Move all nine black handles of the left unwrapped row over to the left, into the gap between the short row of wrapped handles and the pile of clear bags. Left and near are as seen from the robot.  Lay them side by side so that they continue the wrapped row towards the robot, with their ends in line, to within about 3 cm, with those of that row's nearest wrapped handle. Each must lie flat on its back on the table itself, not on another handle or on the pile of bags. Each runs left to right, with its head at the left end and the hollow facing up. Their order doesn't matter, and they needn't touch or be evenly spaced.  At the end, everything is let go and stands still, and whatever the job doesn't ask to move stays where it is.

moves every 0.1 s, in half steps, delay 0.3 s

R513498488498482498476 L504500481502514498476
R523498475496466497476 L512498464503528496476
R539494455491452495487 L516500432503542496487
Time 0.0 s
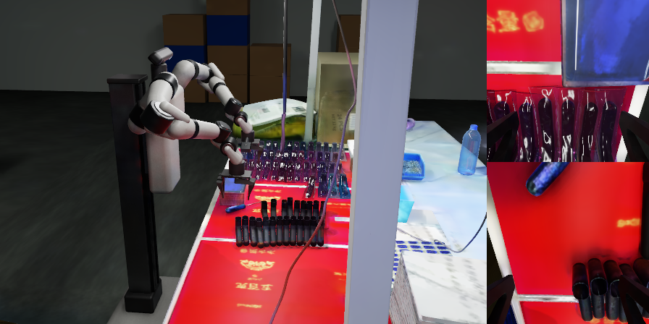C520 R492681642497600500599503486089e433591596 L505681735500600500401500512089e459593794

R549492442491446495500 L526500416505548493500
R562490428489438493500 L527498392505556493500e571506437
R573486419489434491500e502484504 L528498382505558491500e574504427
R575486416487432492500e515492504 L533494375507562489500
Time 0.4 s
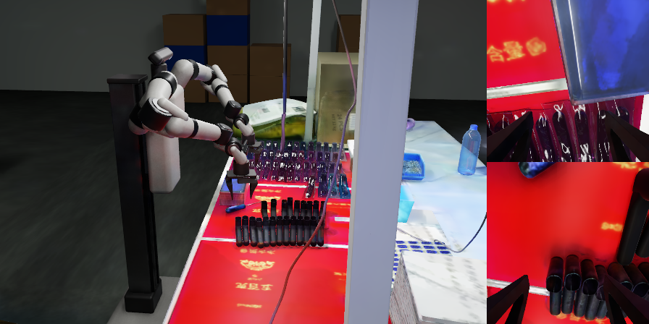C520 R499680637502600497598499521064e432589596 L507681723503600503407502537064e465595789

R581482424489428489500 L532496377507564491500
R583484436493428491500 L526502380507564493500
R577490434493430493500 L528500380507564491500
R564496444493436493500 L528504378507560491500
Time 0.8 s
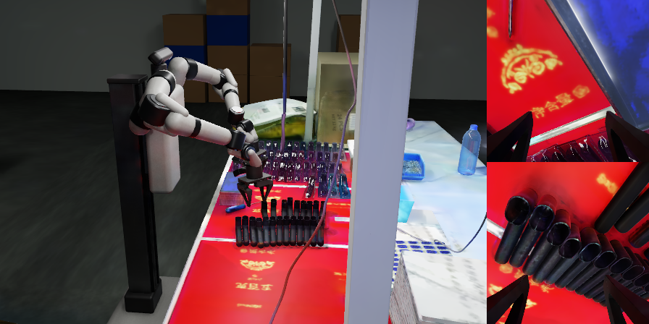C520 R512678623509599492579497561064e433587596 L511682702509600504428504569064e477597777

R553502457493440495500 L528508378507558491500
R539502471496448497500 L527510388503550494500
R528504481498456496500 L522512401503546494500
R511508493500476500500 L513514426502534496500
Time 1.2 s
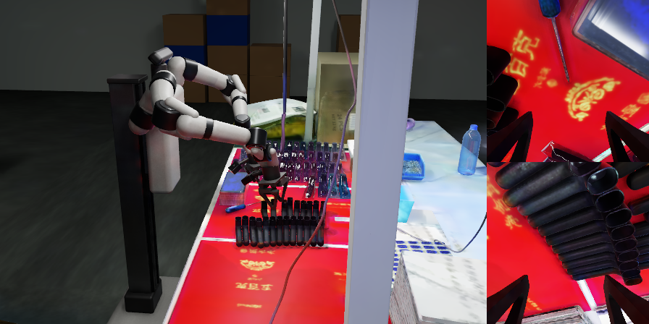C520 R530673608522597493534499594064e442592598 L516685676516599504470501596064e487602758

R498510498 L511510444502522498500
R494508499 L508500467500510498500
R496506497 L508496487
R496506497 L506496497
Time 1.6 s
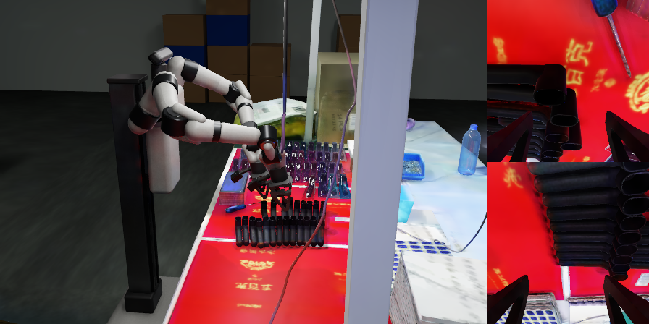C520 R534672606525597496515500599064e447596599 L519688662520598503494499600064e491605745

R496506497 L506498499
R496504497 L506498501
L506498501
L506496499
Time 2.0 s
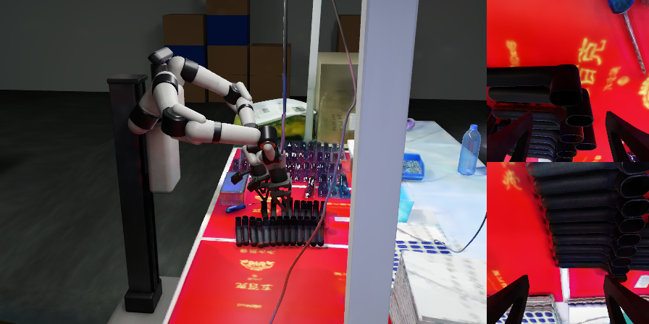C520 R534673606525597496515500599064e447596599 L519688660521598502497498600064e491606742

L504498500
hold
hold
hold
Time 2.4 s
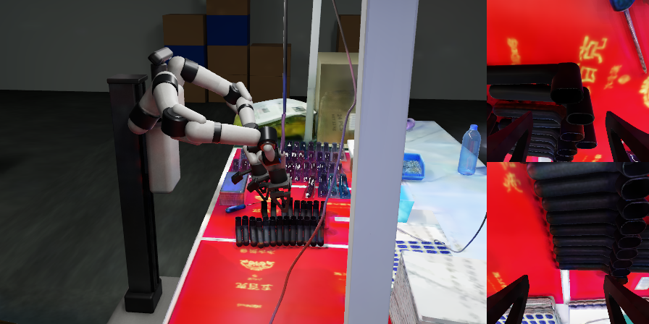C520 R534673606524597496515500599064e447596599 L520688659521598502497499600064e491606742

L500516496
L497534490498498500500
L493540493
L491534493
L494528499
L496524500
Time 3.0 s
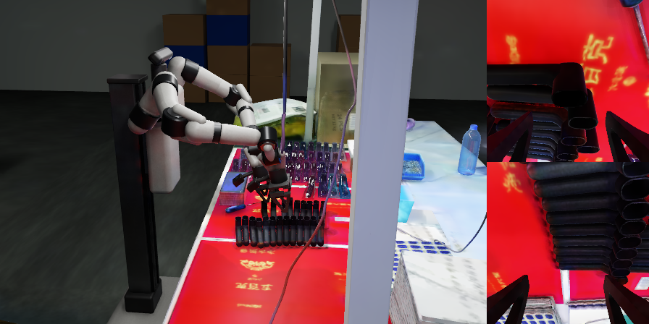C520 R534673606524597496515500599064e447596599 L521691659521598501496500600064e491608742

L496514500
L496508500
L498506500
L496506500
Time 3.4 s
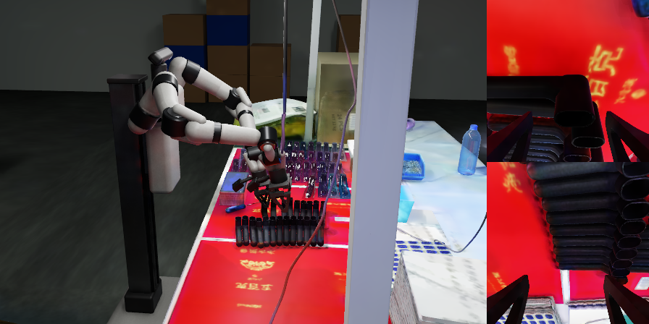C520 R534673606524597496515500599064e447596599 L520695658521598500496501600064e491611740

L496504500
L496504500
hold
hold
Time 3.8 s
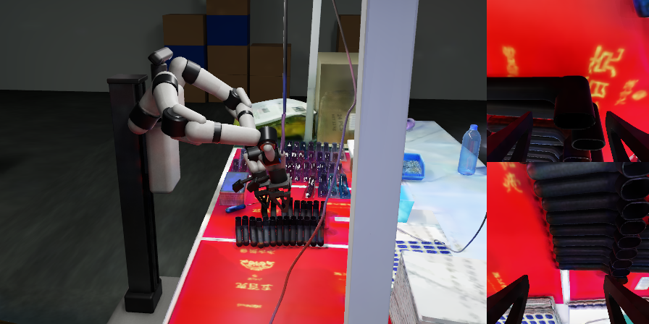C520 R534673606524597496515500599064e447596599 L520696658521598500496501600064e491611740

hold
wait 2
L500500500500500500460
L500500500500500500460
L500500500500500500460
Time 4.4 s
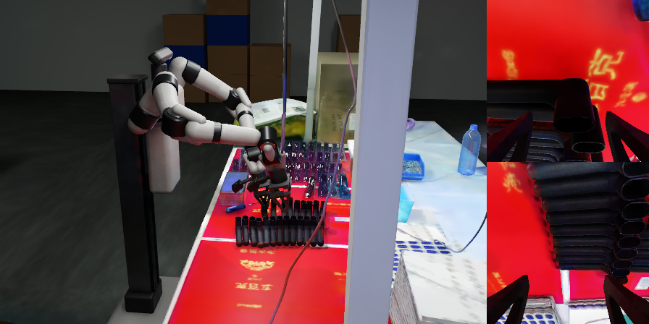C520 R534673606524597496515500599064e447596599 L520696658521598501496500600064e491611740

L500500500500500500480
L500500500500500500480
L498500500500500500480
L494476501
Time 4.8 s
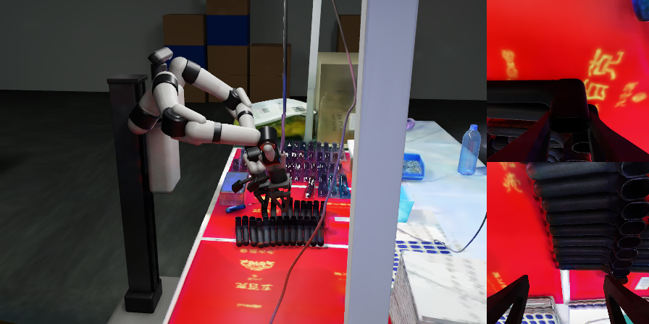C520 R534673606524597496515500599064e447596599 L520696658521598501496500600031e491611740

L488454503
L489448546500504500490
L497458593502506500490
L506480636504506500490
L504496649502508500490
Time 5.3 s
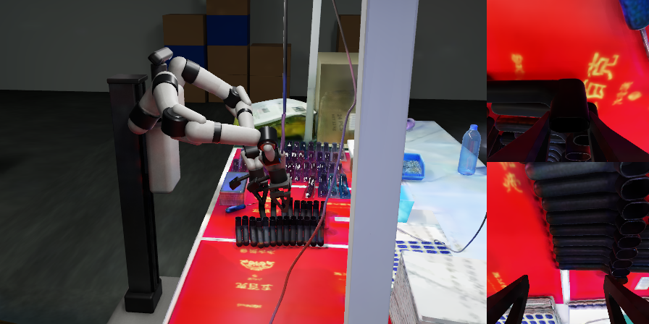C520 R534673606524597496515500599064e447596599 L516690659520598499498502600031e490607746

L500498649500512498490
L506494646502512496490
L505492644502510498490
L503492643502508498490
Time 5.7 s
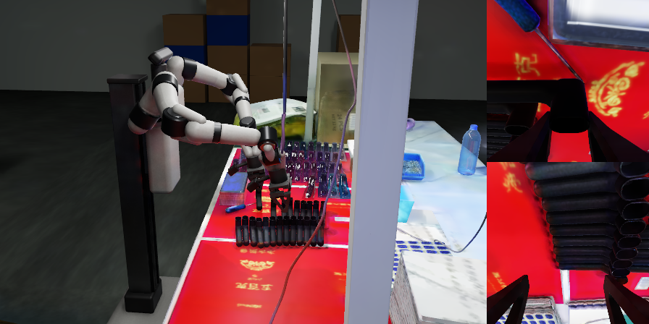C520 R534673606524597496515500599064e447596599 L515689686519598498505501600031e484597764

L502496633
L500500621500502498490
L501502591
L500506566
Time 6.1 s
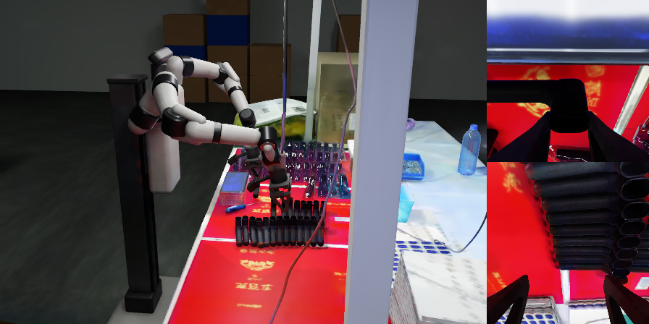C520 R534673606524597496515500599064e447596599 L515689711520598497511501599031e475589778

L502502532
L501498512
L502496504
L502496502
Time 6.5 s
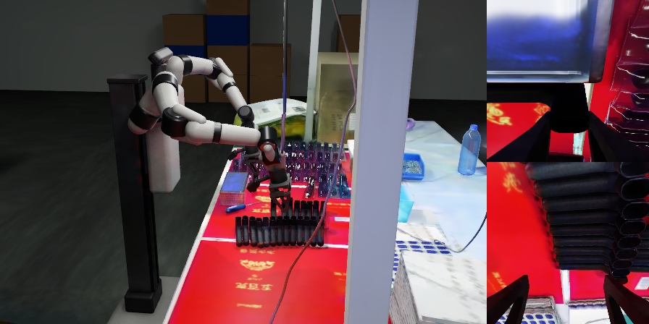C520 R534673606524597496515500599064e447596599 L515690727520598496512501599031e467585784

L502496502
L504496502
L502496500
L500498500
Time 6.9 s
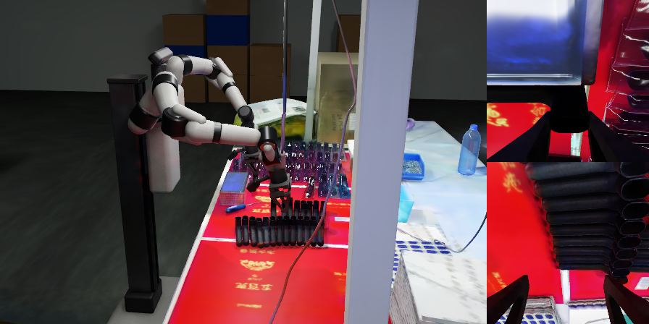C520 R534673606524597496515500599064e447596599 L515691728520598496512501599031e466585785

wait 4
L500512500
L500524500
L498530498
L492534497
L488526497
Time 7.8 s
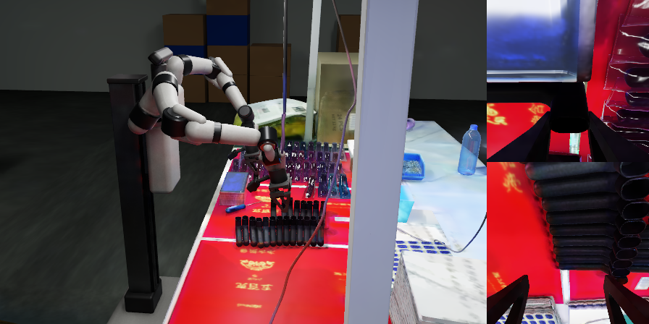C520 R534673606524597496515500599064e447596599 L516691729521598497513500599031e466585785

L488522499
L490514497
L492510497
L494506497
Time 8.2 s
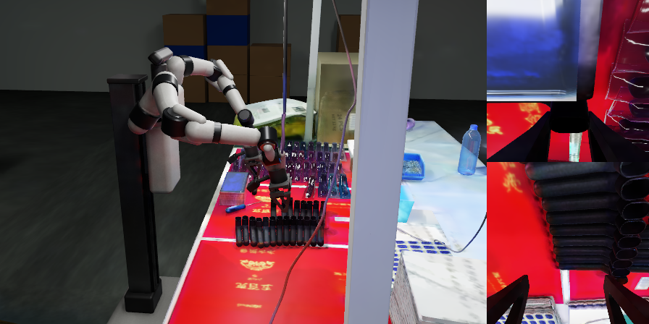C520 R534673606524597496515500599064e447596599 L515695729521598497513500599031e467587785

L496506497
L496506498
L496506498
L496504498
L496504500
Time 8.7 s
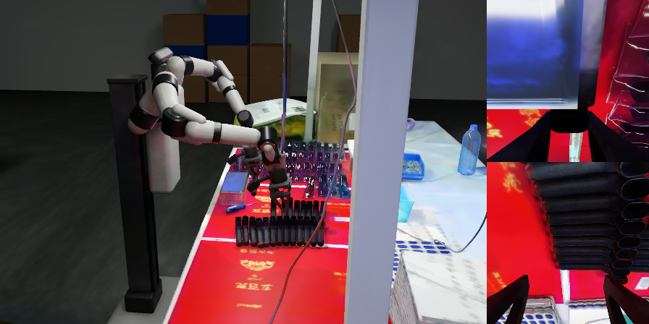C520 R534673606524597496515500599064e447596599 L514696728521598497513500599032e468588785

L496504500
L496504500
L496504500
L496504500
L496504500
L496504500
L496504500
L496504500
L496502500500500502534
L496502500500500502534
L498478500500500502527
L506448499500500498508
L520436461
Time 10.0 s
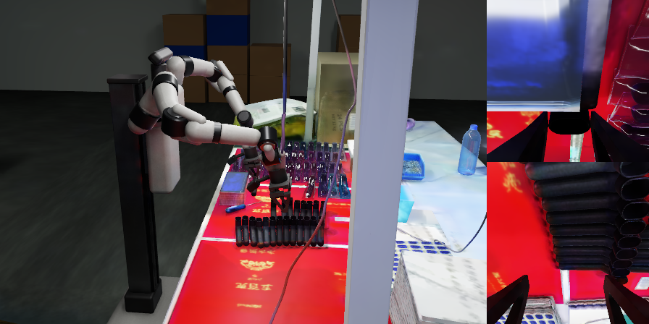C520 R534673606524597496515500599064e447596599 L514696728521598497513501599047e468588785

L530438428
L536460383500500498500
L540478362
L539494358500498496500
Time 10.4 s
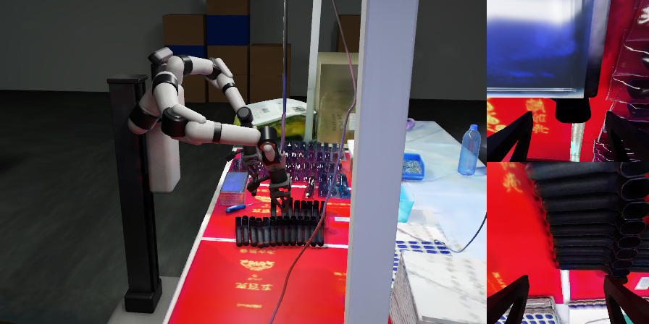C520 R534673606524597496515500599064e447596599 L514690723518598498511500599064e470587782

L527502360
L527500360
L531496357500498500500
L528496368
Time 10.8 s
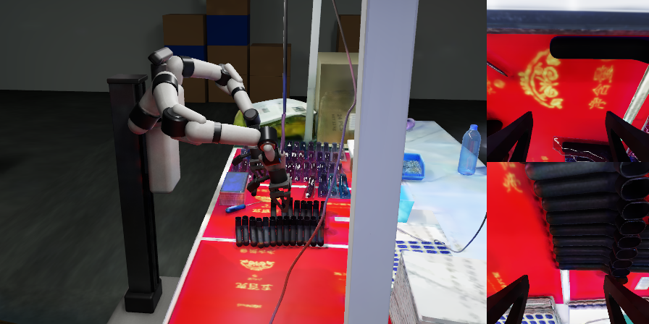C520 R534673606524597496515500599064e447596599 L520688700520598498510500599064e480592771

L521496375
L517496405
L514494430
L506494465
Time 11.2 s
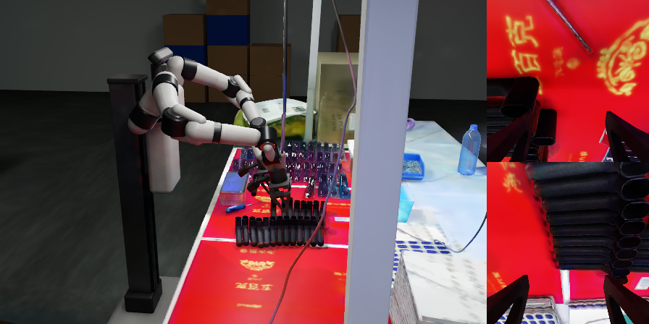C520 R534673606524597496515500599064e447596599 L527689674521598499509499600064e489601753

L505492489
L506490501
L506490501
L508490501
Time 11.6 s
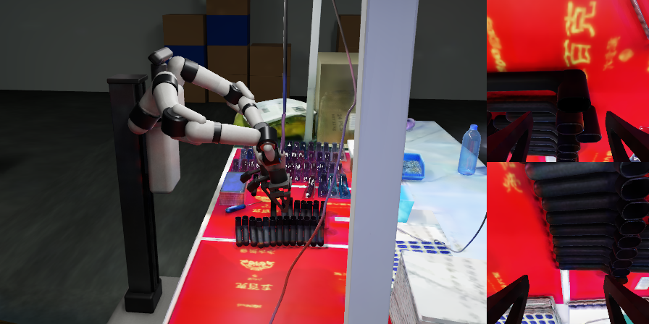C520 R534673606524597496515500599064e447596599 L528690662520598498509500600064e491605742

L506492501
L504494502
hold
hold
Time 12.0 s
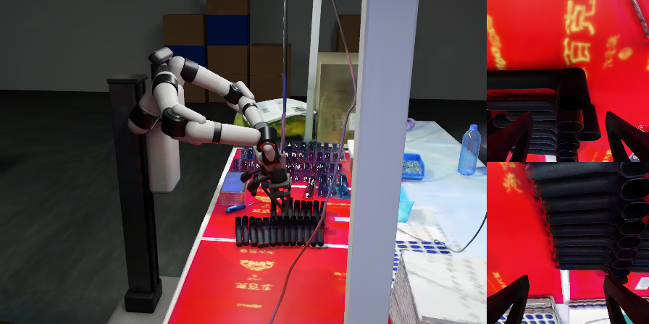C520 R534673606524597496515500599064e447596599 L528689662520598498509500600064e492605742

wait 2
L502510500
L502524502500498500500
L500532502
L494538497
L493530495
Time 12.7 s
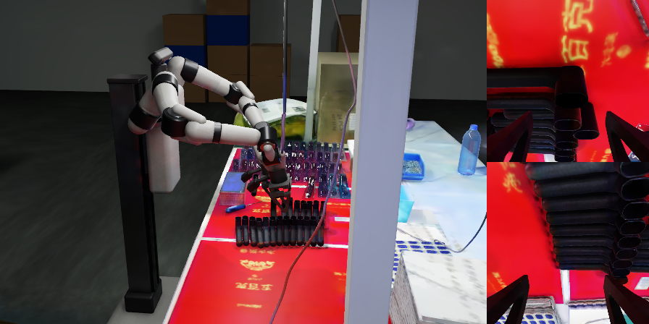C520 R534673606524597496515500599064e447596599 L529689663521598499509499600064e492606742

L494528497
L494520499
L494514499
L494508497
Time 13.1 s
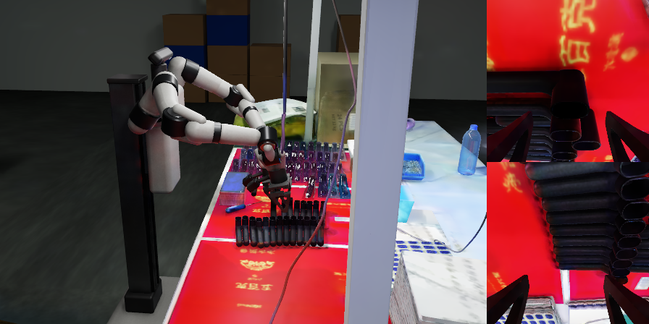C520 R534673606524597496515500599064e447596599 L530693663521598499508499600064e491608741

L494508497
L494508499
L494508499
L496506498
L498504498
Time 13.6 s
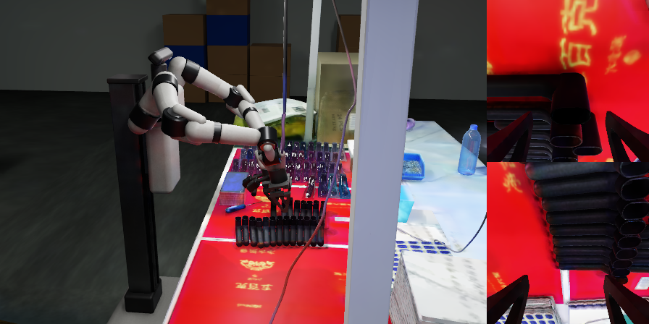C520 R534673606524597496515500599064e447596599 L530695663520598499508500600064e491609741

hold
hold
hold
hold
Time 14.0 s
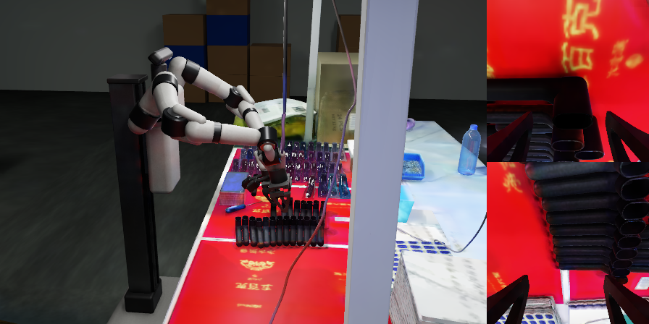C520 R534673606524597496515500599064e447596599 L529695662520598499508500600064e491609741

hold
L500500500500500500460
L500500500500500500460
L500500500500500500461
L500500500500500500480
L500500500500500500480
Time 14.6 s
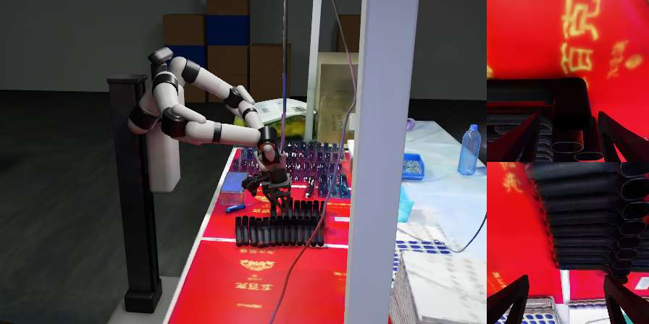C520 R534673606524597496515500599064e447596599 L529696662520598499508500600041e491609741

L500500500500500500480
L494478503
L490458503
L487450540
L494452581
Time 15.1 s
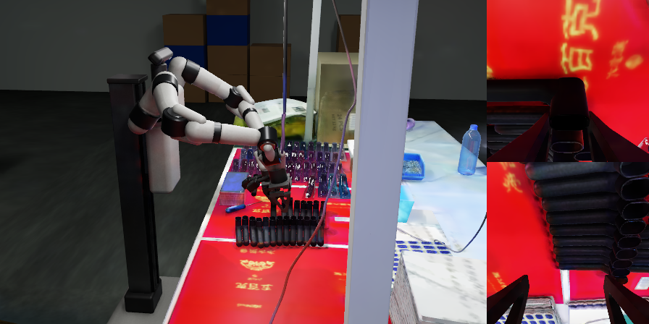C520 R534673606524597496515500599064e447596599 L529695662520598498508500600032e491608743

L495476626502500498490
L496490637
L495494640502502500490
L496492637
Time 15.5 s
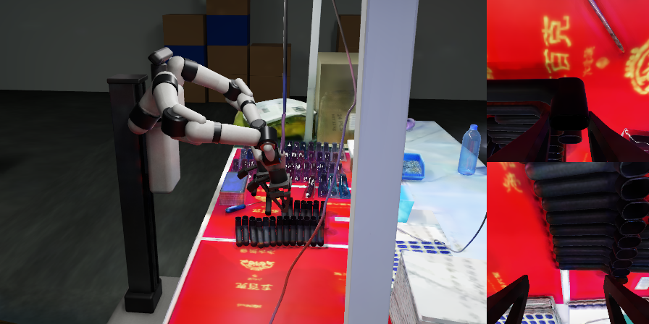C520 R534673606524597496515500599064e447596599 L525688671520598497510501600032e490602751

L498490635
L494492636502502498490
L495494624
L497498611
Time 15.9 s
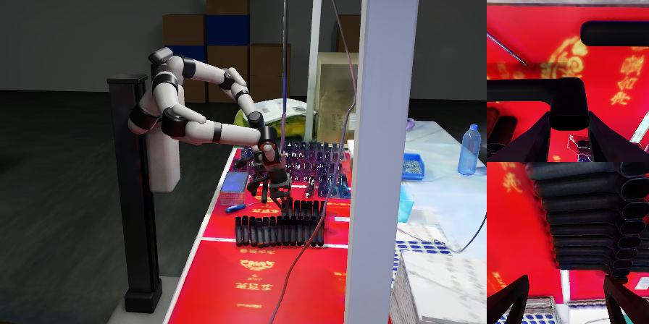C520 R534673606524597496515500599064e447596599 L523689702519598497511500599032e480593771

L500502581
L499504557
L499510526
L497518510
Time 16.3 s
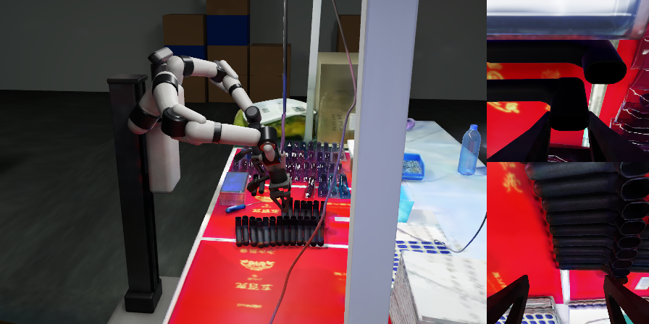C520 R534673606524597496515500599064e447596599 L522690724520598498511500599032e472588781

L496524502
L494526501
L494518497
L496512498
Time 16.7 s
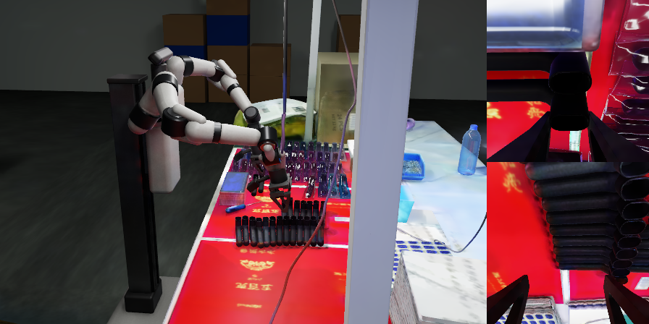C520 R534673606524597496515500599064e447596599 L521692728521598498512499599032e470588783

L498504500
L496502500
L496504500
L496502500
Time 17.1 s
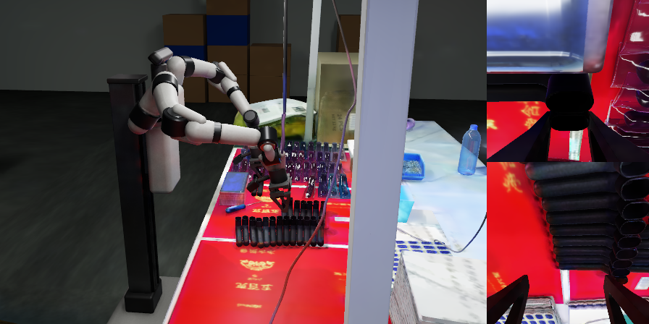C520 R534673606524597496515500599064e447596599 L521695728521598498512500599032e471590783

L496502498
L496502498
L496502500
L496502500
L496504500
L498504500
hold
L496502500
L496502498
hold
L498502500500500502534
L498502500500500502534
L498476498500500500527
L510444497500500498508
L523432459
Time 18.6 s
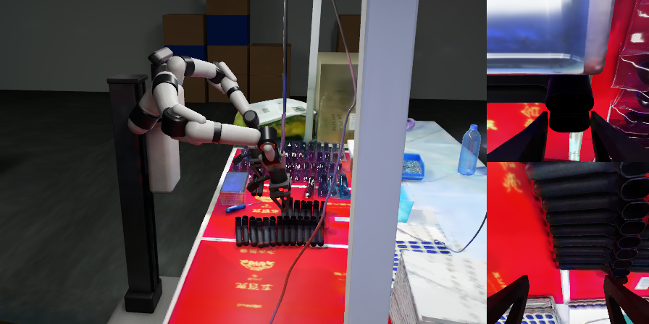C520 R534673606524597496515500599064e447596599 L520696728520598498512500599047e470589783

L537438425
L546458378
L550480361498500496500
L549494357
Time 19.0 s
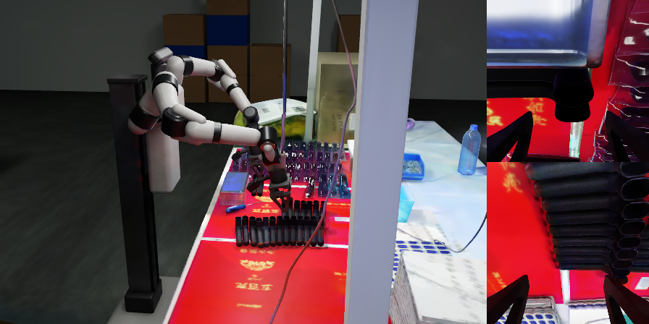C520 R534673606524597496515500599064e447596599 L519690724518598499511499599064e471588781

L537500357498500498500
L537498355
L539496354496498498500
L536496363
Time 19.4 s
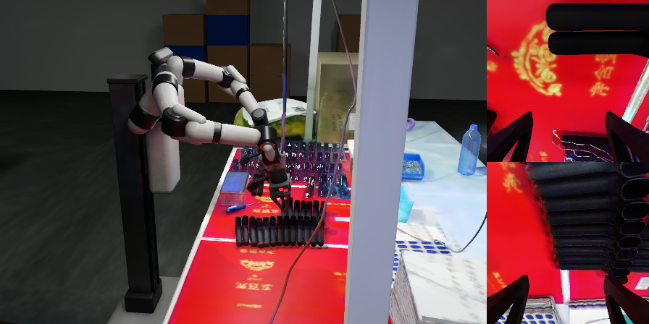C520 R534673606524597496515500599064e447596599 L529688696520598500511498599064e484595765

L529496372
L522494403
L517492425
L512492462
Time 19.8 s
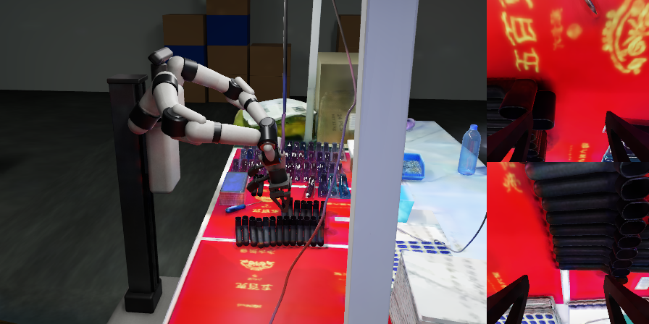C520 R534673606524597496515500599064e447596599 L537689670520598499509499600064e491603747

L509492489
L506492499
L508492501
L508490501
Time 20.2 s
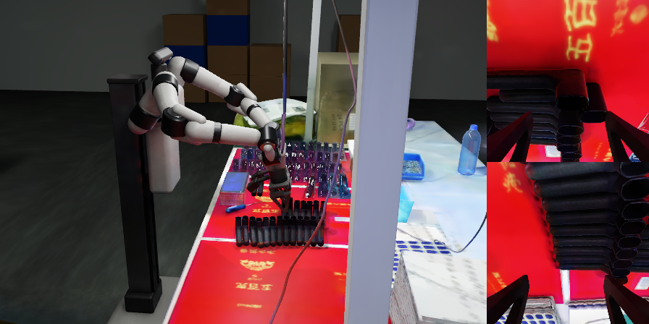C520 R534673606524597496515500599064e447596599 L538689660520598498510500599064e492606737

L508490499
L508492501
L506494501
L502496500
hold
L500512502
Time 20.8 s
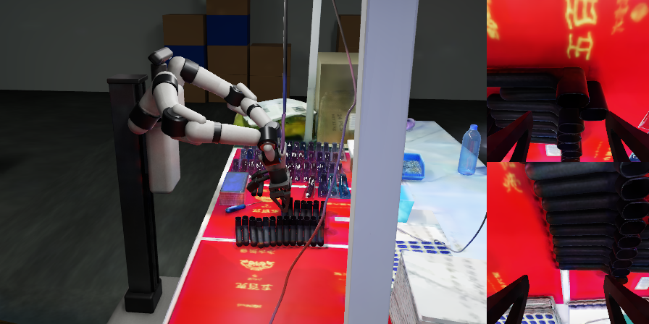C520 R534673606524597496515500599064e447596599 L538689660520598498510500599064e492607736

L500526504
L498534502
L494538497
L491528491
L491524491
L493516495
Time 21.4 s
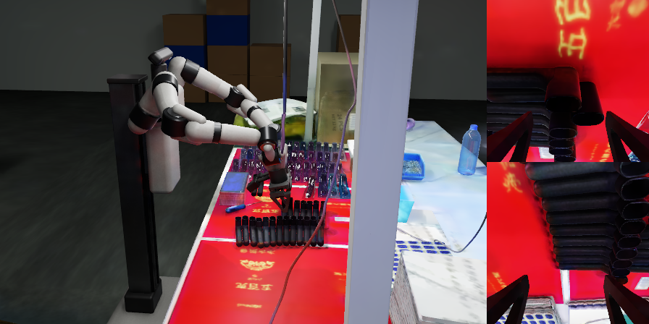C520 R534673606524597496515500599064e447596599 L540693662521598499509500600064e492608736

L492512497
L492506497
L491506495
L494506497
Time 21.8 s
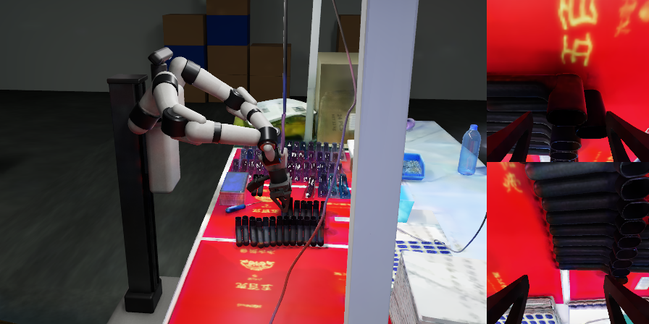C520 R534673606524597496515500599064e447596599 L540695662521598498509500600064e492610735

L494506497
L493504495
L496504497
hold
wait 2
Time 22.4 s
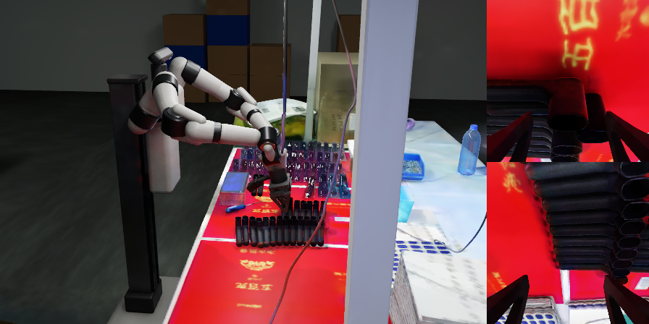C520 R534673606524597496515500599064e447596599 L539696661521598498510500600064e492610735

hold
L500500500500500500460
L500500500500500500460
L500500500500500500460
L500500500500500500480
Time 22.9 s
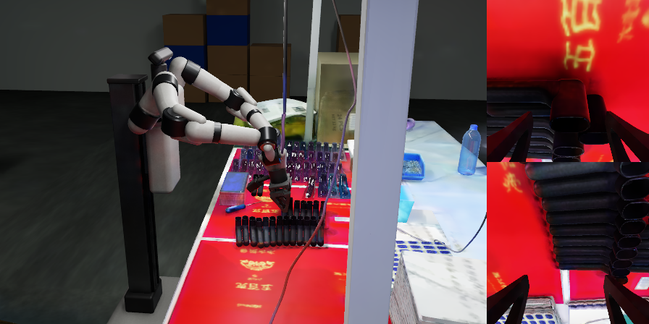C520 R534673606524597496515500599064e447596599 L539696661521598498510500600050e492610735

L500500500500500500480
L500500500500500500480
L496478502
L490456503
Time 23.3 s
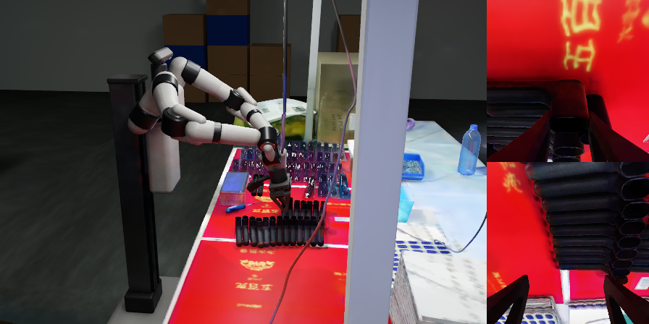C520 R534673606524597496515500599064e447596599 L539696661521598498510500600032e492609736

L485448544
L488452586
L490478632504498500490
L493492646
L489494644
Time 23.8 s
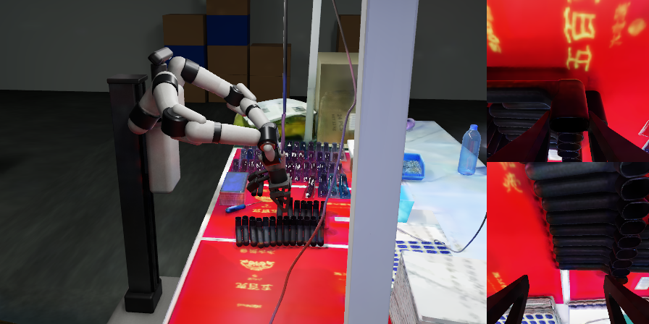C520 R534673606524597496515500599064e447596599 L533688666520598496512502599032e491605745

L487492639502500498490
L487490639
L489492638
L491496628
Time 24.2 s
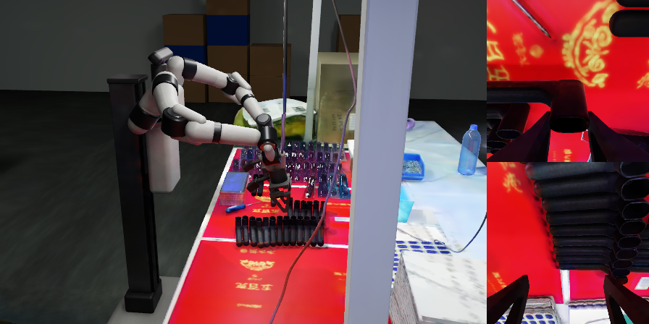C520 R534673606524597496515500599064e447596599 L530689694519598497511501599032e485597764

L492498616
L496502587
L501504562
L502510530
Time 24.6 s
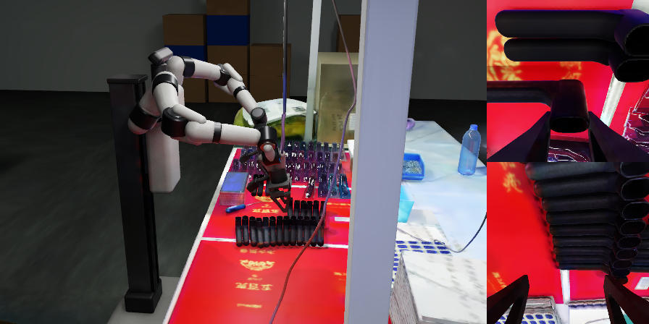C520 R534673606524597496515500599064e447596599 L527689716520598497511500599032e476591776

L497520512
L497524504
L497526504
L498518500
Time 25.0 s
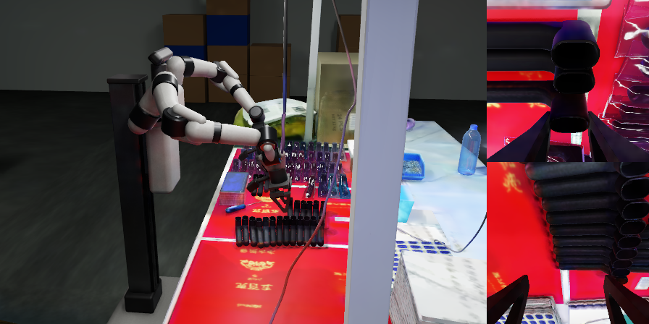C520 R534673606524597496515500599064e447596599 L526691726521598498512500599032e472589781

L496512498
L498504500
hold
hold
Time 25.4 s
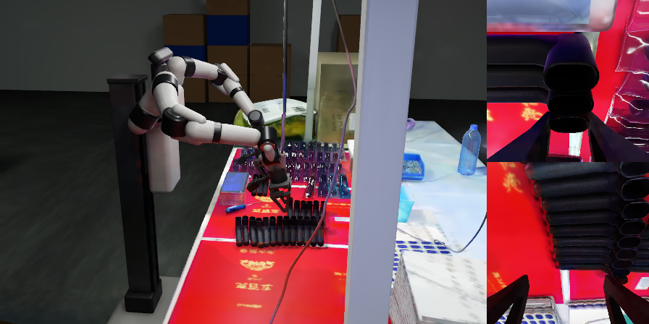C520 R534673606524597496515500599064e447596599 L526695727521598498511500599032e473591781

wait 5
L498502502500500500534
L498500500500502500534
L500478500500500500527
L506452497498500500507
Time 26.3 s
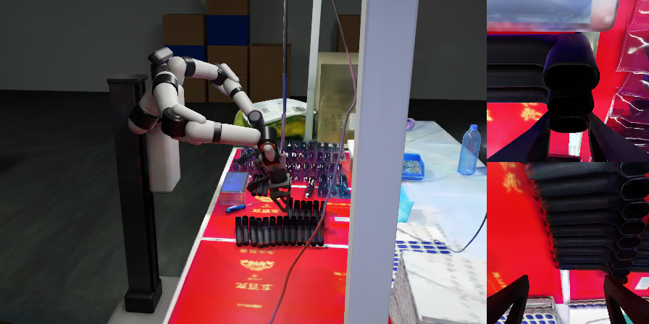C520 R534673606524597496515500599064e447596599 L526696727521598498511500599035e473591781

L518438466
L533438438
L543456392
L547480371
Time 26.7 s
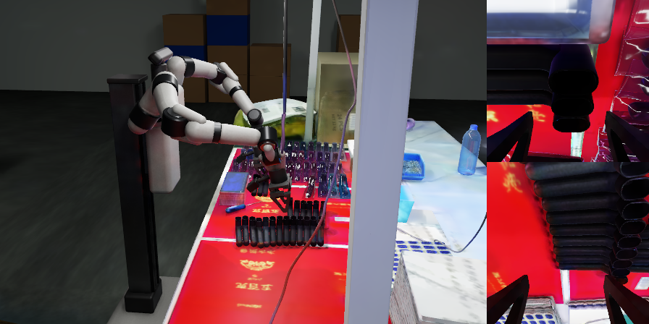C520 R534673606524597496515500599064e447596599 L524692727518598498511500599063e474590779

L546496367500500498500
L540502364
L538500364
L538498364
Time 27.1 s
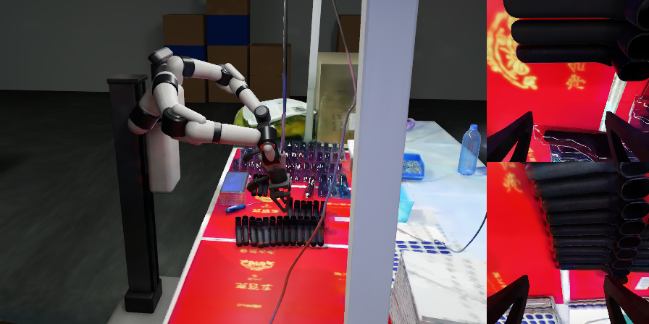C520 R534673606524597496515500599064e447596599 L533687705520598499511499599063e481593769

L533500373498500500500
L528500384
L519498411
L514496434
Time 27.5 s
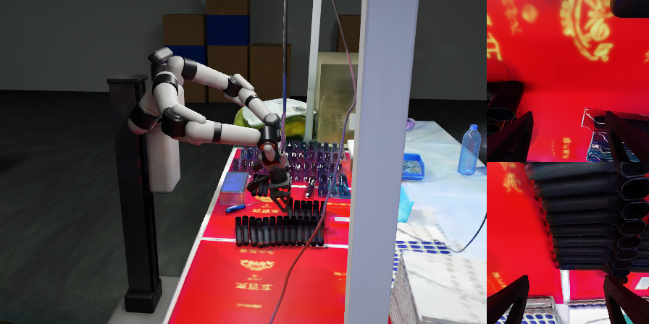C520 R534673606524597496515500599064e447596599 L542688680521598499510499600063e490601751

L508496467
L505496489
L504494500
L506494501
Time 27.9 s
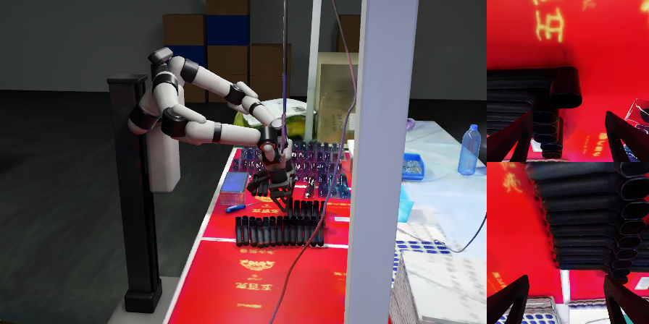C520 R534673606524597496515500599064e447596599 L544689666521598498511500599063e492605738

L506494501
L506494501
L504494500
L502496502
L502496500
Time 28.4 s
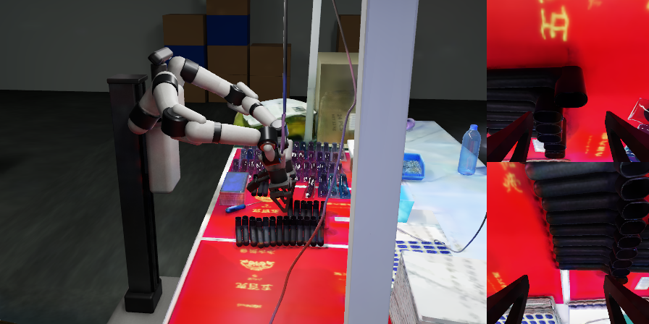C520 R534673606524597496515500599064e447596599 L545688666520598498511500599063e492606737

hold
L500512500500496500500
L498526498
L496536500
L494536497
L495528495
L495524495
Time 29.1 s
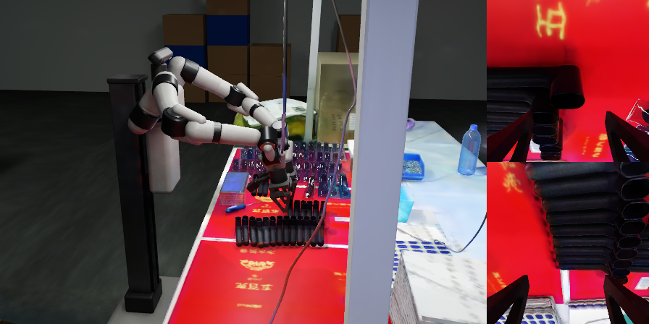C520 R534673606524597496515500599064e447596599 L545691667521598499509499600063e492607737

L497514494
L495508495
L498504496
L498504496
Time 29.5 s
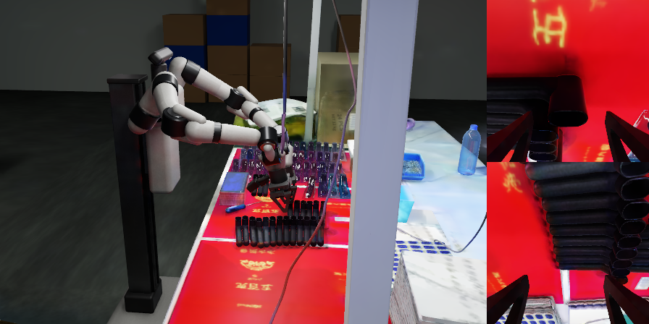C520 R534673606524597496515500599064e447596599 L545695667521598499509499600063e492610736

L498504496
L496504497
L498504498
hold
hold
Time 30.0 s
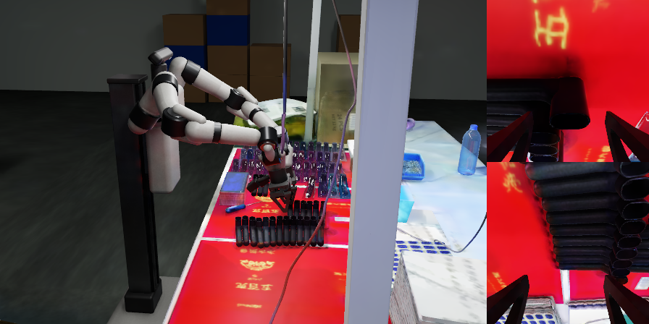C520 R534673606524597496515500599064e447596599 L545695666521598498508500600063e492610735

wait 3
L500500500500498500460
L500500500500498500460
L498500500500500500461
L498500500500500500480
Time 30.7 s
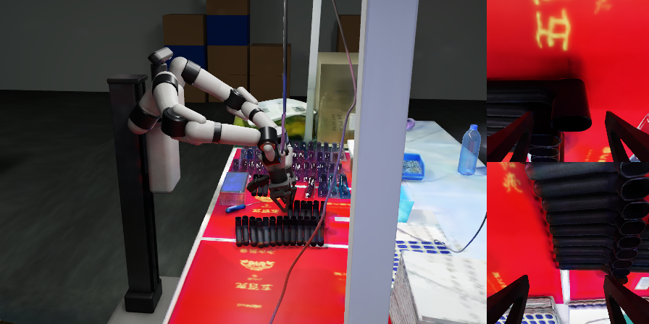C520 R534673606524597496515500599064e447596599 L545696666521598498508500600057e492610735

L498500502500498500480
L498500500500500500480
L494480501
L492460503
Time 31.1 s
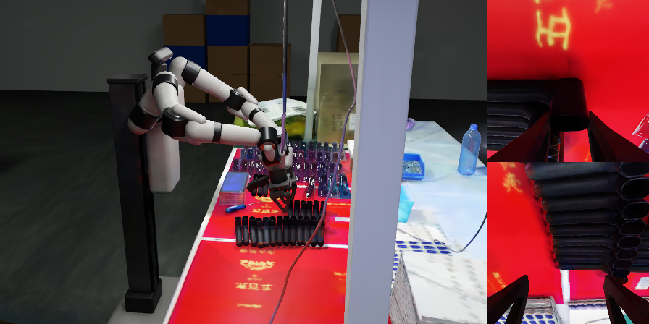C520 R534673606524597496515500599064e447596599 L545696666521598498508500600032e492610736

L488450538
L490446570
L490472614504500498490
L494488632
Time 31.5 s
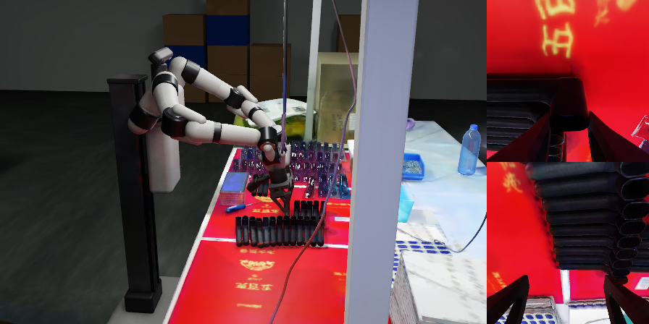C520 R534673606524597496515500599064e447596599 L541691666520598496510502600032e491607742

L490494634500500498490
L487490628500502498490
L489488628
L487490628502502498490
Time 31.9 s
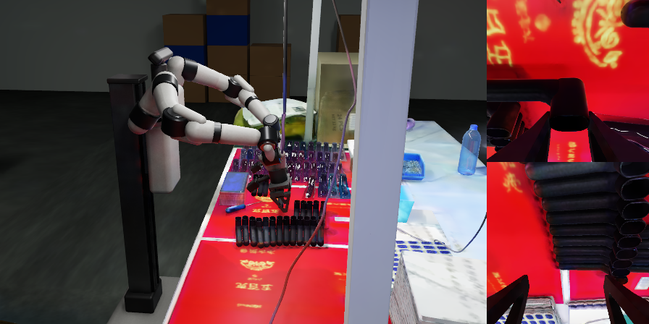C520 R534673606524597496515500599064e447596599 L537689690519598498510500599032e487599758

L492496616
L496500601
L501502574
L500502552
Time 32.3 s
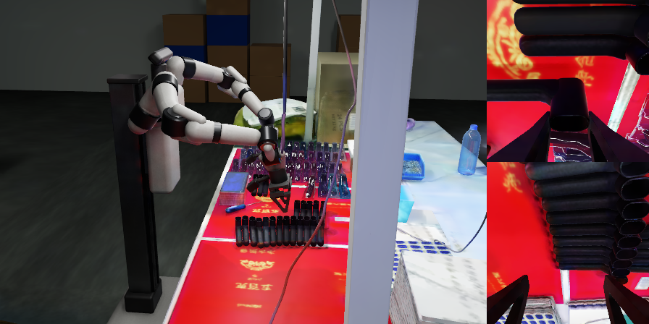C520 R534673606524597496515500599064e447596599 L533689715519598498512500599032e480593773

L501508524
L499518506
L498524500
L498526498
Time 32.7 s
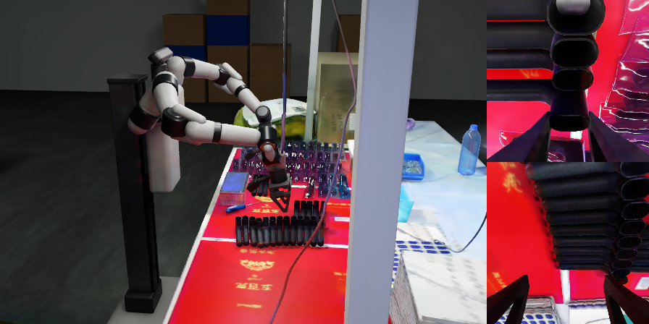C520 R534673606524597496515500599064e447596599 L533690726520598498512499599032e476591778

L498518498
L498510498
L500504498
hold
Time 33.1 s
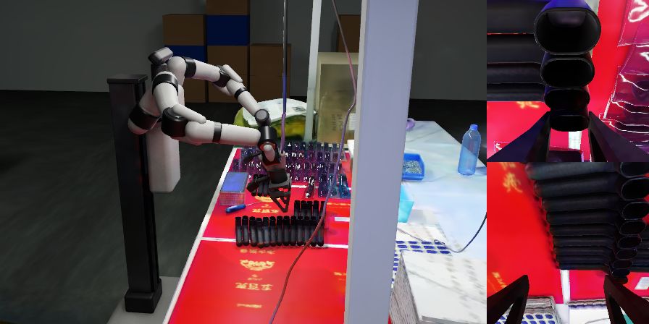C520 R534673606524597496515500599064e447596599 L532695726520598498512499599032e476593778

hold
hold
L500502500500502498534
L500500500500500500534
L498476498498500500527
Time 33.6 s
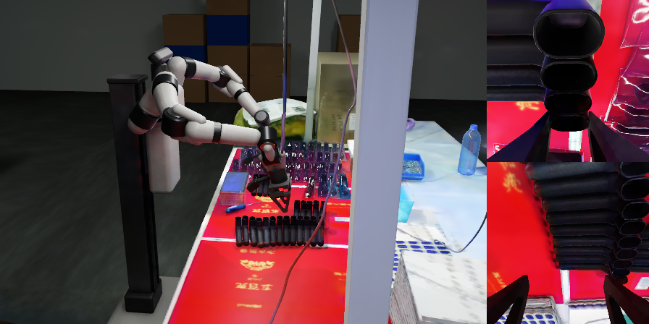C520 R534673606524597496515500599064e447596599 L532695726520598498512500599032e476593778

L502450498498500500508
L518438462
L536438427
L542462378500500496500
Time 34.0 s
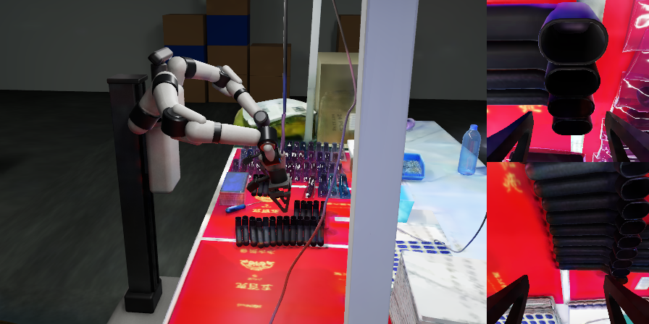C520 R534673606524597496515500599064e447596599 L531695726519598497513501599063e476593778

L545480360
L541496356498498498500
L535502357
L535502357498498500500
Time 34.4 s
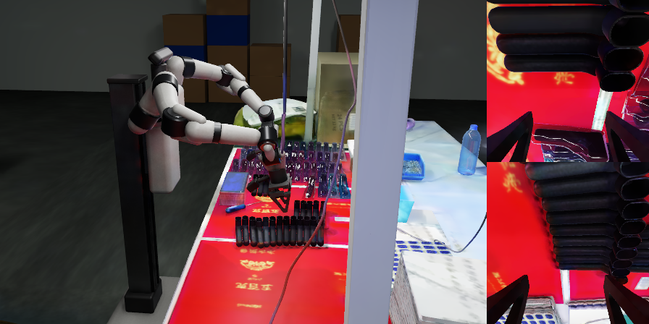C520 R534673606524597496515500599064e447596599 L537686708520598499512498599064e482594769

L535500355
L530500361498498500500
L525500372
L519500403
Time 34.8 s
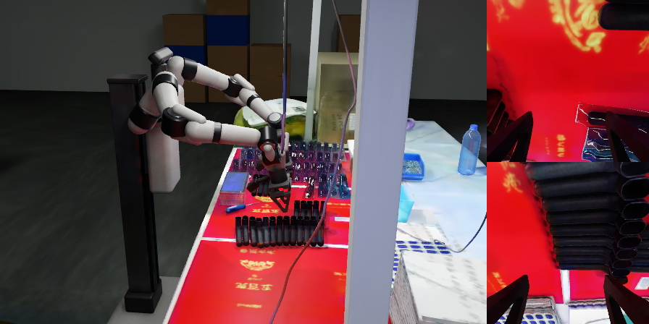C520 R534673606524597496515500599064e447596599 L546688681521598499508499600064e490602749

L511498426
L505496461
L503496488
L502496500
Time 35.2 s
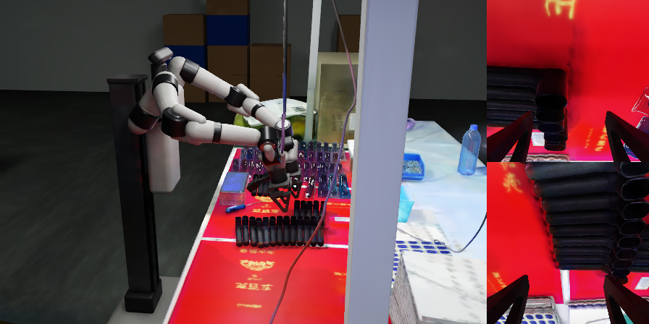C520 R534673606524597496515500599064e447596599 L550688661521598499508499600064e492607730

L504496502
L504496502
L504496500
L504496502
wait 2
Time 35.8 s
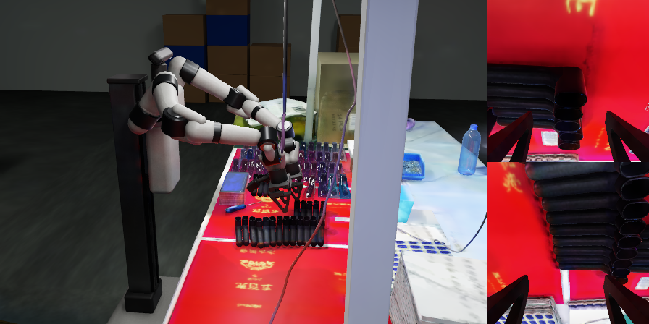C520 R534673606524597496515500599064e447596599 L550688659521598499509500600064e492607726

hold
L500504500500508500500
L502508500500516500500
L500516496498510500500
L495522489
L493528489
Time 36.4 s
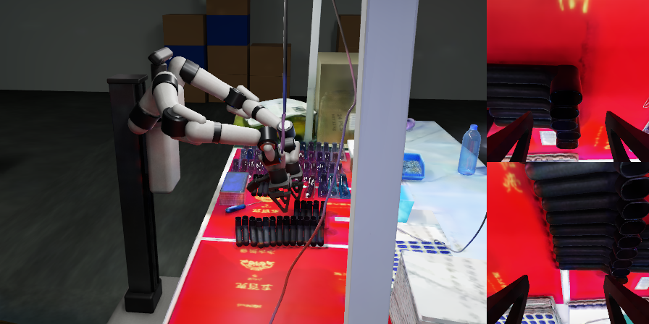C520 R534673606524597496515500599064e447596599 L552689661521598499513498599064e492607726

L495532493
L497526494
L497520492
L497510492
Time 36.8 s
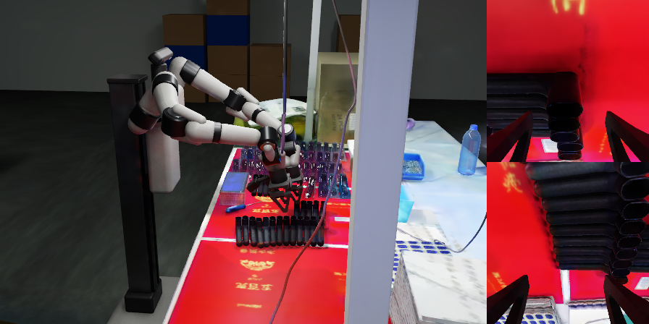C520 R534673606524597496515500599064e447596599 L551693661521598499515498599064e492609724

L495504493
L497500492
L497502494
L497500492
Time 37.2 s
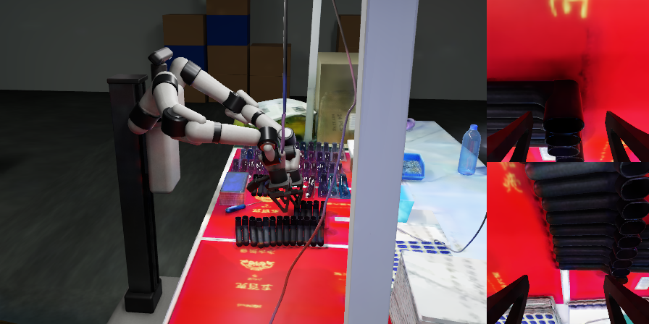C520 R534673606524597496515500599064e447596599 L551696661521598499514498599064e491611722

L497500494
L498500496
hold
hold
L500502500500500500460
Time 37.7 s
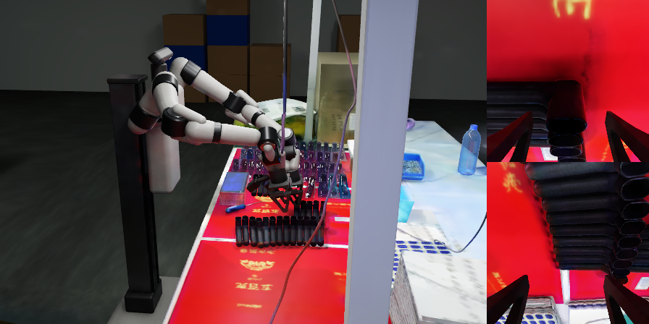C520 R534673606524597496515500599064e447596599 L551696660521598498515499599064e491611722

L500502500500500500460
L498500498500500500461
L500500500500500500480
L500500502500500500480
L500500502500500500480
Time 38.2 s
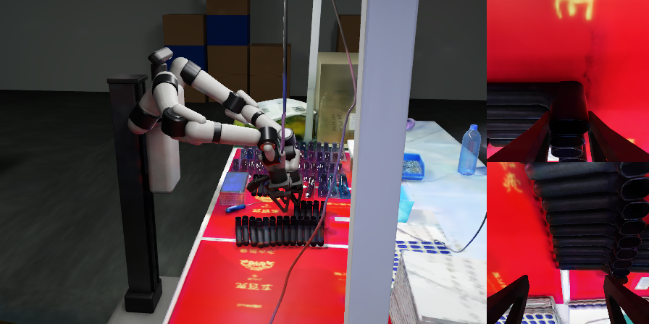C520 R534673606524597496515500599064e447596599 L551696660521598497515499599032e491611723

L494478503
L490454503
L490450548
L493454590
L492480636506494497490
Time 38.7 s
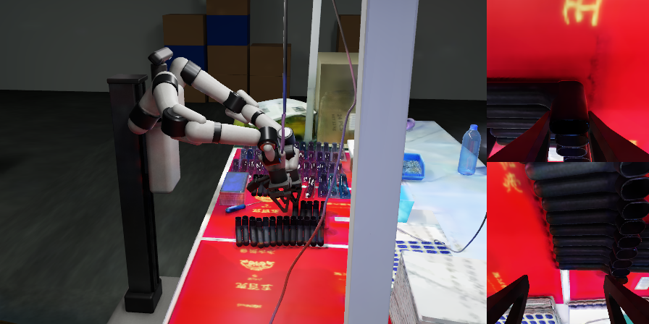C520 R534673606524597496515500599064e447596599 L548693659519598496516501599031e492609728

L494494652506492497490
L488500649502494500490
L487496641500494500490
L487494641502494498490
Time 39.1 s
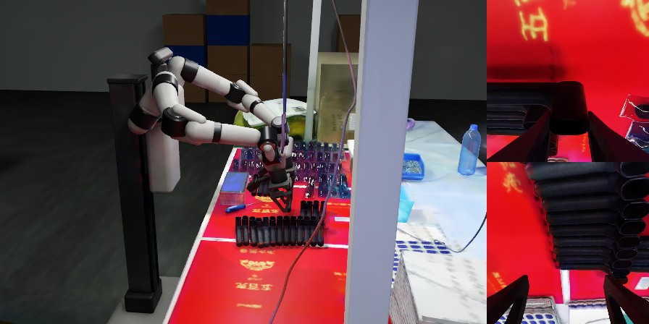C520 R534673606524597496515500599064e447596599 L544688679520598497515500599031e491603747

L487494641
L490500630
L494502620
L494506587
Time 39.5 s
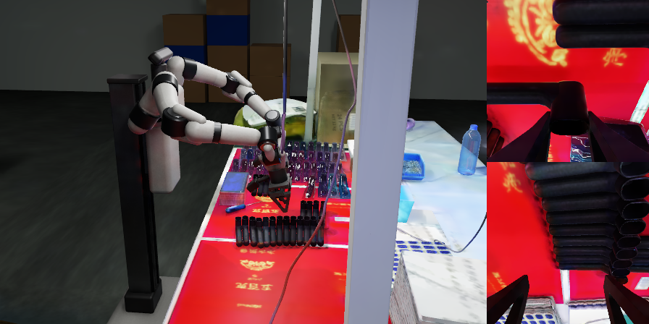C520 R534673606524597496515500599064e447596599 L540688702519598497513500599031e485597764

L498508563
L497514529
L493524511
L492528503
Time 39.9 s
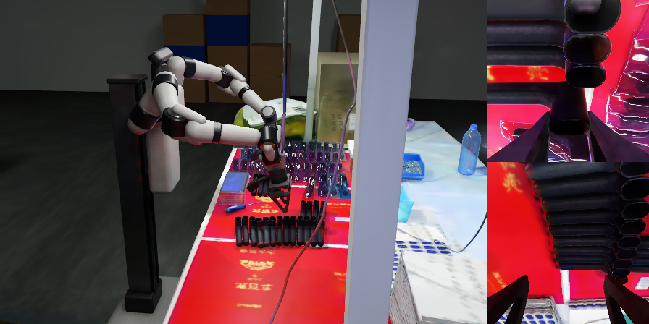C520 R534673606524597496515500599064e447596599 L539690724521598498511500599032e478593775

L492530501
L494522501
L492516503
L496510502
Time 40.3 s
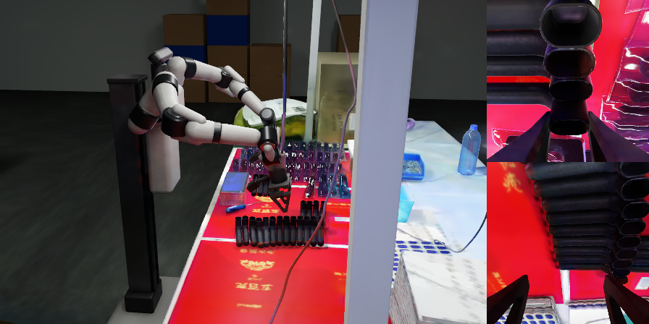C520 R534673606524597496515500599064e447596599 L538693725521598498512499599032e478594776

L498504502
hold
hold
L500502502500498500534
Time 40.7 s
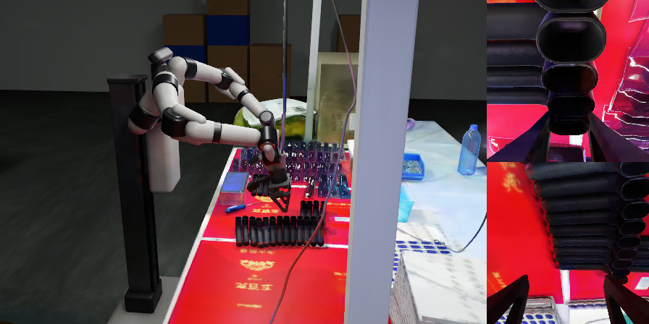C520 R534673606524597496515500599064e447596599 L537696725520598498512499599032e478595776

L500500502500498500534
L498476500500500500527
L500454500500500500508
L516442462
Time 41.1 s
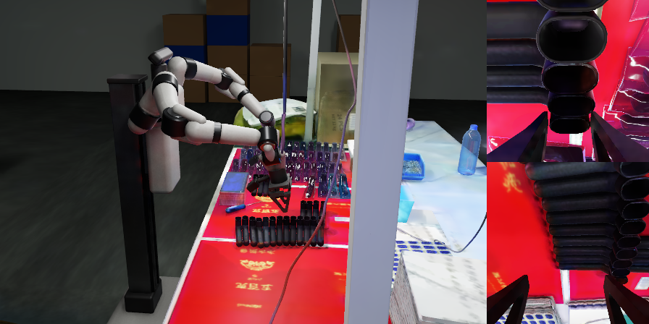C520 R534673606524597496515500599064e447596599 L538696725521598498512499599057e478595776

L531442426
L535466377498504498500
L542484360498506496500
L537500359
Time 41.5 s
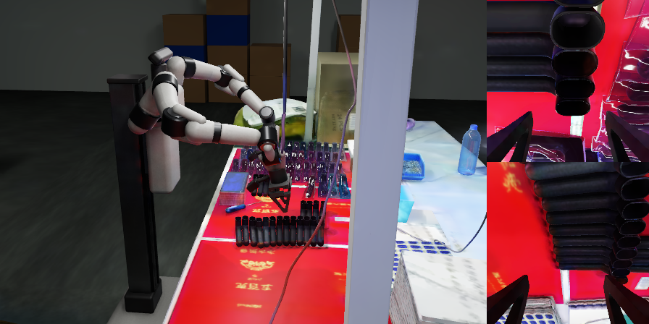C520 R534673606524597496515500599064e447596599 L538689720519598499511499599064e480593772

L529508355498504500500
L529508354
L529504354498504498500
L528504364
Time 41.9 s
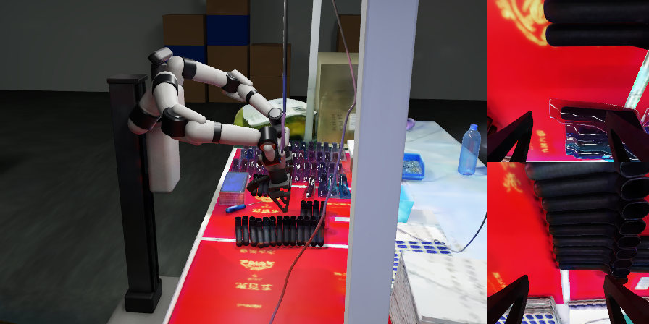C520 R534673606524597496515500599064e447596599 L548687694522597498513499599064e488599756

L523504372
L514504402
L503502421
L497502456
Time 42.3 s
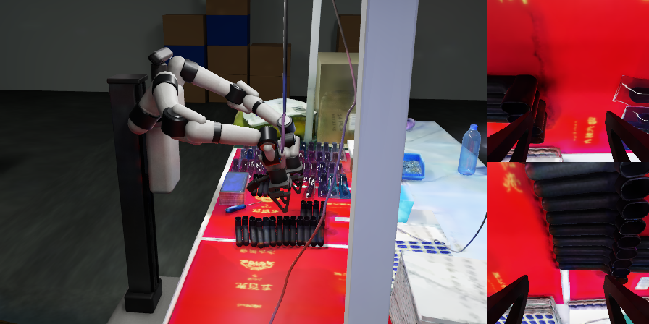C520 R534673606524597496515500599064e447596599 L556687669524597498513499599064e492605733

L494502483
L496504498
hold
hold
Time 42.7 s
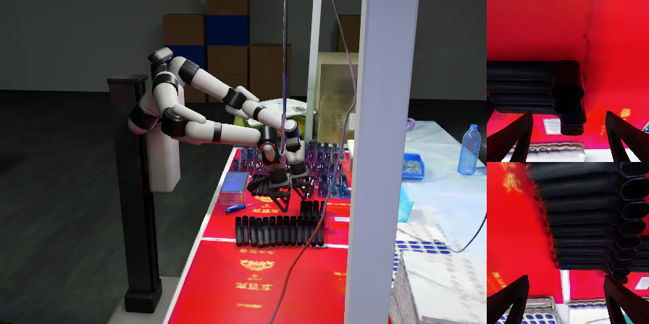C520 R534673606524597496515500599064e447596599 L557687658524597497514499599064e491606719

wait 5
L500514498500502500500
L500528498
L496536498
L493532491
L497522492
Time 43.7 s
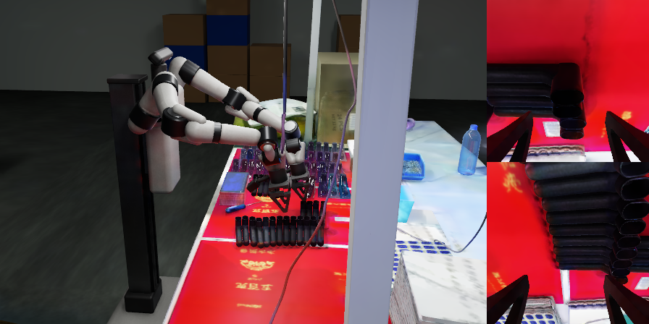C520 R534673606524597496515500599064e447596599 L557690660524597498515499599064e491607718

L495518495
L497510494
L500504496
L500498496
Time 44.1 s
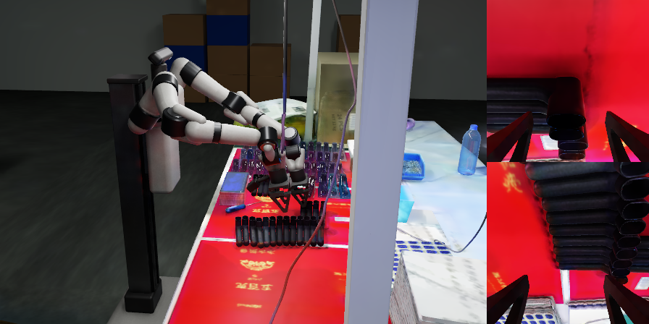C520 R534673606524597496515500599064e447596599 L557696659524597497515499599064e490610715

L498498496
L500498496
L502498498
hold
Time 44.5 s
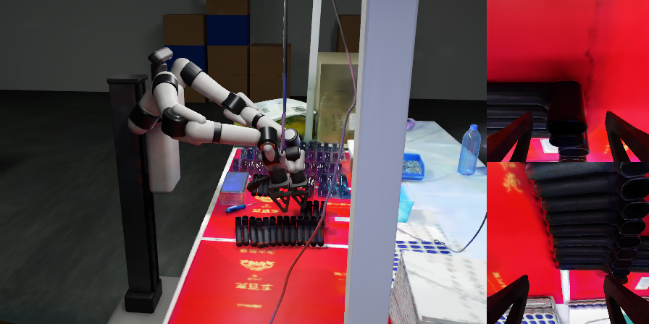C520 R534673606524597496515500599064e447596599 L557696659523597497515500599064e490611715

hold
hold
L500498498500500500460
L500500498500500500460
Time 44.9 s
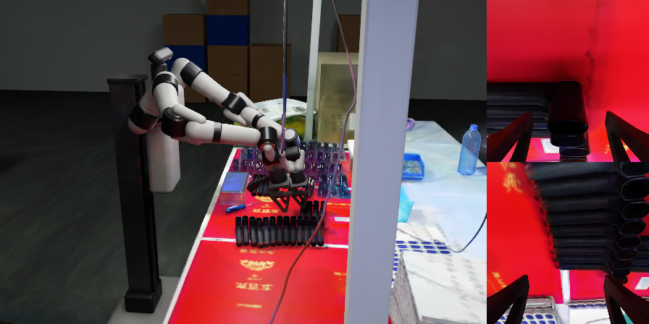C520 R534673606524597496515500599064e447596599 L557696659524597497515499599064e490611715

L500500500500500500461
L500500500500500500480
L500500502500500500480
L500500502500500500480
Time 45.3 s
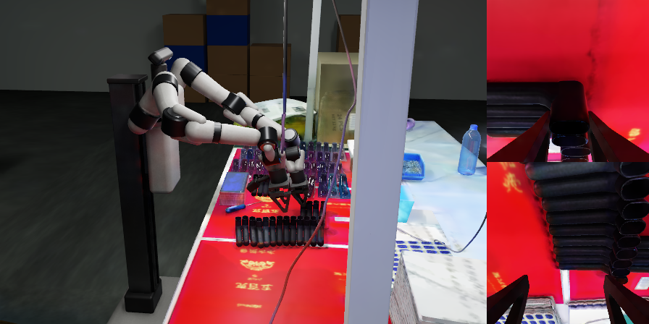C520 R534673606524597496515500599064e447596599 L557696659524597497515499599031e490611715

L496478502
L491456505
L494446549
L495450591
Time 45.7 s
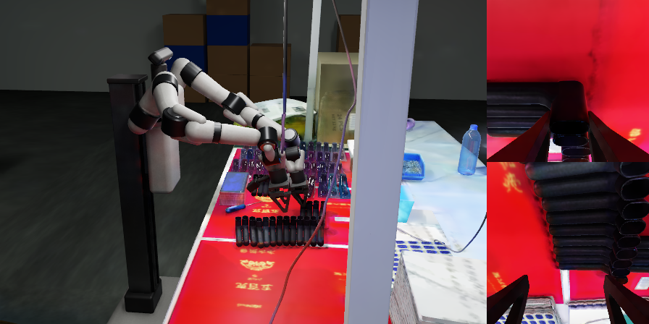C520 R534673606524597496515500599064e447596599 L555696658523597496515500599031e490610716

L495480642506494497490
L497496659506490497490
L491500656504492498490
L487496643
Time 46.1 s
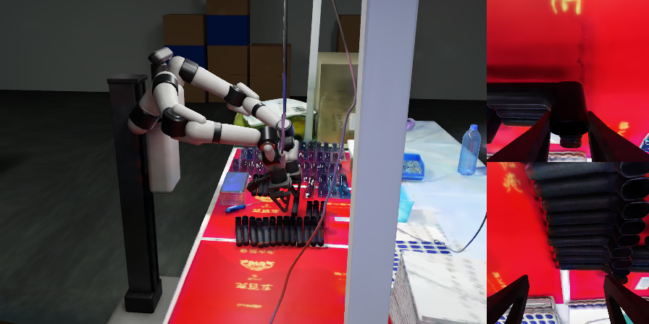C520 R534673606524597496515500599064e447596599 L550688669522597494517502599031e491603735

L487496639500496500490
L485496641
L486502635
L489506624
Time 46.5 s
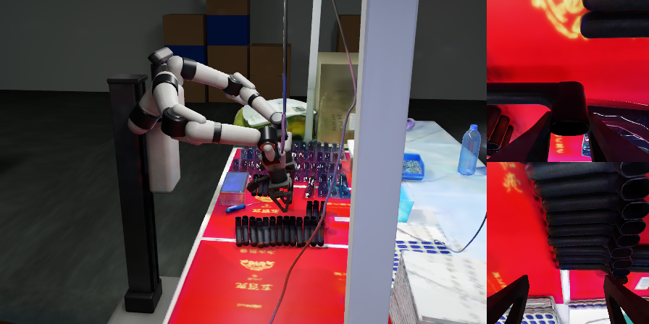C520 R534673606524597496515500599064e447596599 L547688697522597496514501599031e488597758

L493508590
L496510563
L495516529
L491526511
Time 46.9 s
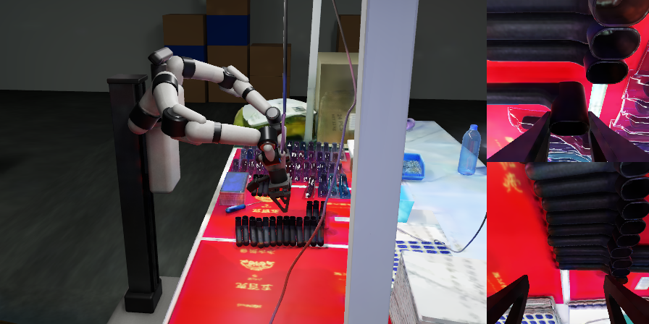C520 R534673606524597496515500599064e447596599 L545689719523597497512501599032e482593769

L490532503
L490532503
L492524503
L492518503
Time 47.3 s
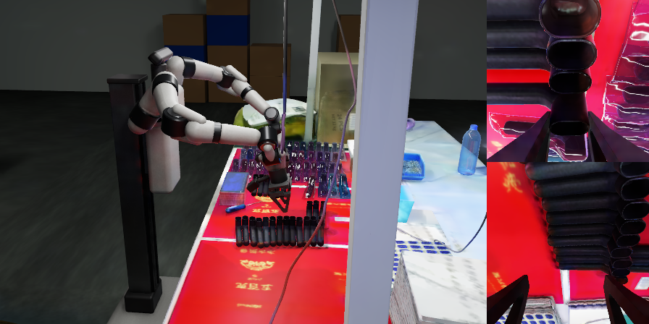C520 R534673606524597496515500599064e447596599 L545692724523597497513500599032e480593772

L492512503
L494508501
L496506502
L498504502
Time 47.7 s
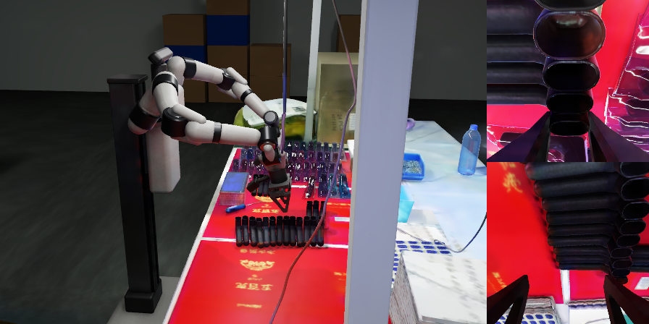C520 R534673606524597496515500599064e447596599 L544695725523597497513500599032e481595772

L496504502
L496504500
L498504502
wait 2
R513502523 L498500500500498500534
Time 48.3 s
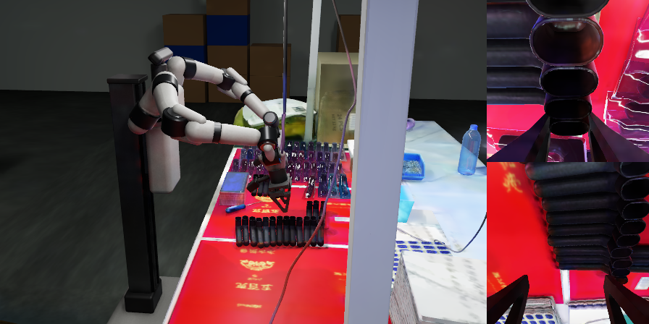C520 R534673606524597496515500599064e447596599 L543696725523597497513500599032e481595772

R523506544 L498500500500498500534
R542510580 L498478500502500500527
R554510600 L498454500500500500508
R565508617500498502500 L500420518
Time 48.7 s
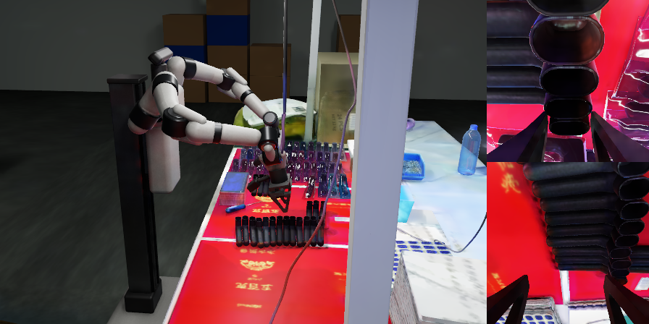C520 R534674608524597496515500599064e449597600 L543696725523597497512500599047e480595772

R567508625 L505398540
R568514631 L498414587
R566520633 L490440620
R559536618502498502500 L481462641
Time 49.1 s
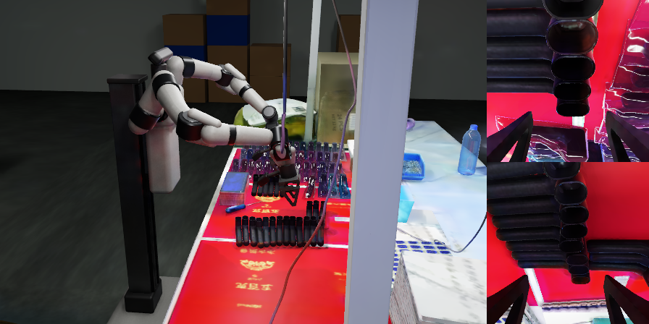C520 R545676627522597496516500599064e459602607 L541687726522597496513501599064e478590775

R553548602 L477470642
R535546576 L481468623
R517544560 L486468615
R512518535 L486476588
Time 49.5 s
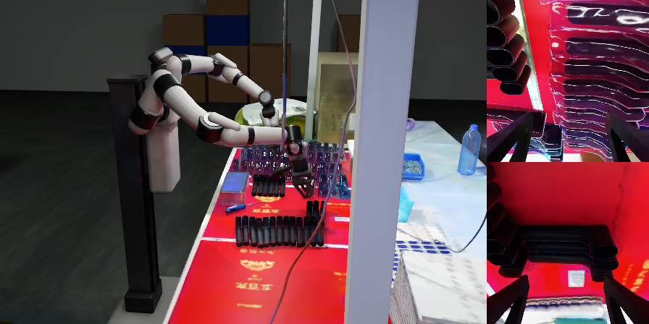C520 R560682651523597496515501599064e473609623 L538677752522597496513501599064e466580784

R506504513 L490482568
R502498502 L496488535
L501492512
L502492502
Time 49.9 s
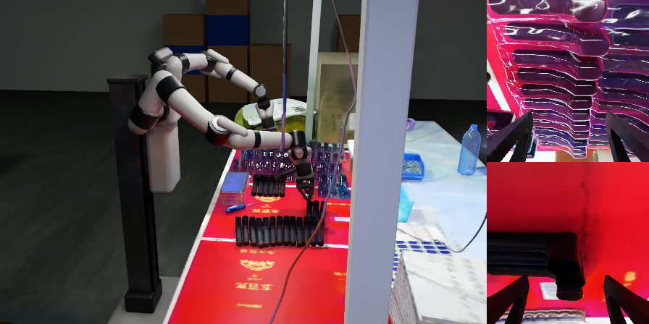C520 R561688659521598497515500599064e478613631 L535673768523597496513501599064e459578788

L502492502
L502492502
L502496500
hold
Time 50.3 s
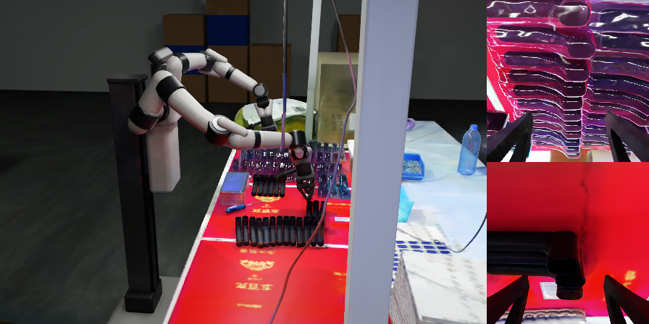C520 R561688659521598497515500599064e478613632 L535672771523597497512501599064e458577789

hold
R505504495500502502500
R509506491
R504516500
R501520510
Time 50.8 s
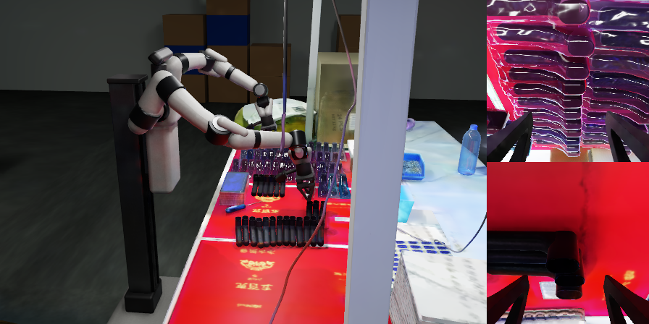C520 R562688658521598497515500599064e478613632 L535672771523597497512500599064e458577789

R499528508
R497534504
R495534505
R499524506
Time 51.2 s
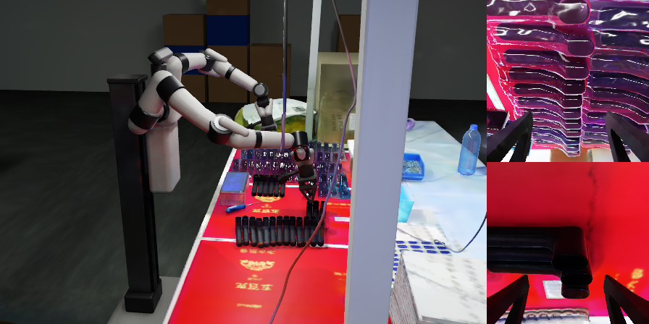C520 R564690657522598496515501599064e479613635 L535672771523597497512500599064e458577789

R503512508
R501506506
R501504506
R500502504
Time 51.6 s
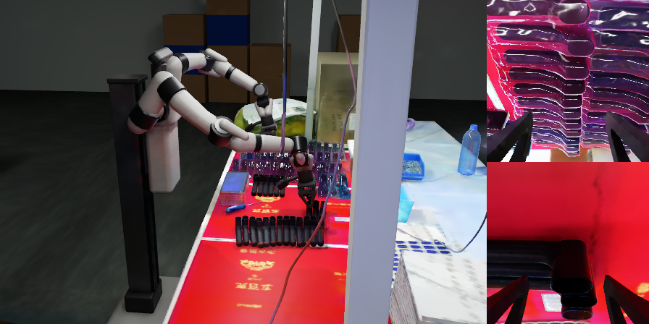C520 R563695657521598496515501599064e480615636 L535672771523597497512500599064e458577789

R500502504
R500502504
R500502502
R500502502
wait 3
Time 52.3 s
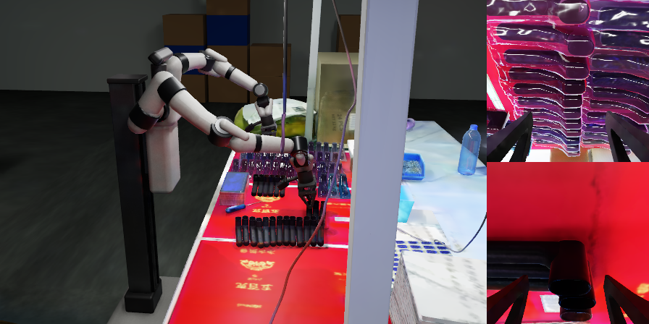C520 R563695658521598496515500599064e480615636 L535672771523597497512500599064e458577789

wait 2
R500500502500502500460
R500500500500502500460
R498500498498500500461
R498502496498500500480
R498500498498500500480
R498500498500500500481
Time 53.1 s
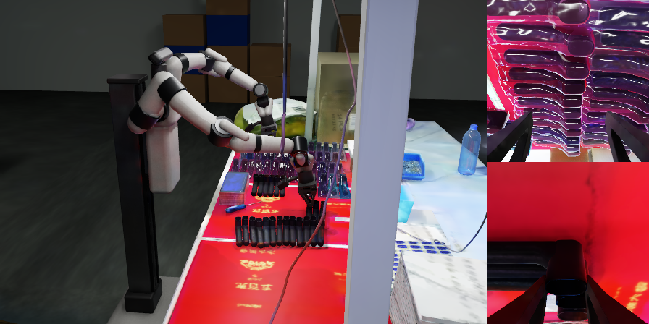C520 R563695658521598497516500599031e480616636 L535672771523597497512500599064e458577789

R494478501
R490456501
R488452536
R491452572498498496490
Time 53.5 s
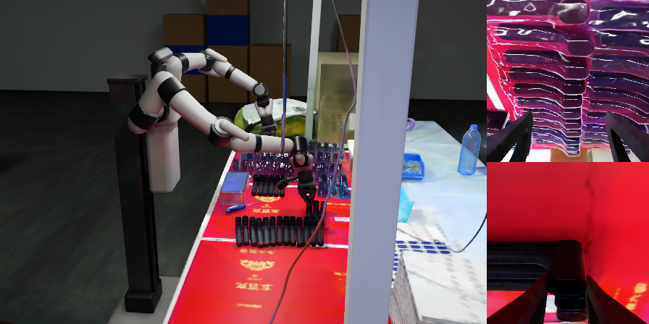C520 R562695659520598498516499599031e479615635 L535672771523597497512500599064e458577789

R483472613
R483488629500494500490
R482496637
R481494643502494500490
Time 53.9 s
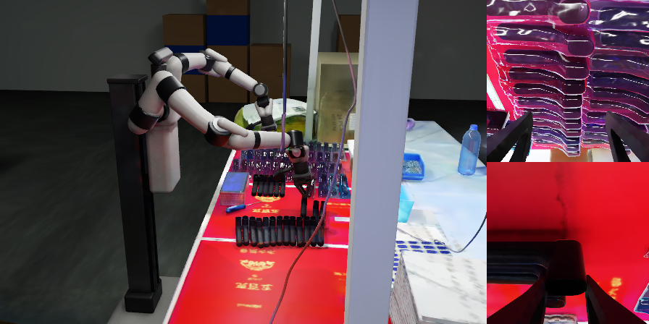C520 R558688671520598496516500599031e478614634 L535672771523597497512500599064e458577789

R479494644502494500490
R477498642
R482504631
R486508615
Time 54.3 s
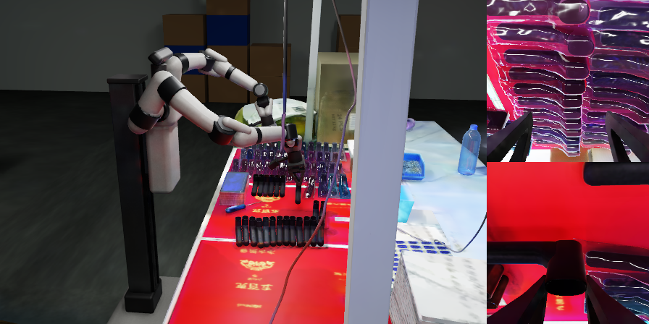C520 R556687694521598496514501599031e481616643 L535672771523597497512500599064e458577789

R490510586
R494510567
R498506534
R500500514
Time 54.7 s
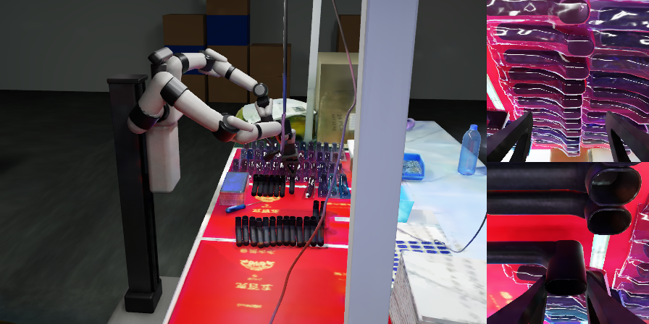C520 R552688720521598497512500599031e483618658 L535672771523597497512500599064e458577789

R502496504
R502498502
R504498502
hold
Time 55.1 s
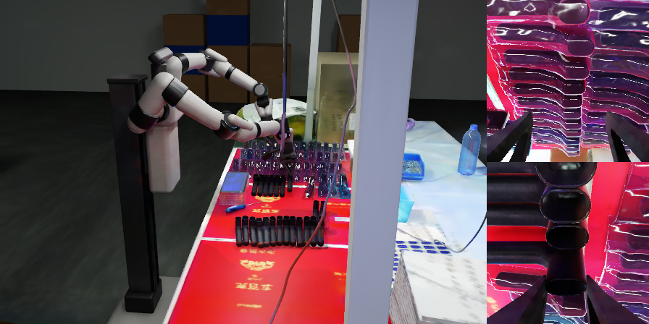C520 R552690724521598496512501599031e483618664 L535672771523597497512500599064e458577789

hold
hold
hold
R498510498500498500490
R494520499
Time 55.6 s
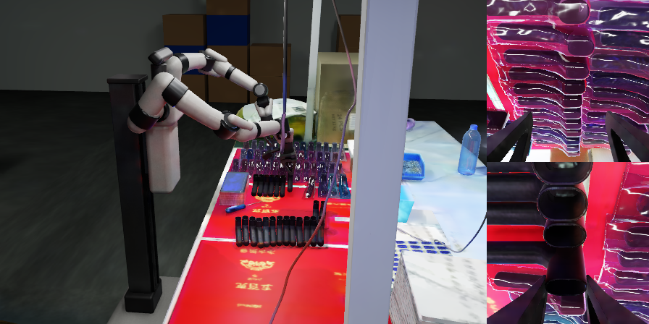C520 R552689725521598497512500599031e483618664 L535672771523597497512500599064e458577789

R492526499
R492530499
R494524499
R492516503
R493504509
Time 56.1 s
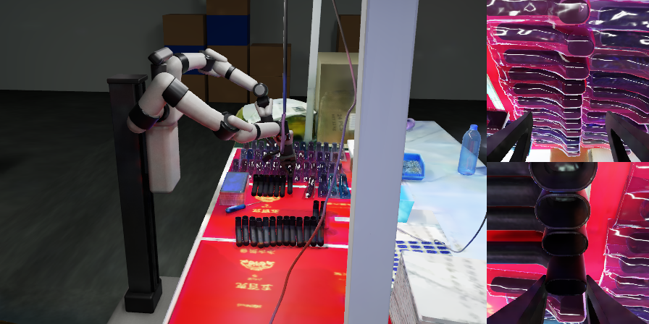C520 R552693724521598498512500599031e483619664 L535672771523597497512500599064e458577789

R497500506
R497500504
R497500504
R497500504
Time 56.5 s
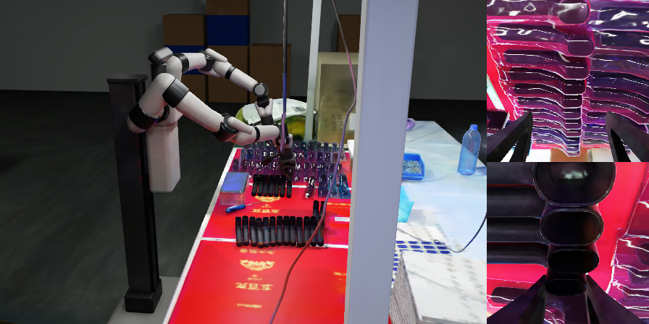C520 R551695723521598497512500599031e482620664 L535672771523597497512500599064e458577789

R497500504
hold
hold
hold
hold
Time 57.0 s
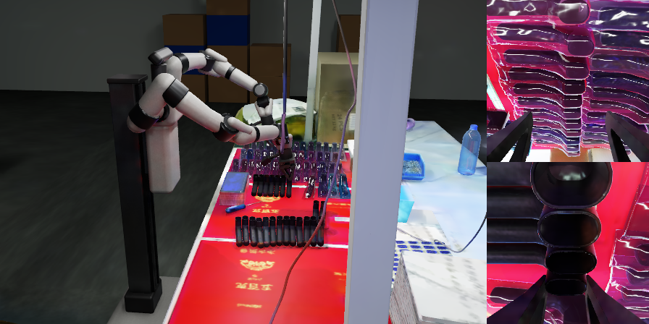C520 R551695724521598497512500599032e482620664 L535672771523597497512500599064e458577789

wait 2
R500500500500500500534
R500498500500500500534
R500476500500500500527
R500454500500500500508
R515448456498500496500
R530450414497502494500
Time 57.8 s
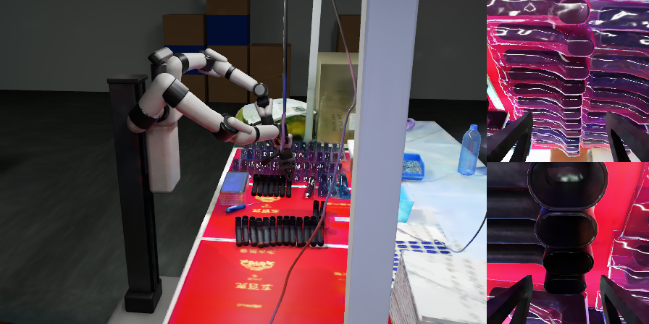C520 R550695725520598498511500599060e482620663 L535672771523597497512500599064e458577789

R540480368493506495500
R543500352493506495500
R543504356497504492500
R543504360499504492500
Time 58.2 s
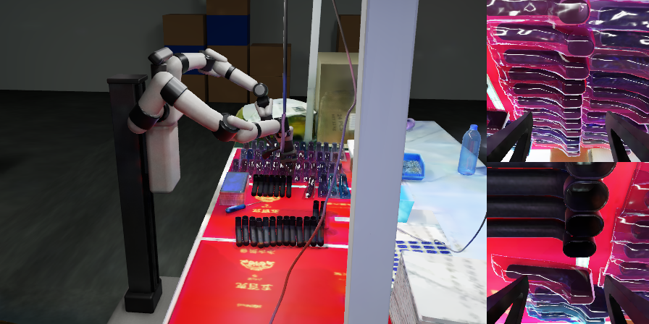C520 R553685713523597497512500599064e482617653 L535672771523597497512500599064e458577789

R543500360499504492500
R543498360499504492500
R538504364497504494500
R533506375497504494500
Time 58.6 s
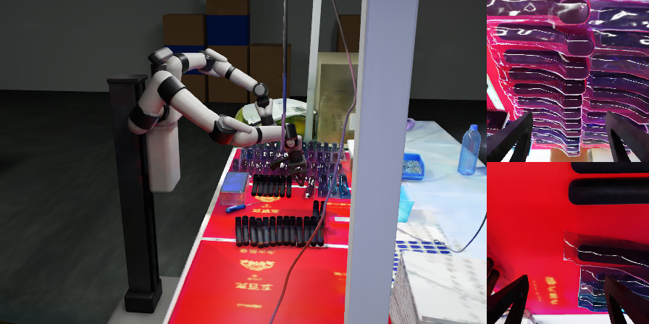C520 R560687690526596497513499599064e481615641 L535672771523597497512500599064e458577789

R523502411
R518498435
R510498465
R503496492
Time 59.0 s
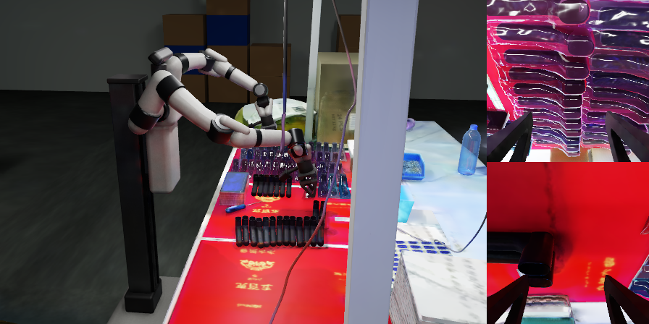C520 R568688664531595495515500599064e479612635 L535672771523597497512500599064e458577789

R501496506
R500496504
R500496504
R500496502
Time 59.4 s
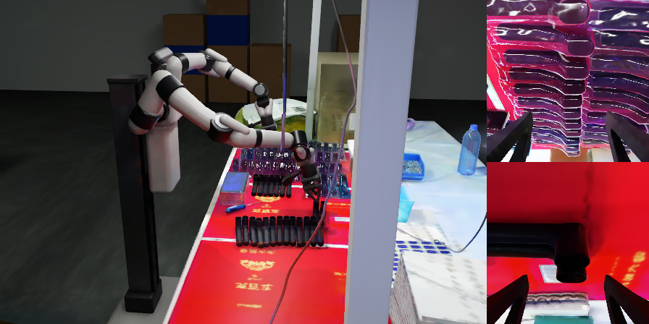C520 R569689658531595494517501599064e479612635 L535672771523597497512500599064e458577789

hold
hold
hold
hold
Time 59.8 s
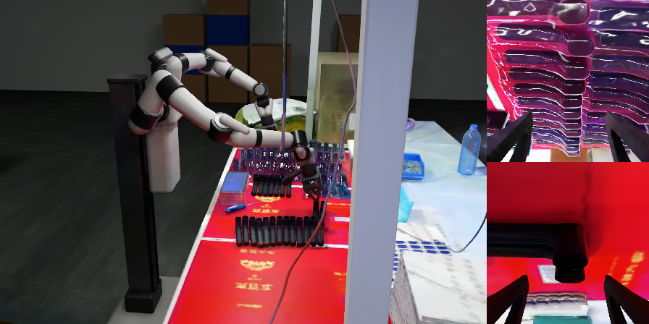C520 R569688658531595494516501599064e480612635 L535672771523597497512500599064e458577789

R502512504500502500500
R503526506500504500500
R502536504
R500540498
R497534494
R500524498
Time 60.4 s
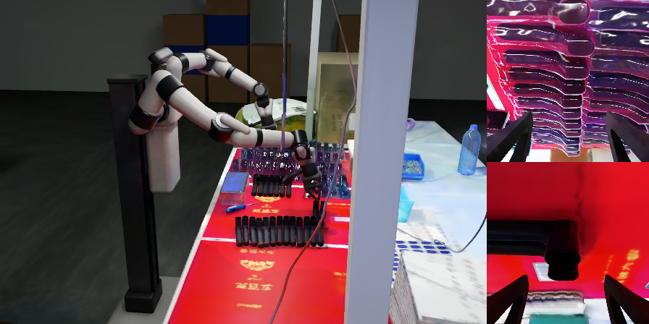C520 R570690660532595495516500599064e480612637 L535672771523597497512500599064e458577789

R502514498
R500508498
R500506496
R501504494
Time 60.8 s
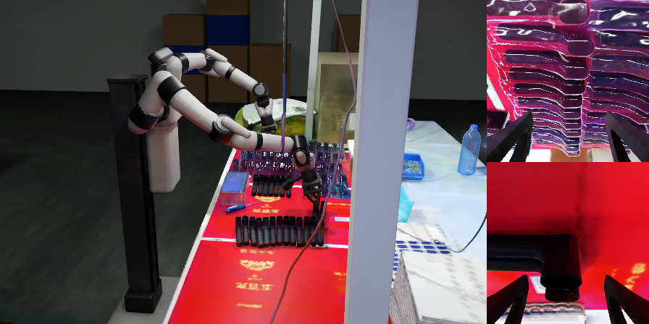C520 R570694660531595495516500599064e481614639 L535672771523597497512500599064e458577789

R499504494
R500504496
R499504494
R500504496
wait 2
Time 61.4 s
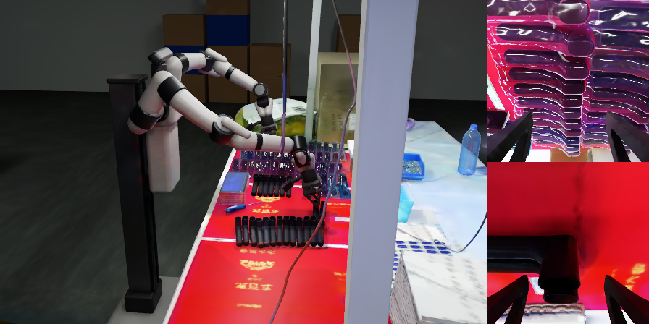C520 R570695660532595495517500599064e481615639 L535672771523597497512500599064e458577789

R500502496
R500500498500502500460
R500500498500500500460
R500500500500500500461
R500500500500500500480
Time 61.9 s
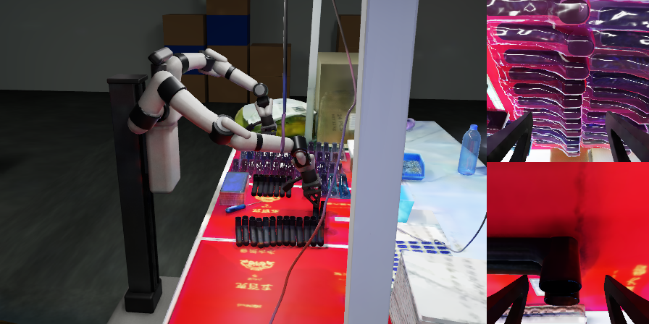C520 R570695660532595495517500599057e481615639 L535672771523597497512500599064e458577789

R498500502500500500481
R498500502500500500481
R494480501
R490458503
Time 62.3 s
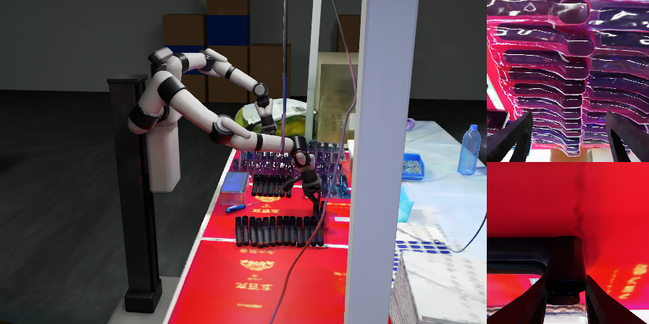C520 R570695660532595495517500598031e481615639 L535672771523597497512500599064e458577789

R488450536
R490448566498498496490
R483470609500494498490
R483486625500492498490
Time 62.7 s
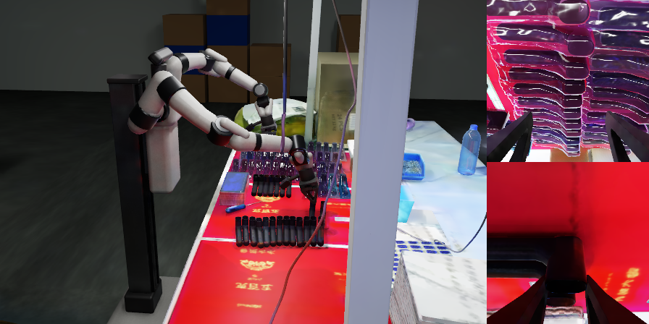C520 R567693662530595495518500598031e479614636 L535672771523597497512500599064e458577789

R480494635502492500490
R479494644504492500490
R477498644502494500490
R477498642502494500490
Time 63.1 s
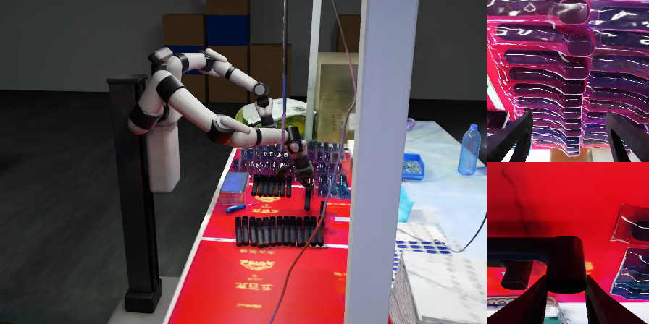C520 R564687680531595494516501599031e480614638 L535672771523597497512500599064e458577789

R481500629
R485506611
R490510582
R494510565
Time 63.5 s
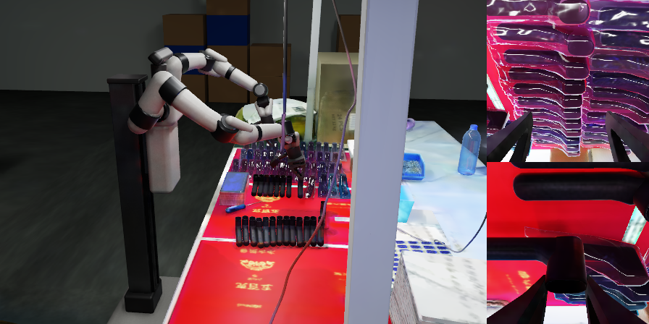C520 R560687711532595497512499599031e482617653 L535672771523597497512500599064e458577789

R498514534
R498520516
R497522506
R498524502
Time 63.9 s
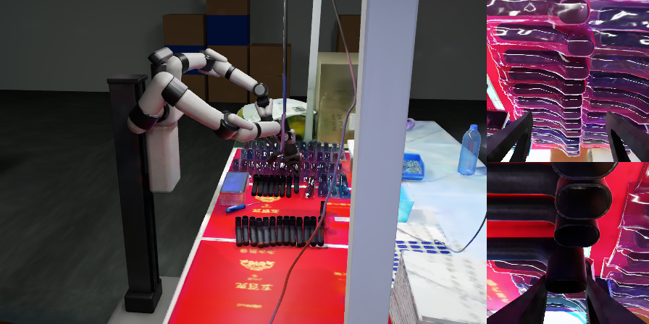C520 R558690722531595496511501599031e483617663 L535672771523597497512500599064e458577789

R497518504
R493512509
R497502510
R497502506
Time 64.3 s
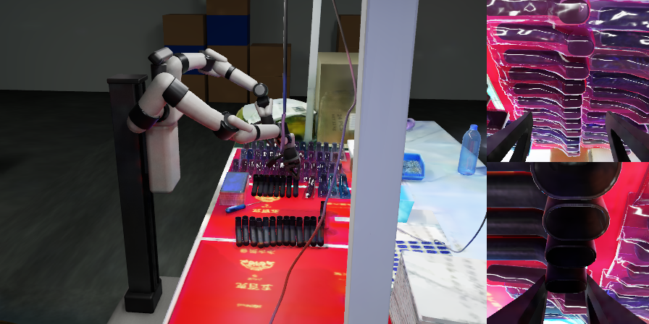C520 R558695722531595496512501599031e483619665 L535672771523597497512500599064e458577789

R497502506
R497502506
R497500508
R497500508
R497500506
R498502504
hold
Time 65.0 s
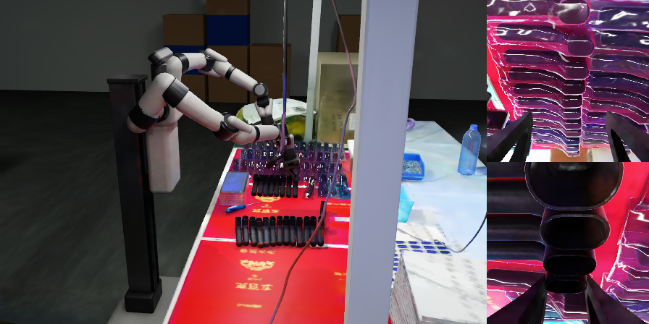C520 R558695723532595496512500599032e482619665 L535672771523597497512500599064e458577789

hold
hold
R500498500500500500534
R500498500500500500534
R500476498498500500527
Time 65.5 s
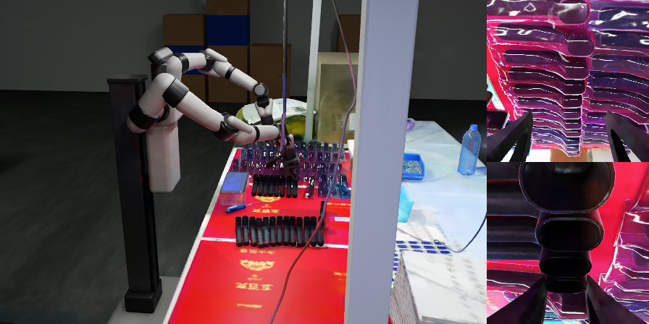C520 R557695723532595496512500599032e482620665 L535672771523597497512500599064e458577789

R502452498498500500508
R517442456496502497500
R532442416495504493500
R542474368493508491500
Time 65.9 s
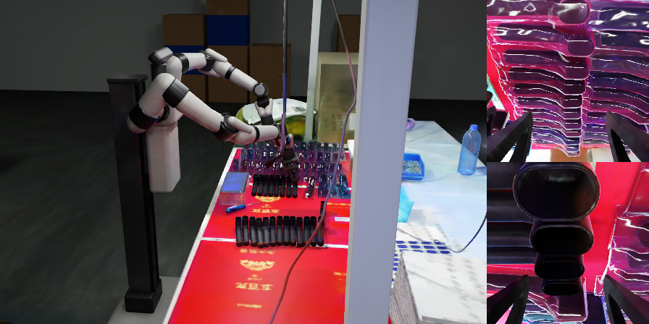C520 R556693725530595498512498599064e482619662 L535672771523597497512500599064e458577789

R544496350491508493500
R543502354495508493500
R543500360495508491500
R546494362497508488500
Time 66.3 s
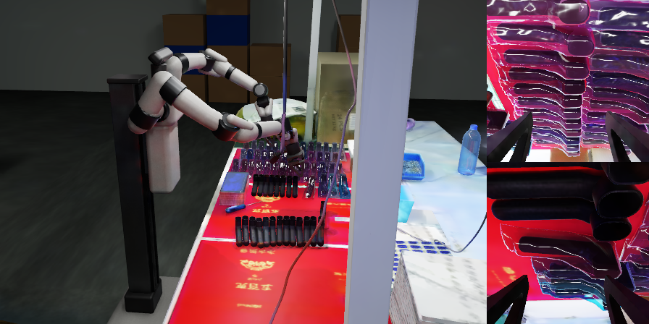C520 R563686705535594496514499599064e482616651 L535672771523597497512500599064e458577789

R548492361497508488500
R542496368495508491500
R535500375495508493500
R527496408496504497500
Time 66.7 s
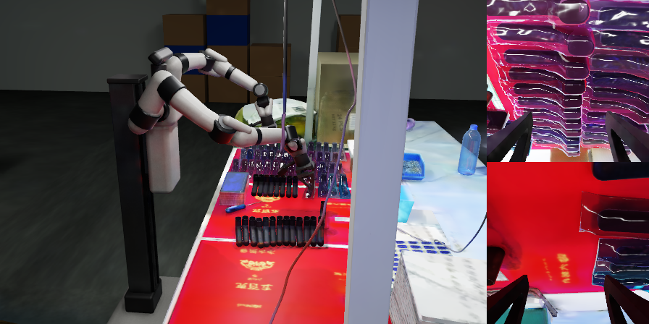C520 R570687683540592494518498598064e481615641 L535672771523597497512500599064e458577789

R522494431
R514492466
R506490499
R503490508
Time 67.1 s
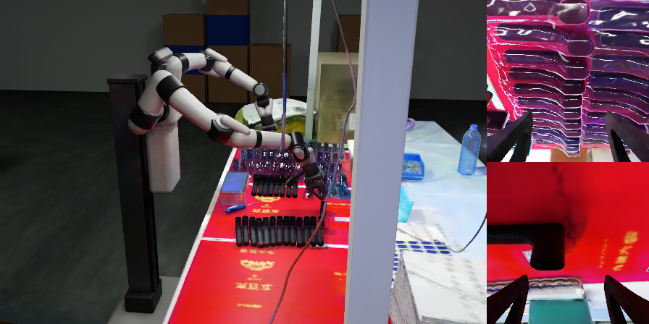C520 R576689661543590490522500597064e480613637 L535672771523597497512500599064e458577789

R502492502
R502492500
R504490498
R504492500
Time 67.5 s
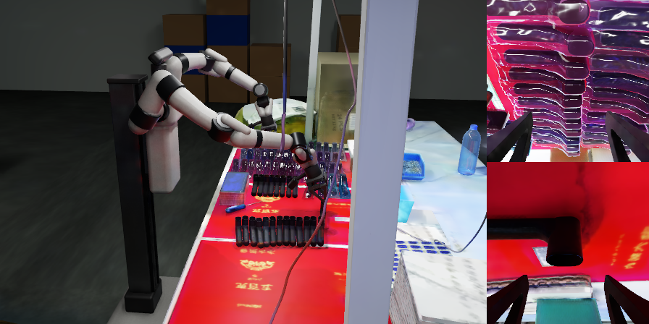C520 R577689658543590490523500597064e480612637 L535672771523597497512500599064e458577789

R502496498
hold
hold
R500514498500498498500
R500526496
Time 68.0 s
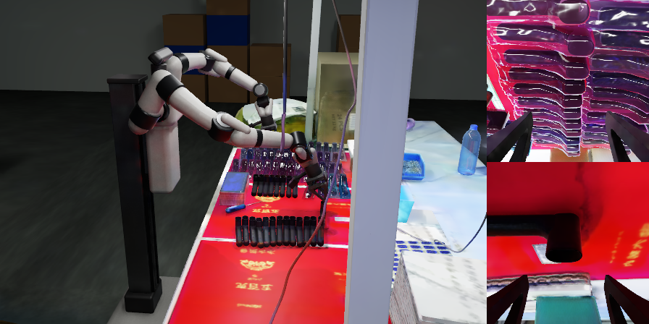C520 R577688658543590490522500597064e480612638 L535672771523597497512500599064e458577789

R500534498
R496540502
R498530502
R500522504
R502512502
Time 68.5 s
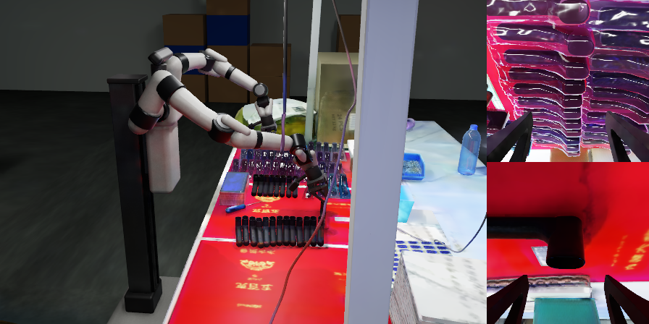C520 R577692658544589490521501598064e480613639 L535672771523597497512500599064e458577789

R502508502
R502504500
hold
hold
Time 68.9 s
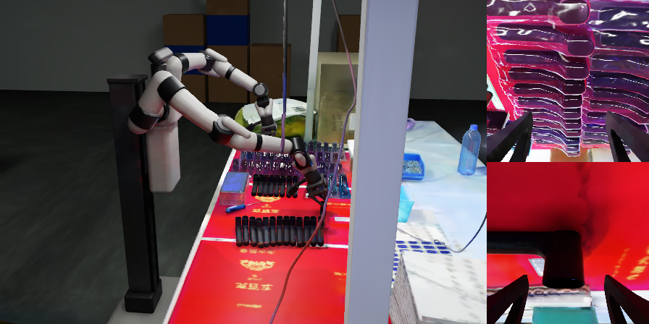C520 R577694658544589490521501598064e481615640 L535672771523597497512500599064e458577789

hold
hold
R500502500500500500460
R500502500500498500460
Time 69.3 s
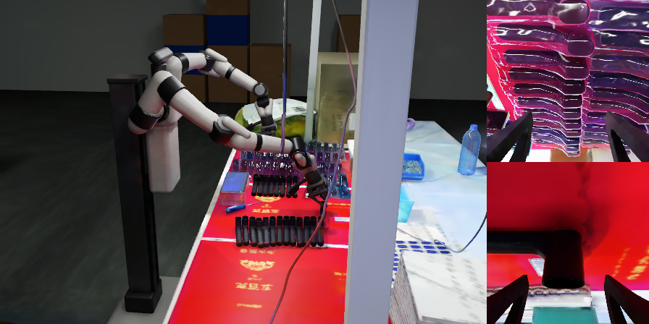C520 R578694658544589490521501598064e481615640 L535672771523597497512500599064e458577789

R500500500500498500461
R498500500500500500480
R498500500500500500480
R498500500500500500480
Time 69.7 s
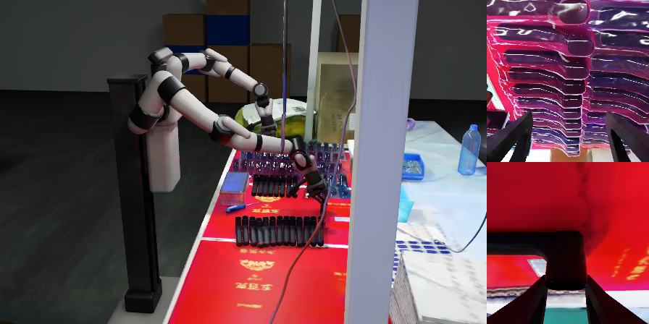C520 R578695658545589490520500598032e481615640 L535672771523597497512500599064e458577789

R494480501
R490458501
R486452534
R485450562498498498490
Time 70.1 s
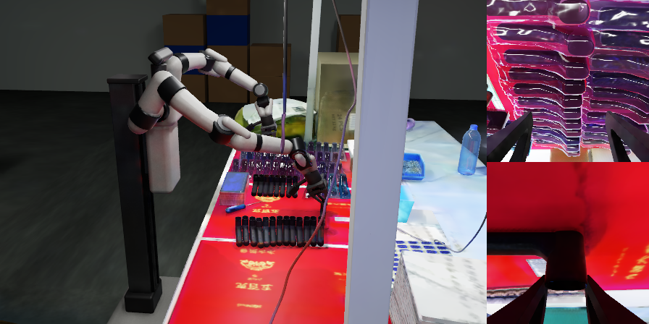C520 R577694659544590492520499598032e480614639 L535672771523597497512500599064e458577789

R479470607500492498490
R477488624498492498490
R474496632498492500490
R473496640502492500490
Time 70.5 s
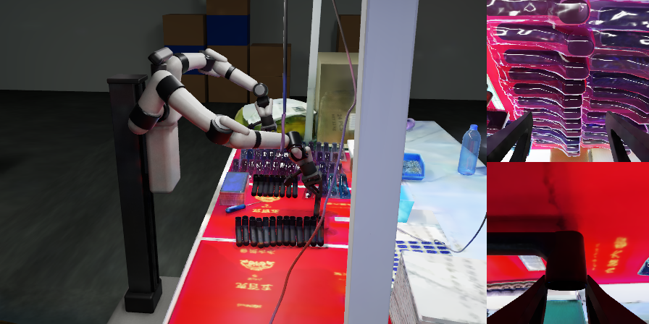C520 R573687671544590492519500598032e479614637 L535672771523597497512500599064e458577789

R472498638502492500490
R472500636500492500490
R479502627
R485506611
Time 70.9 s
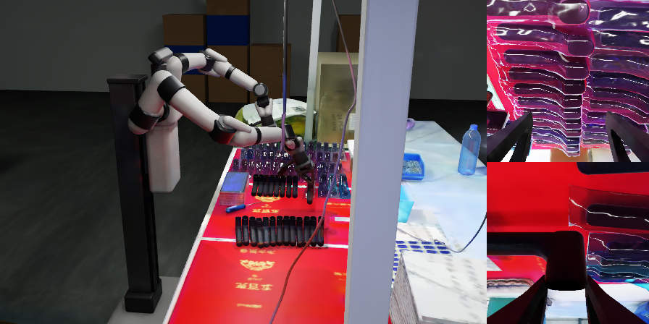C520 R569686693544589493515500599032e481615644 L535672771523597497512500599064e458577789

R493512579
R499512561
R504516532
R504520514
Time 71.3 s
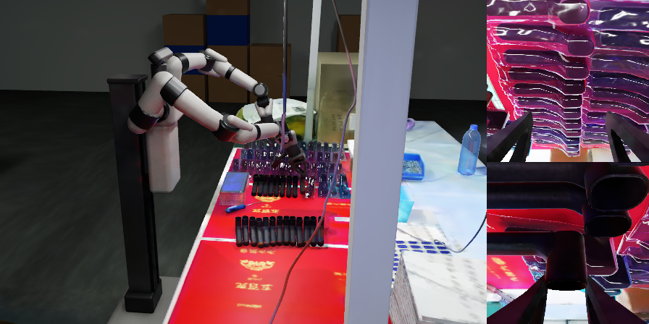C520 R564688719545589494512501599032e483617659 L535672771523597497512500599064e458577789

R502524504
R500524500
R497516504
R495510507
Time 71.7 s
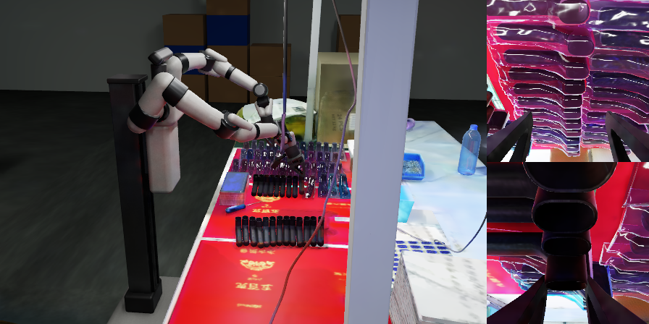C520 R565692722544589493512501599032e483618666 L535672771523597497512500599064e458577789

R498504504
hold
hold
hold
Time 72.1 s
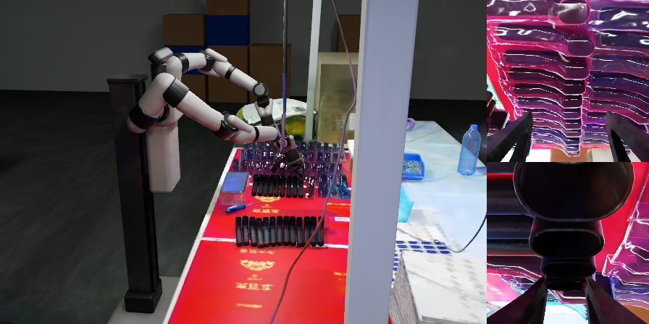C520 R564695722544589494513501599032e482619667 L535672771523597497512500599064e458577789

hold
R500500502500500500534
R500500502500500500534
R500474502500500500528
R500450498500500500508
R492424471
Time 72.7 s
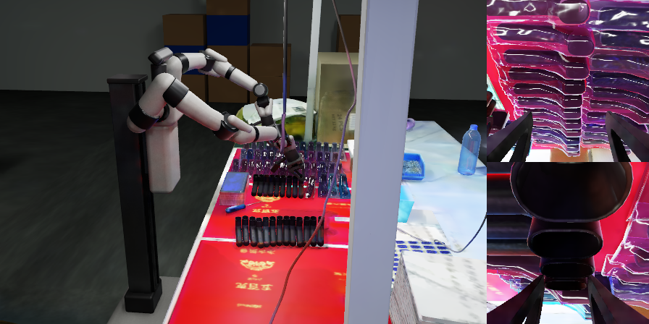C520 R564695722544589494512501599047e482619666 L535672771523597497512500599064e458577789

R489408443
R477434390496502498500
R467460357494504499500
R458476340492506499500
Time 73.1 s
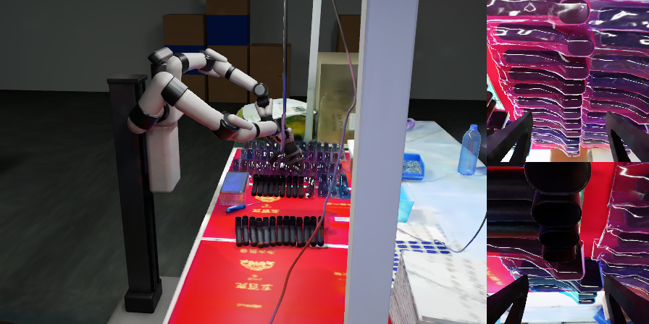C520 R561684723544590497511498599064e482617658 L535672771523597497512500599064e458577789

R459478342494506501500
R459476358
R464470371
R470480403
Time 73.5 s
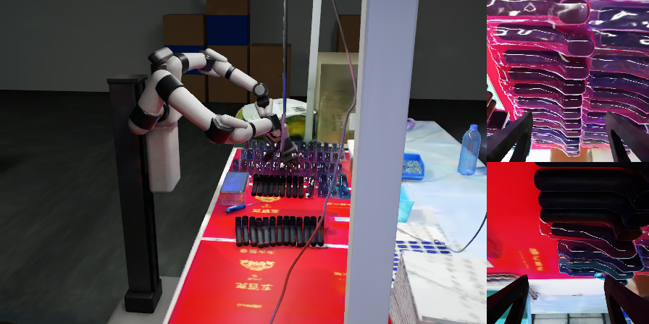C520 R552676696544590496511499599064e476611630 L535672771523597497512500599064e458577789

R477486428
R486490467
R493492491
R498496500
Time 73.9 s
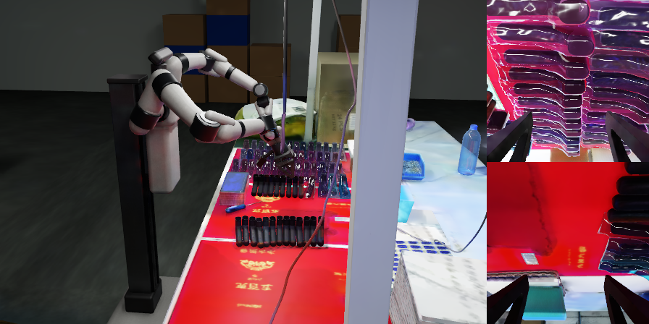C520 R547672677544590494513500599064e467605616 L535672771523597497512500599064e458577789

R498496504
R498496502
hold
hold
hold
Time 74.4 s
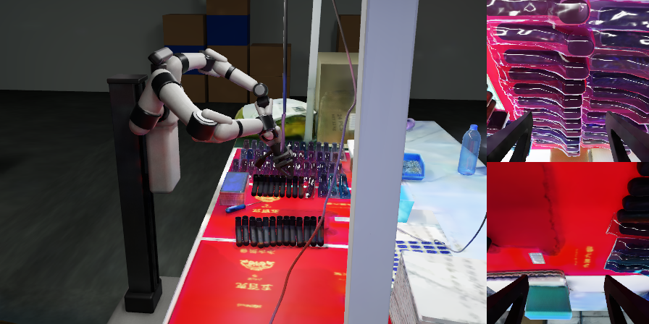C520 R546671674544590494513500599064e465603614 L535672771523597497512500599064e458577789

hold
hold
hold
hold
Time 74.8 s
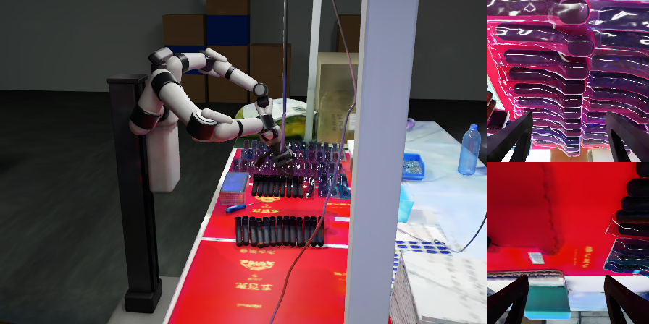C520 R546671674544590494513500599064e465603614 L535672771523597497512500599064e458577789

hold
hold
hold
hold
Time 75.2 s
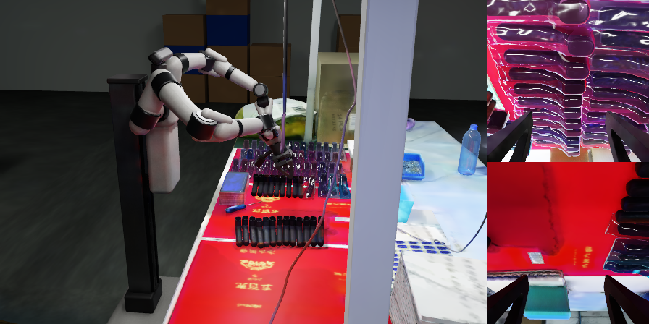C520 R546671674544590494513500599064e465603614 L535672771523597497512500599064e458577789

hold
hold
hold
hold
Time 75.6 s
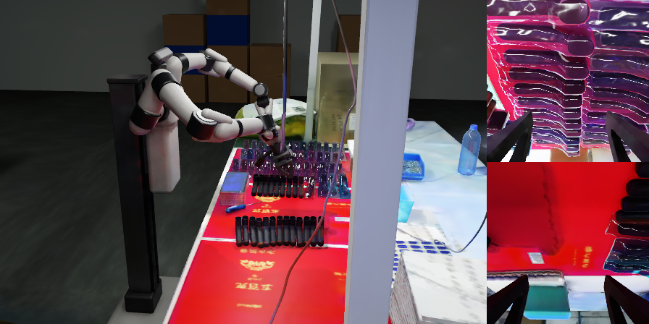C520 R546671674544590494513500599064e465603614 L535672771523597497512500599064e458577789

done
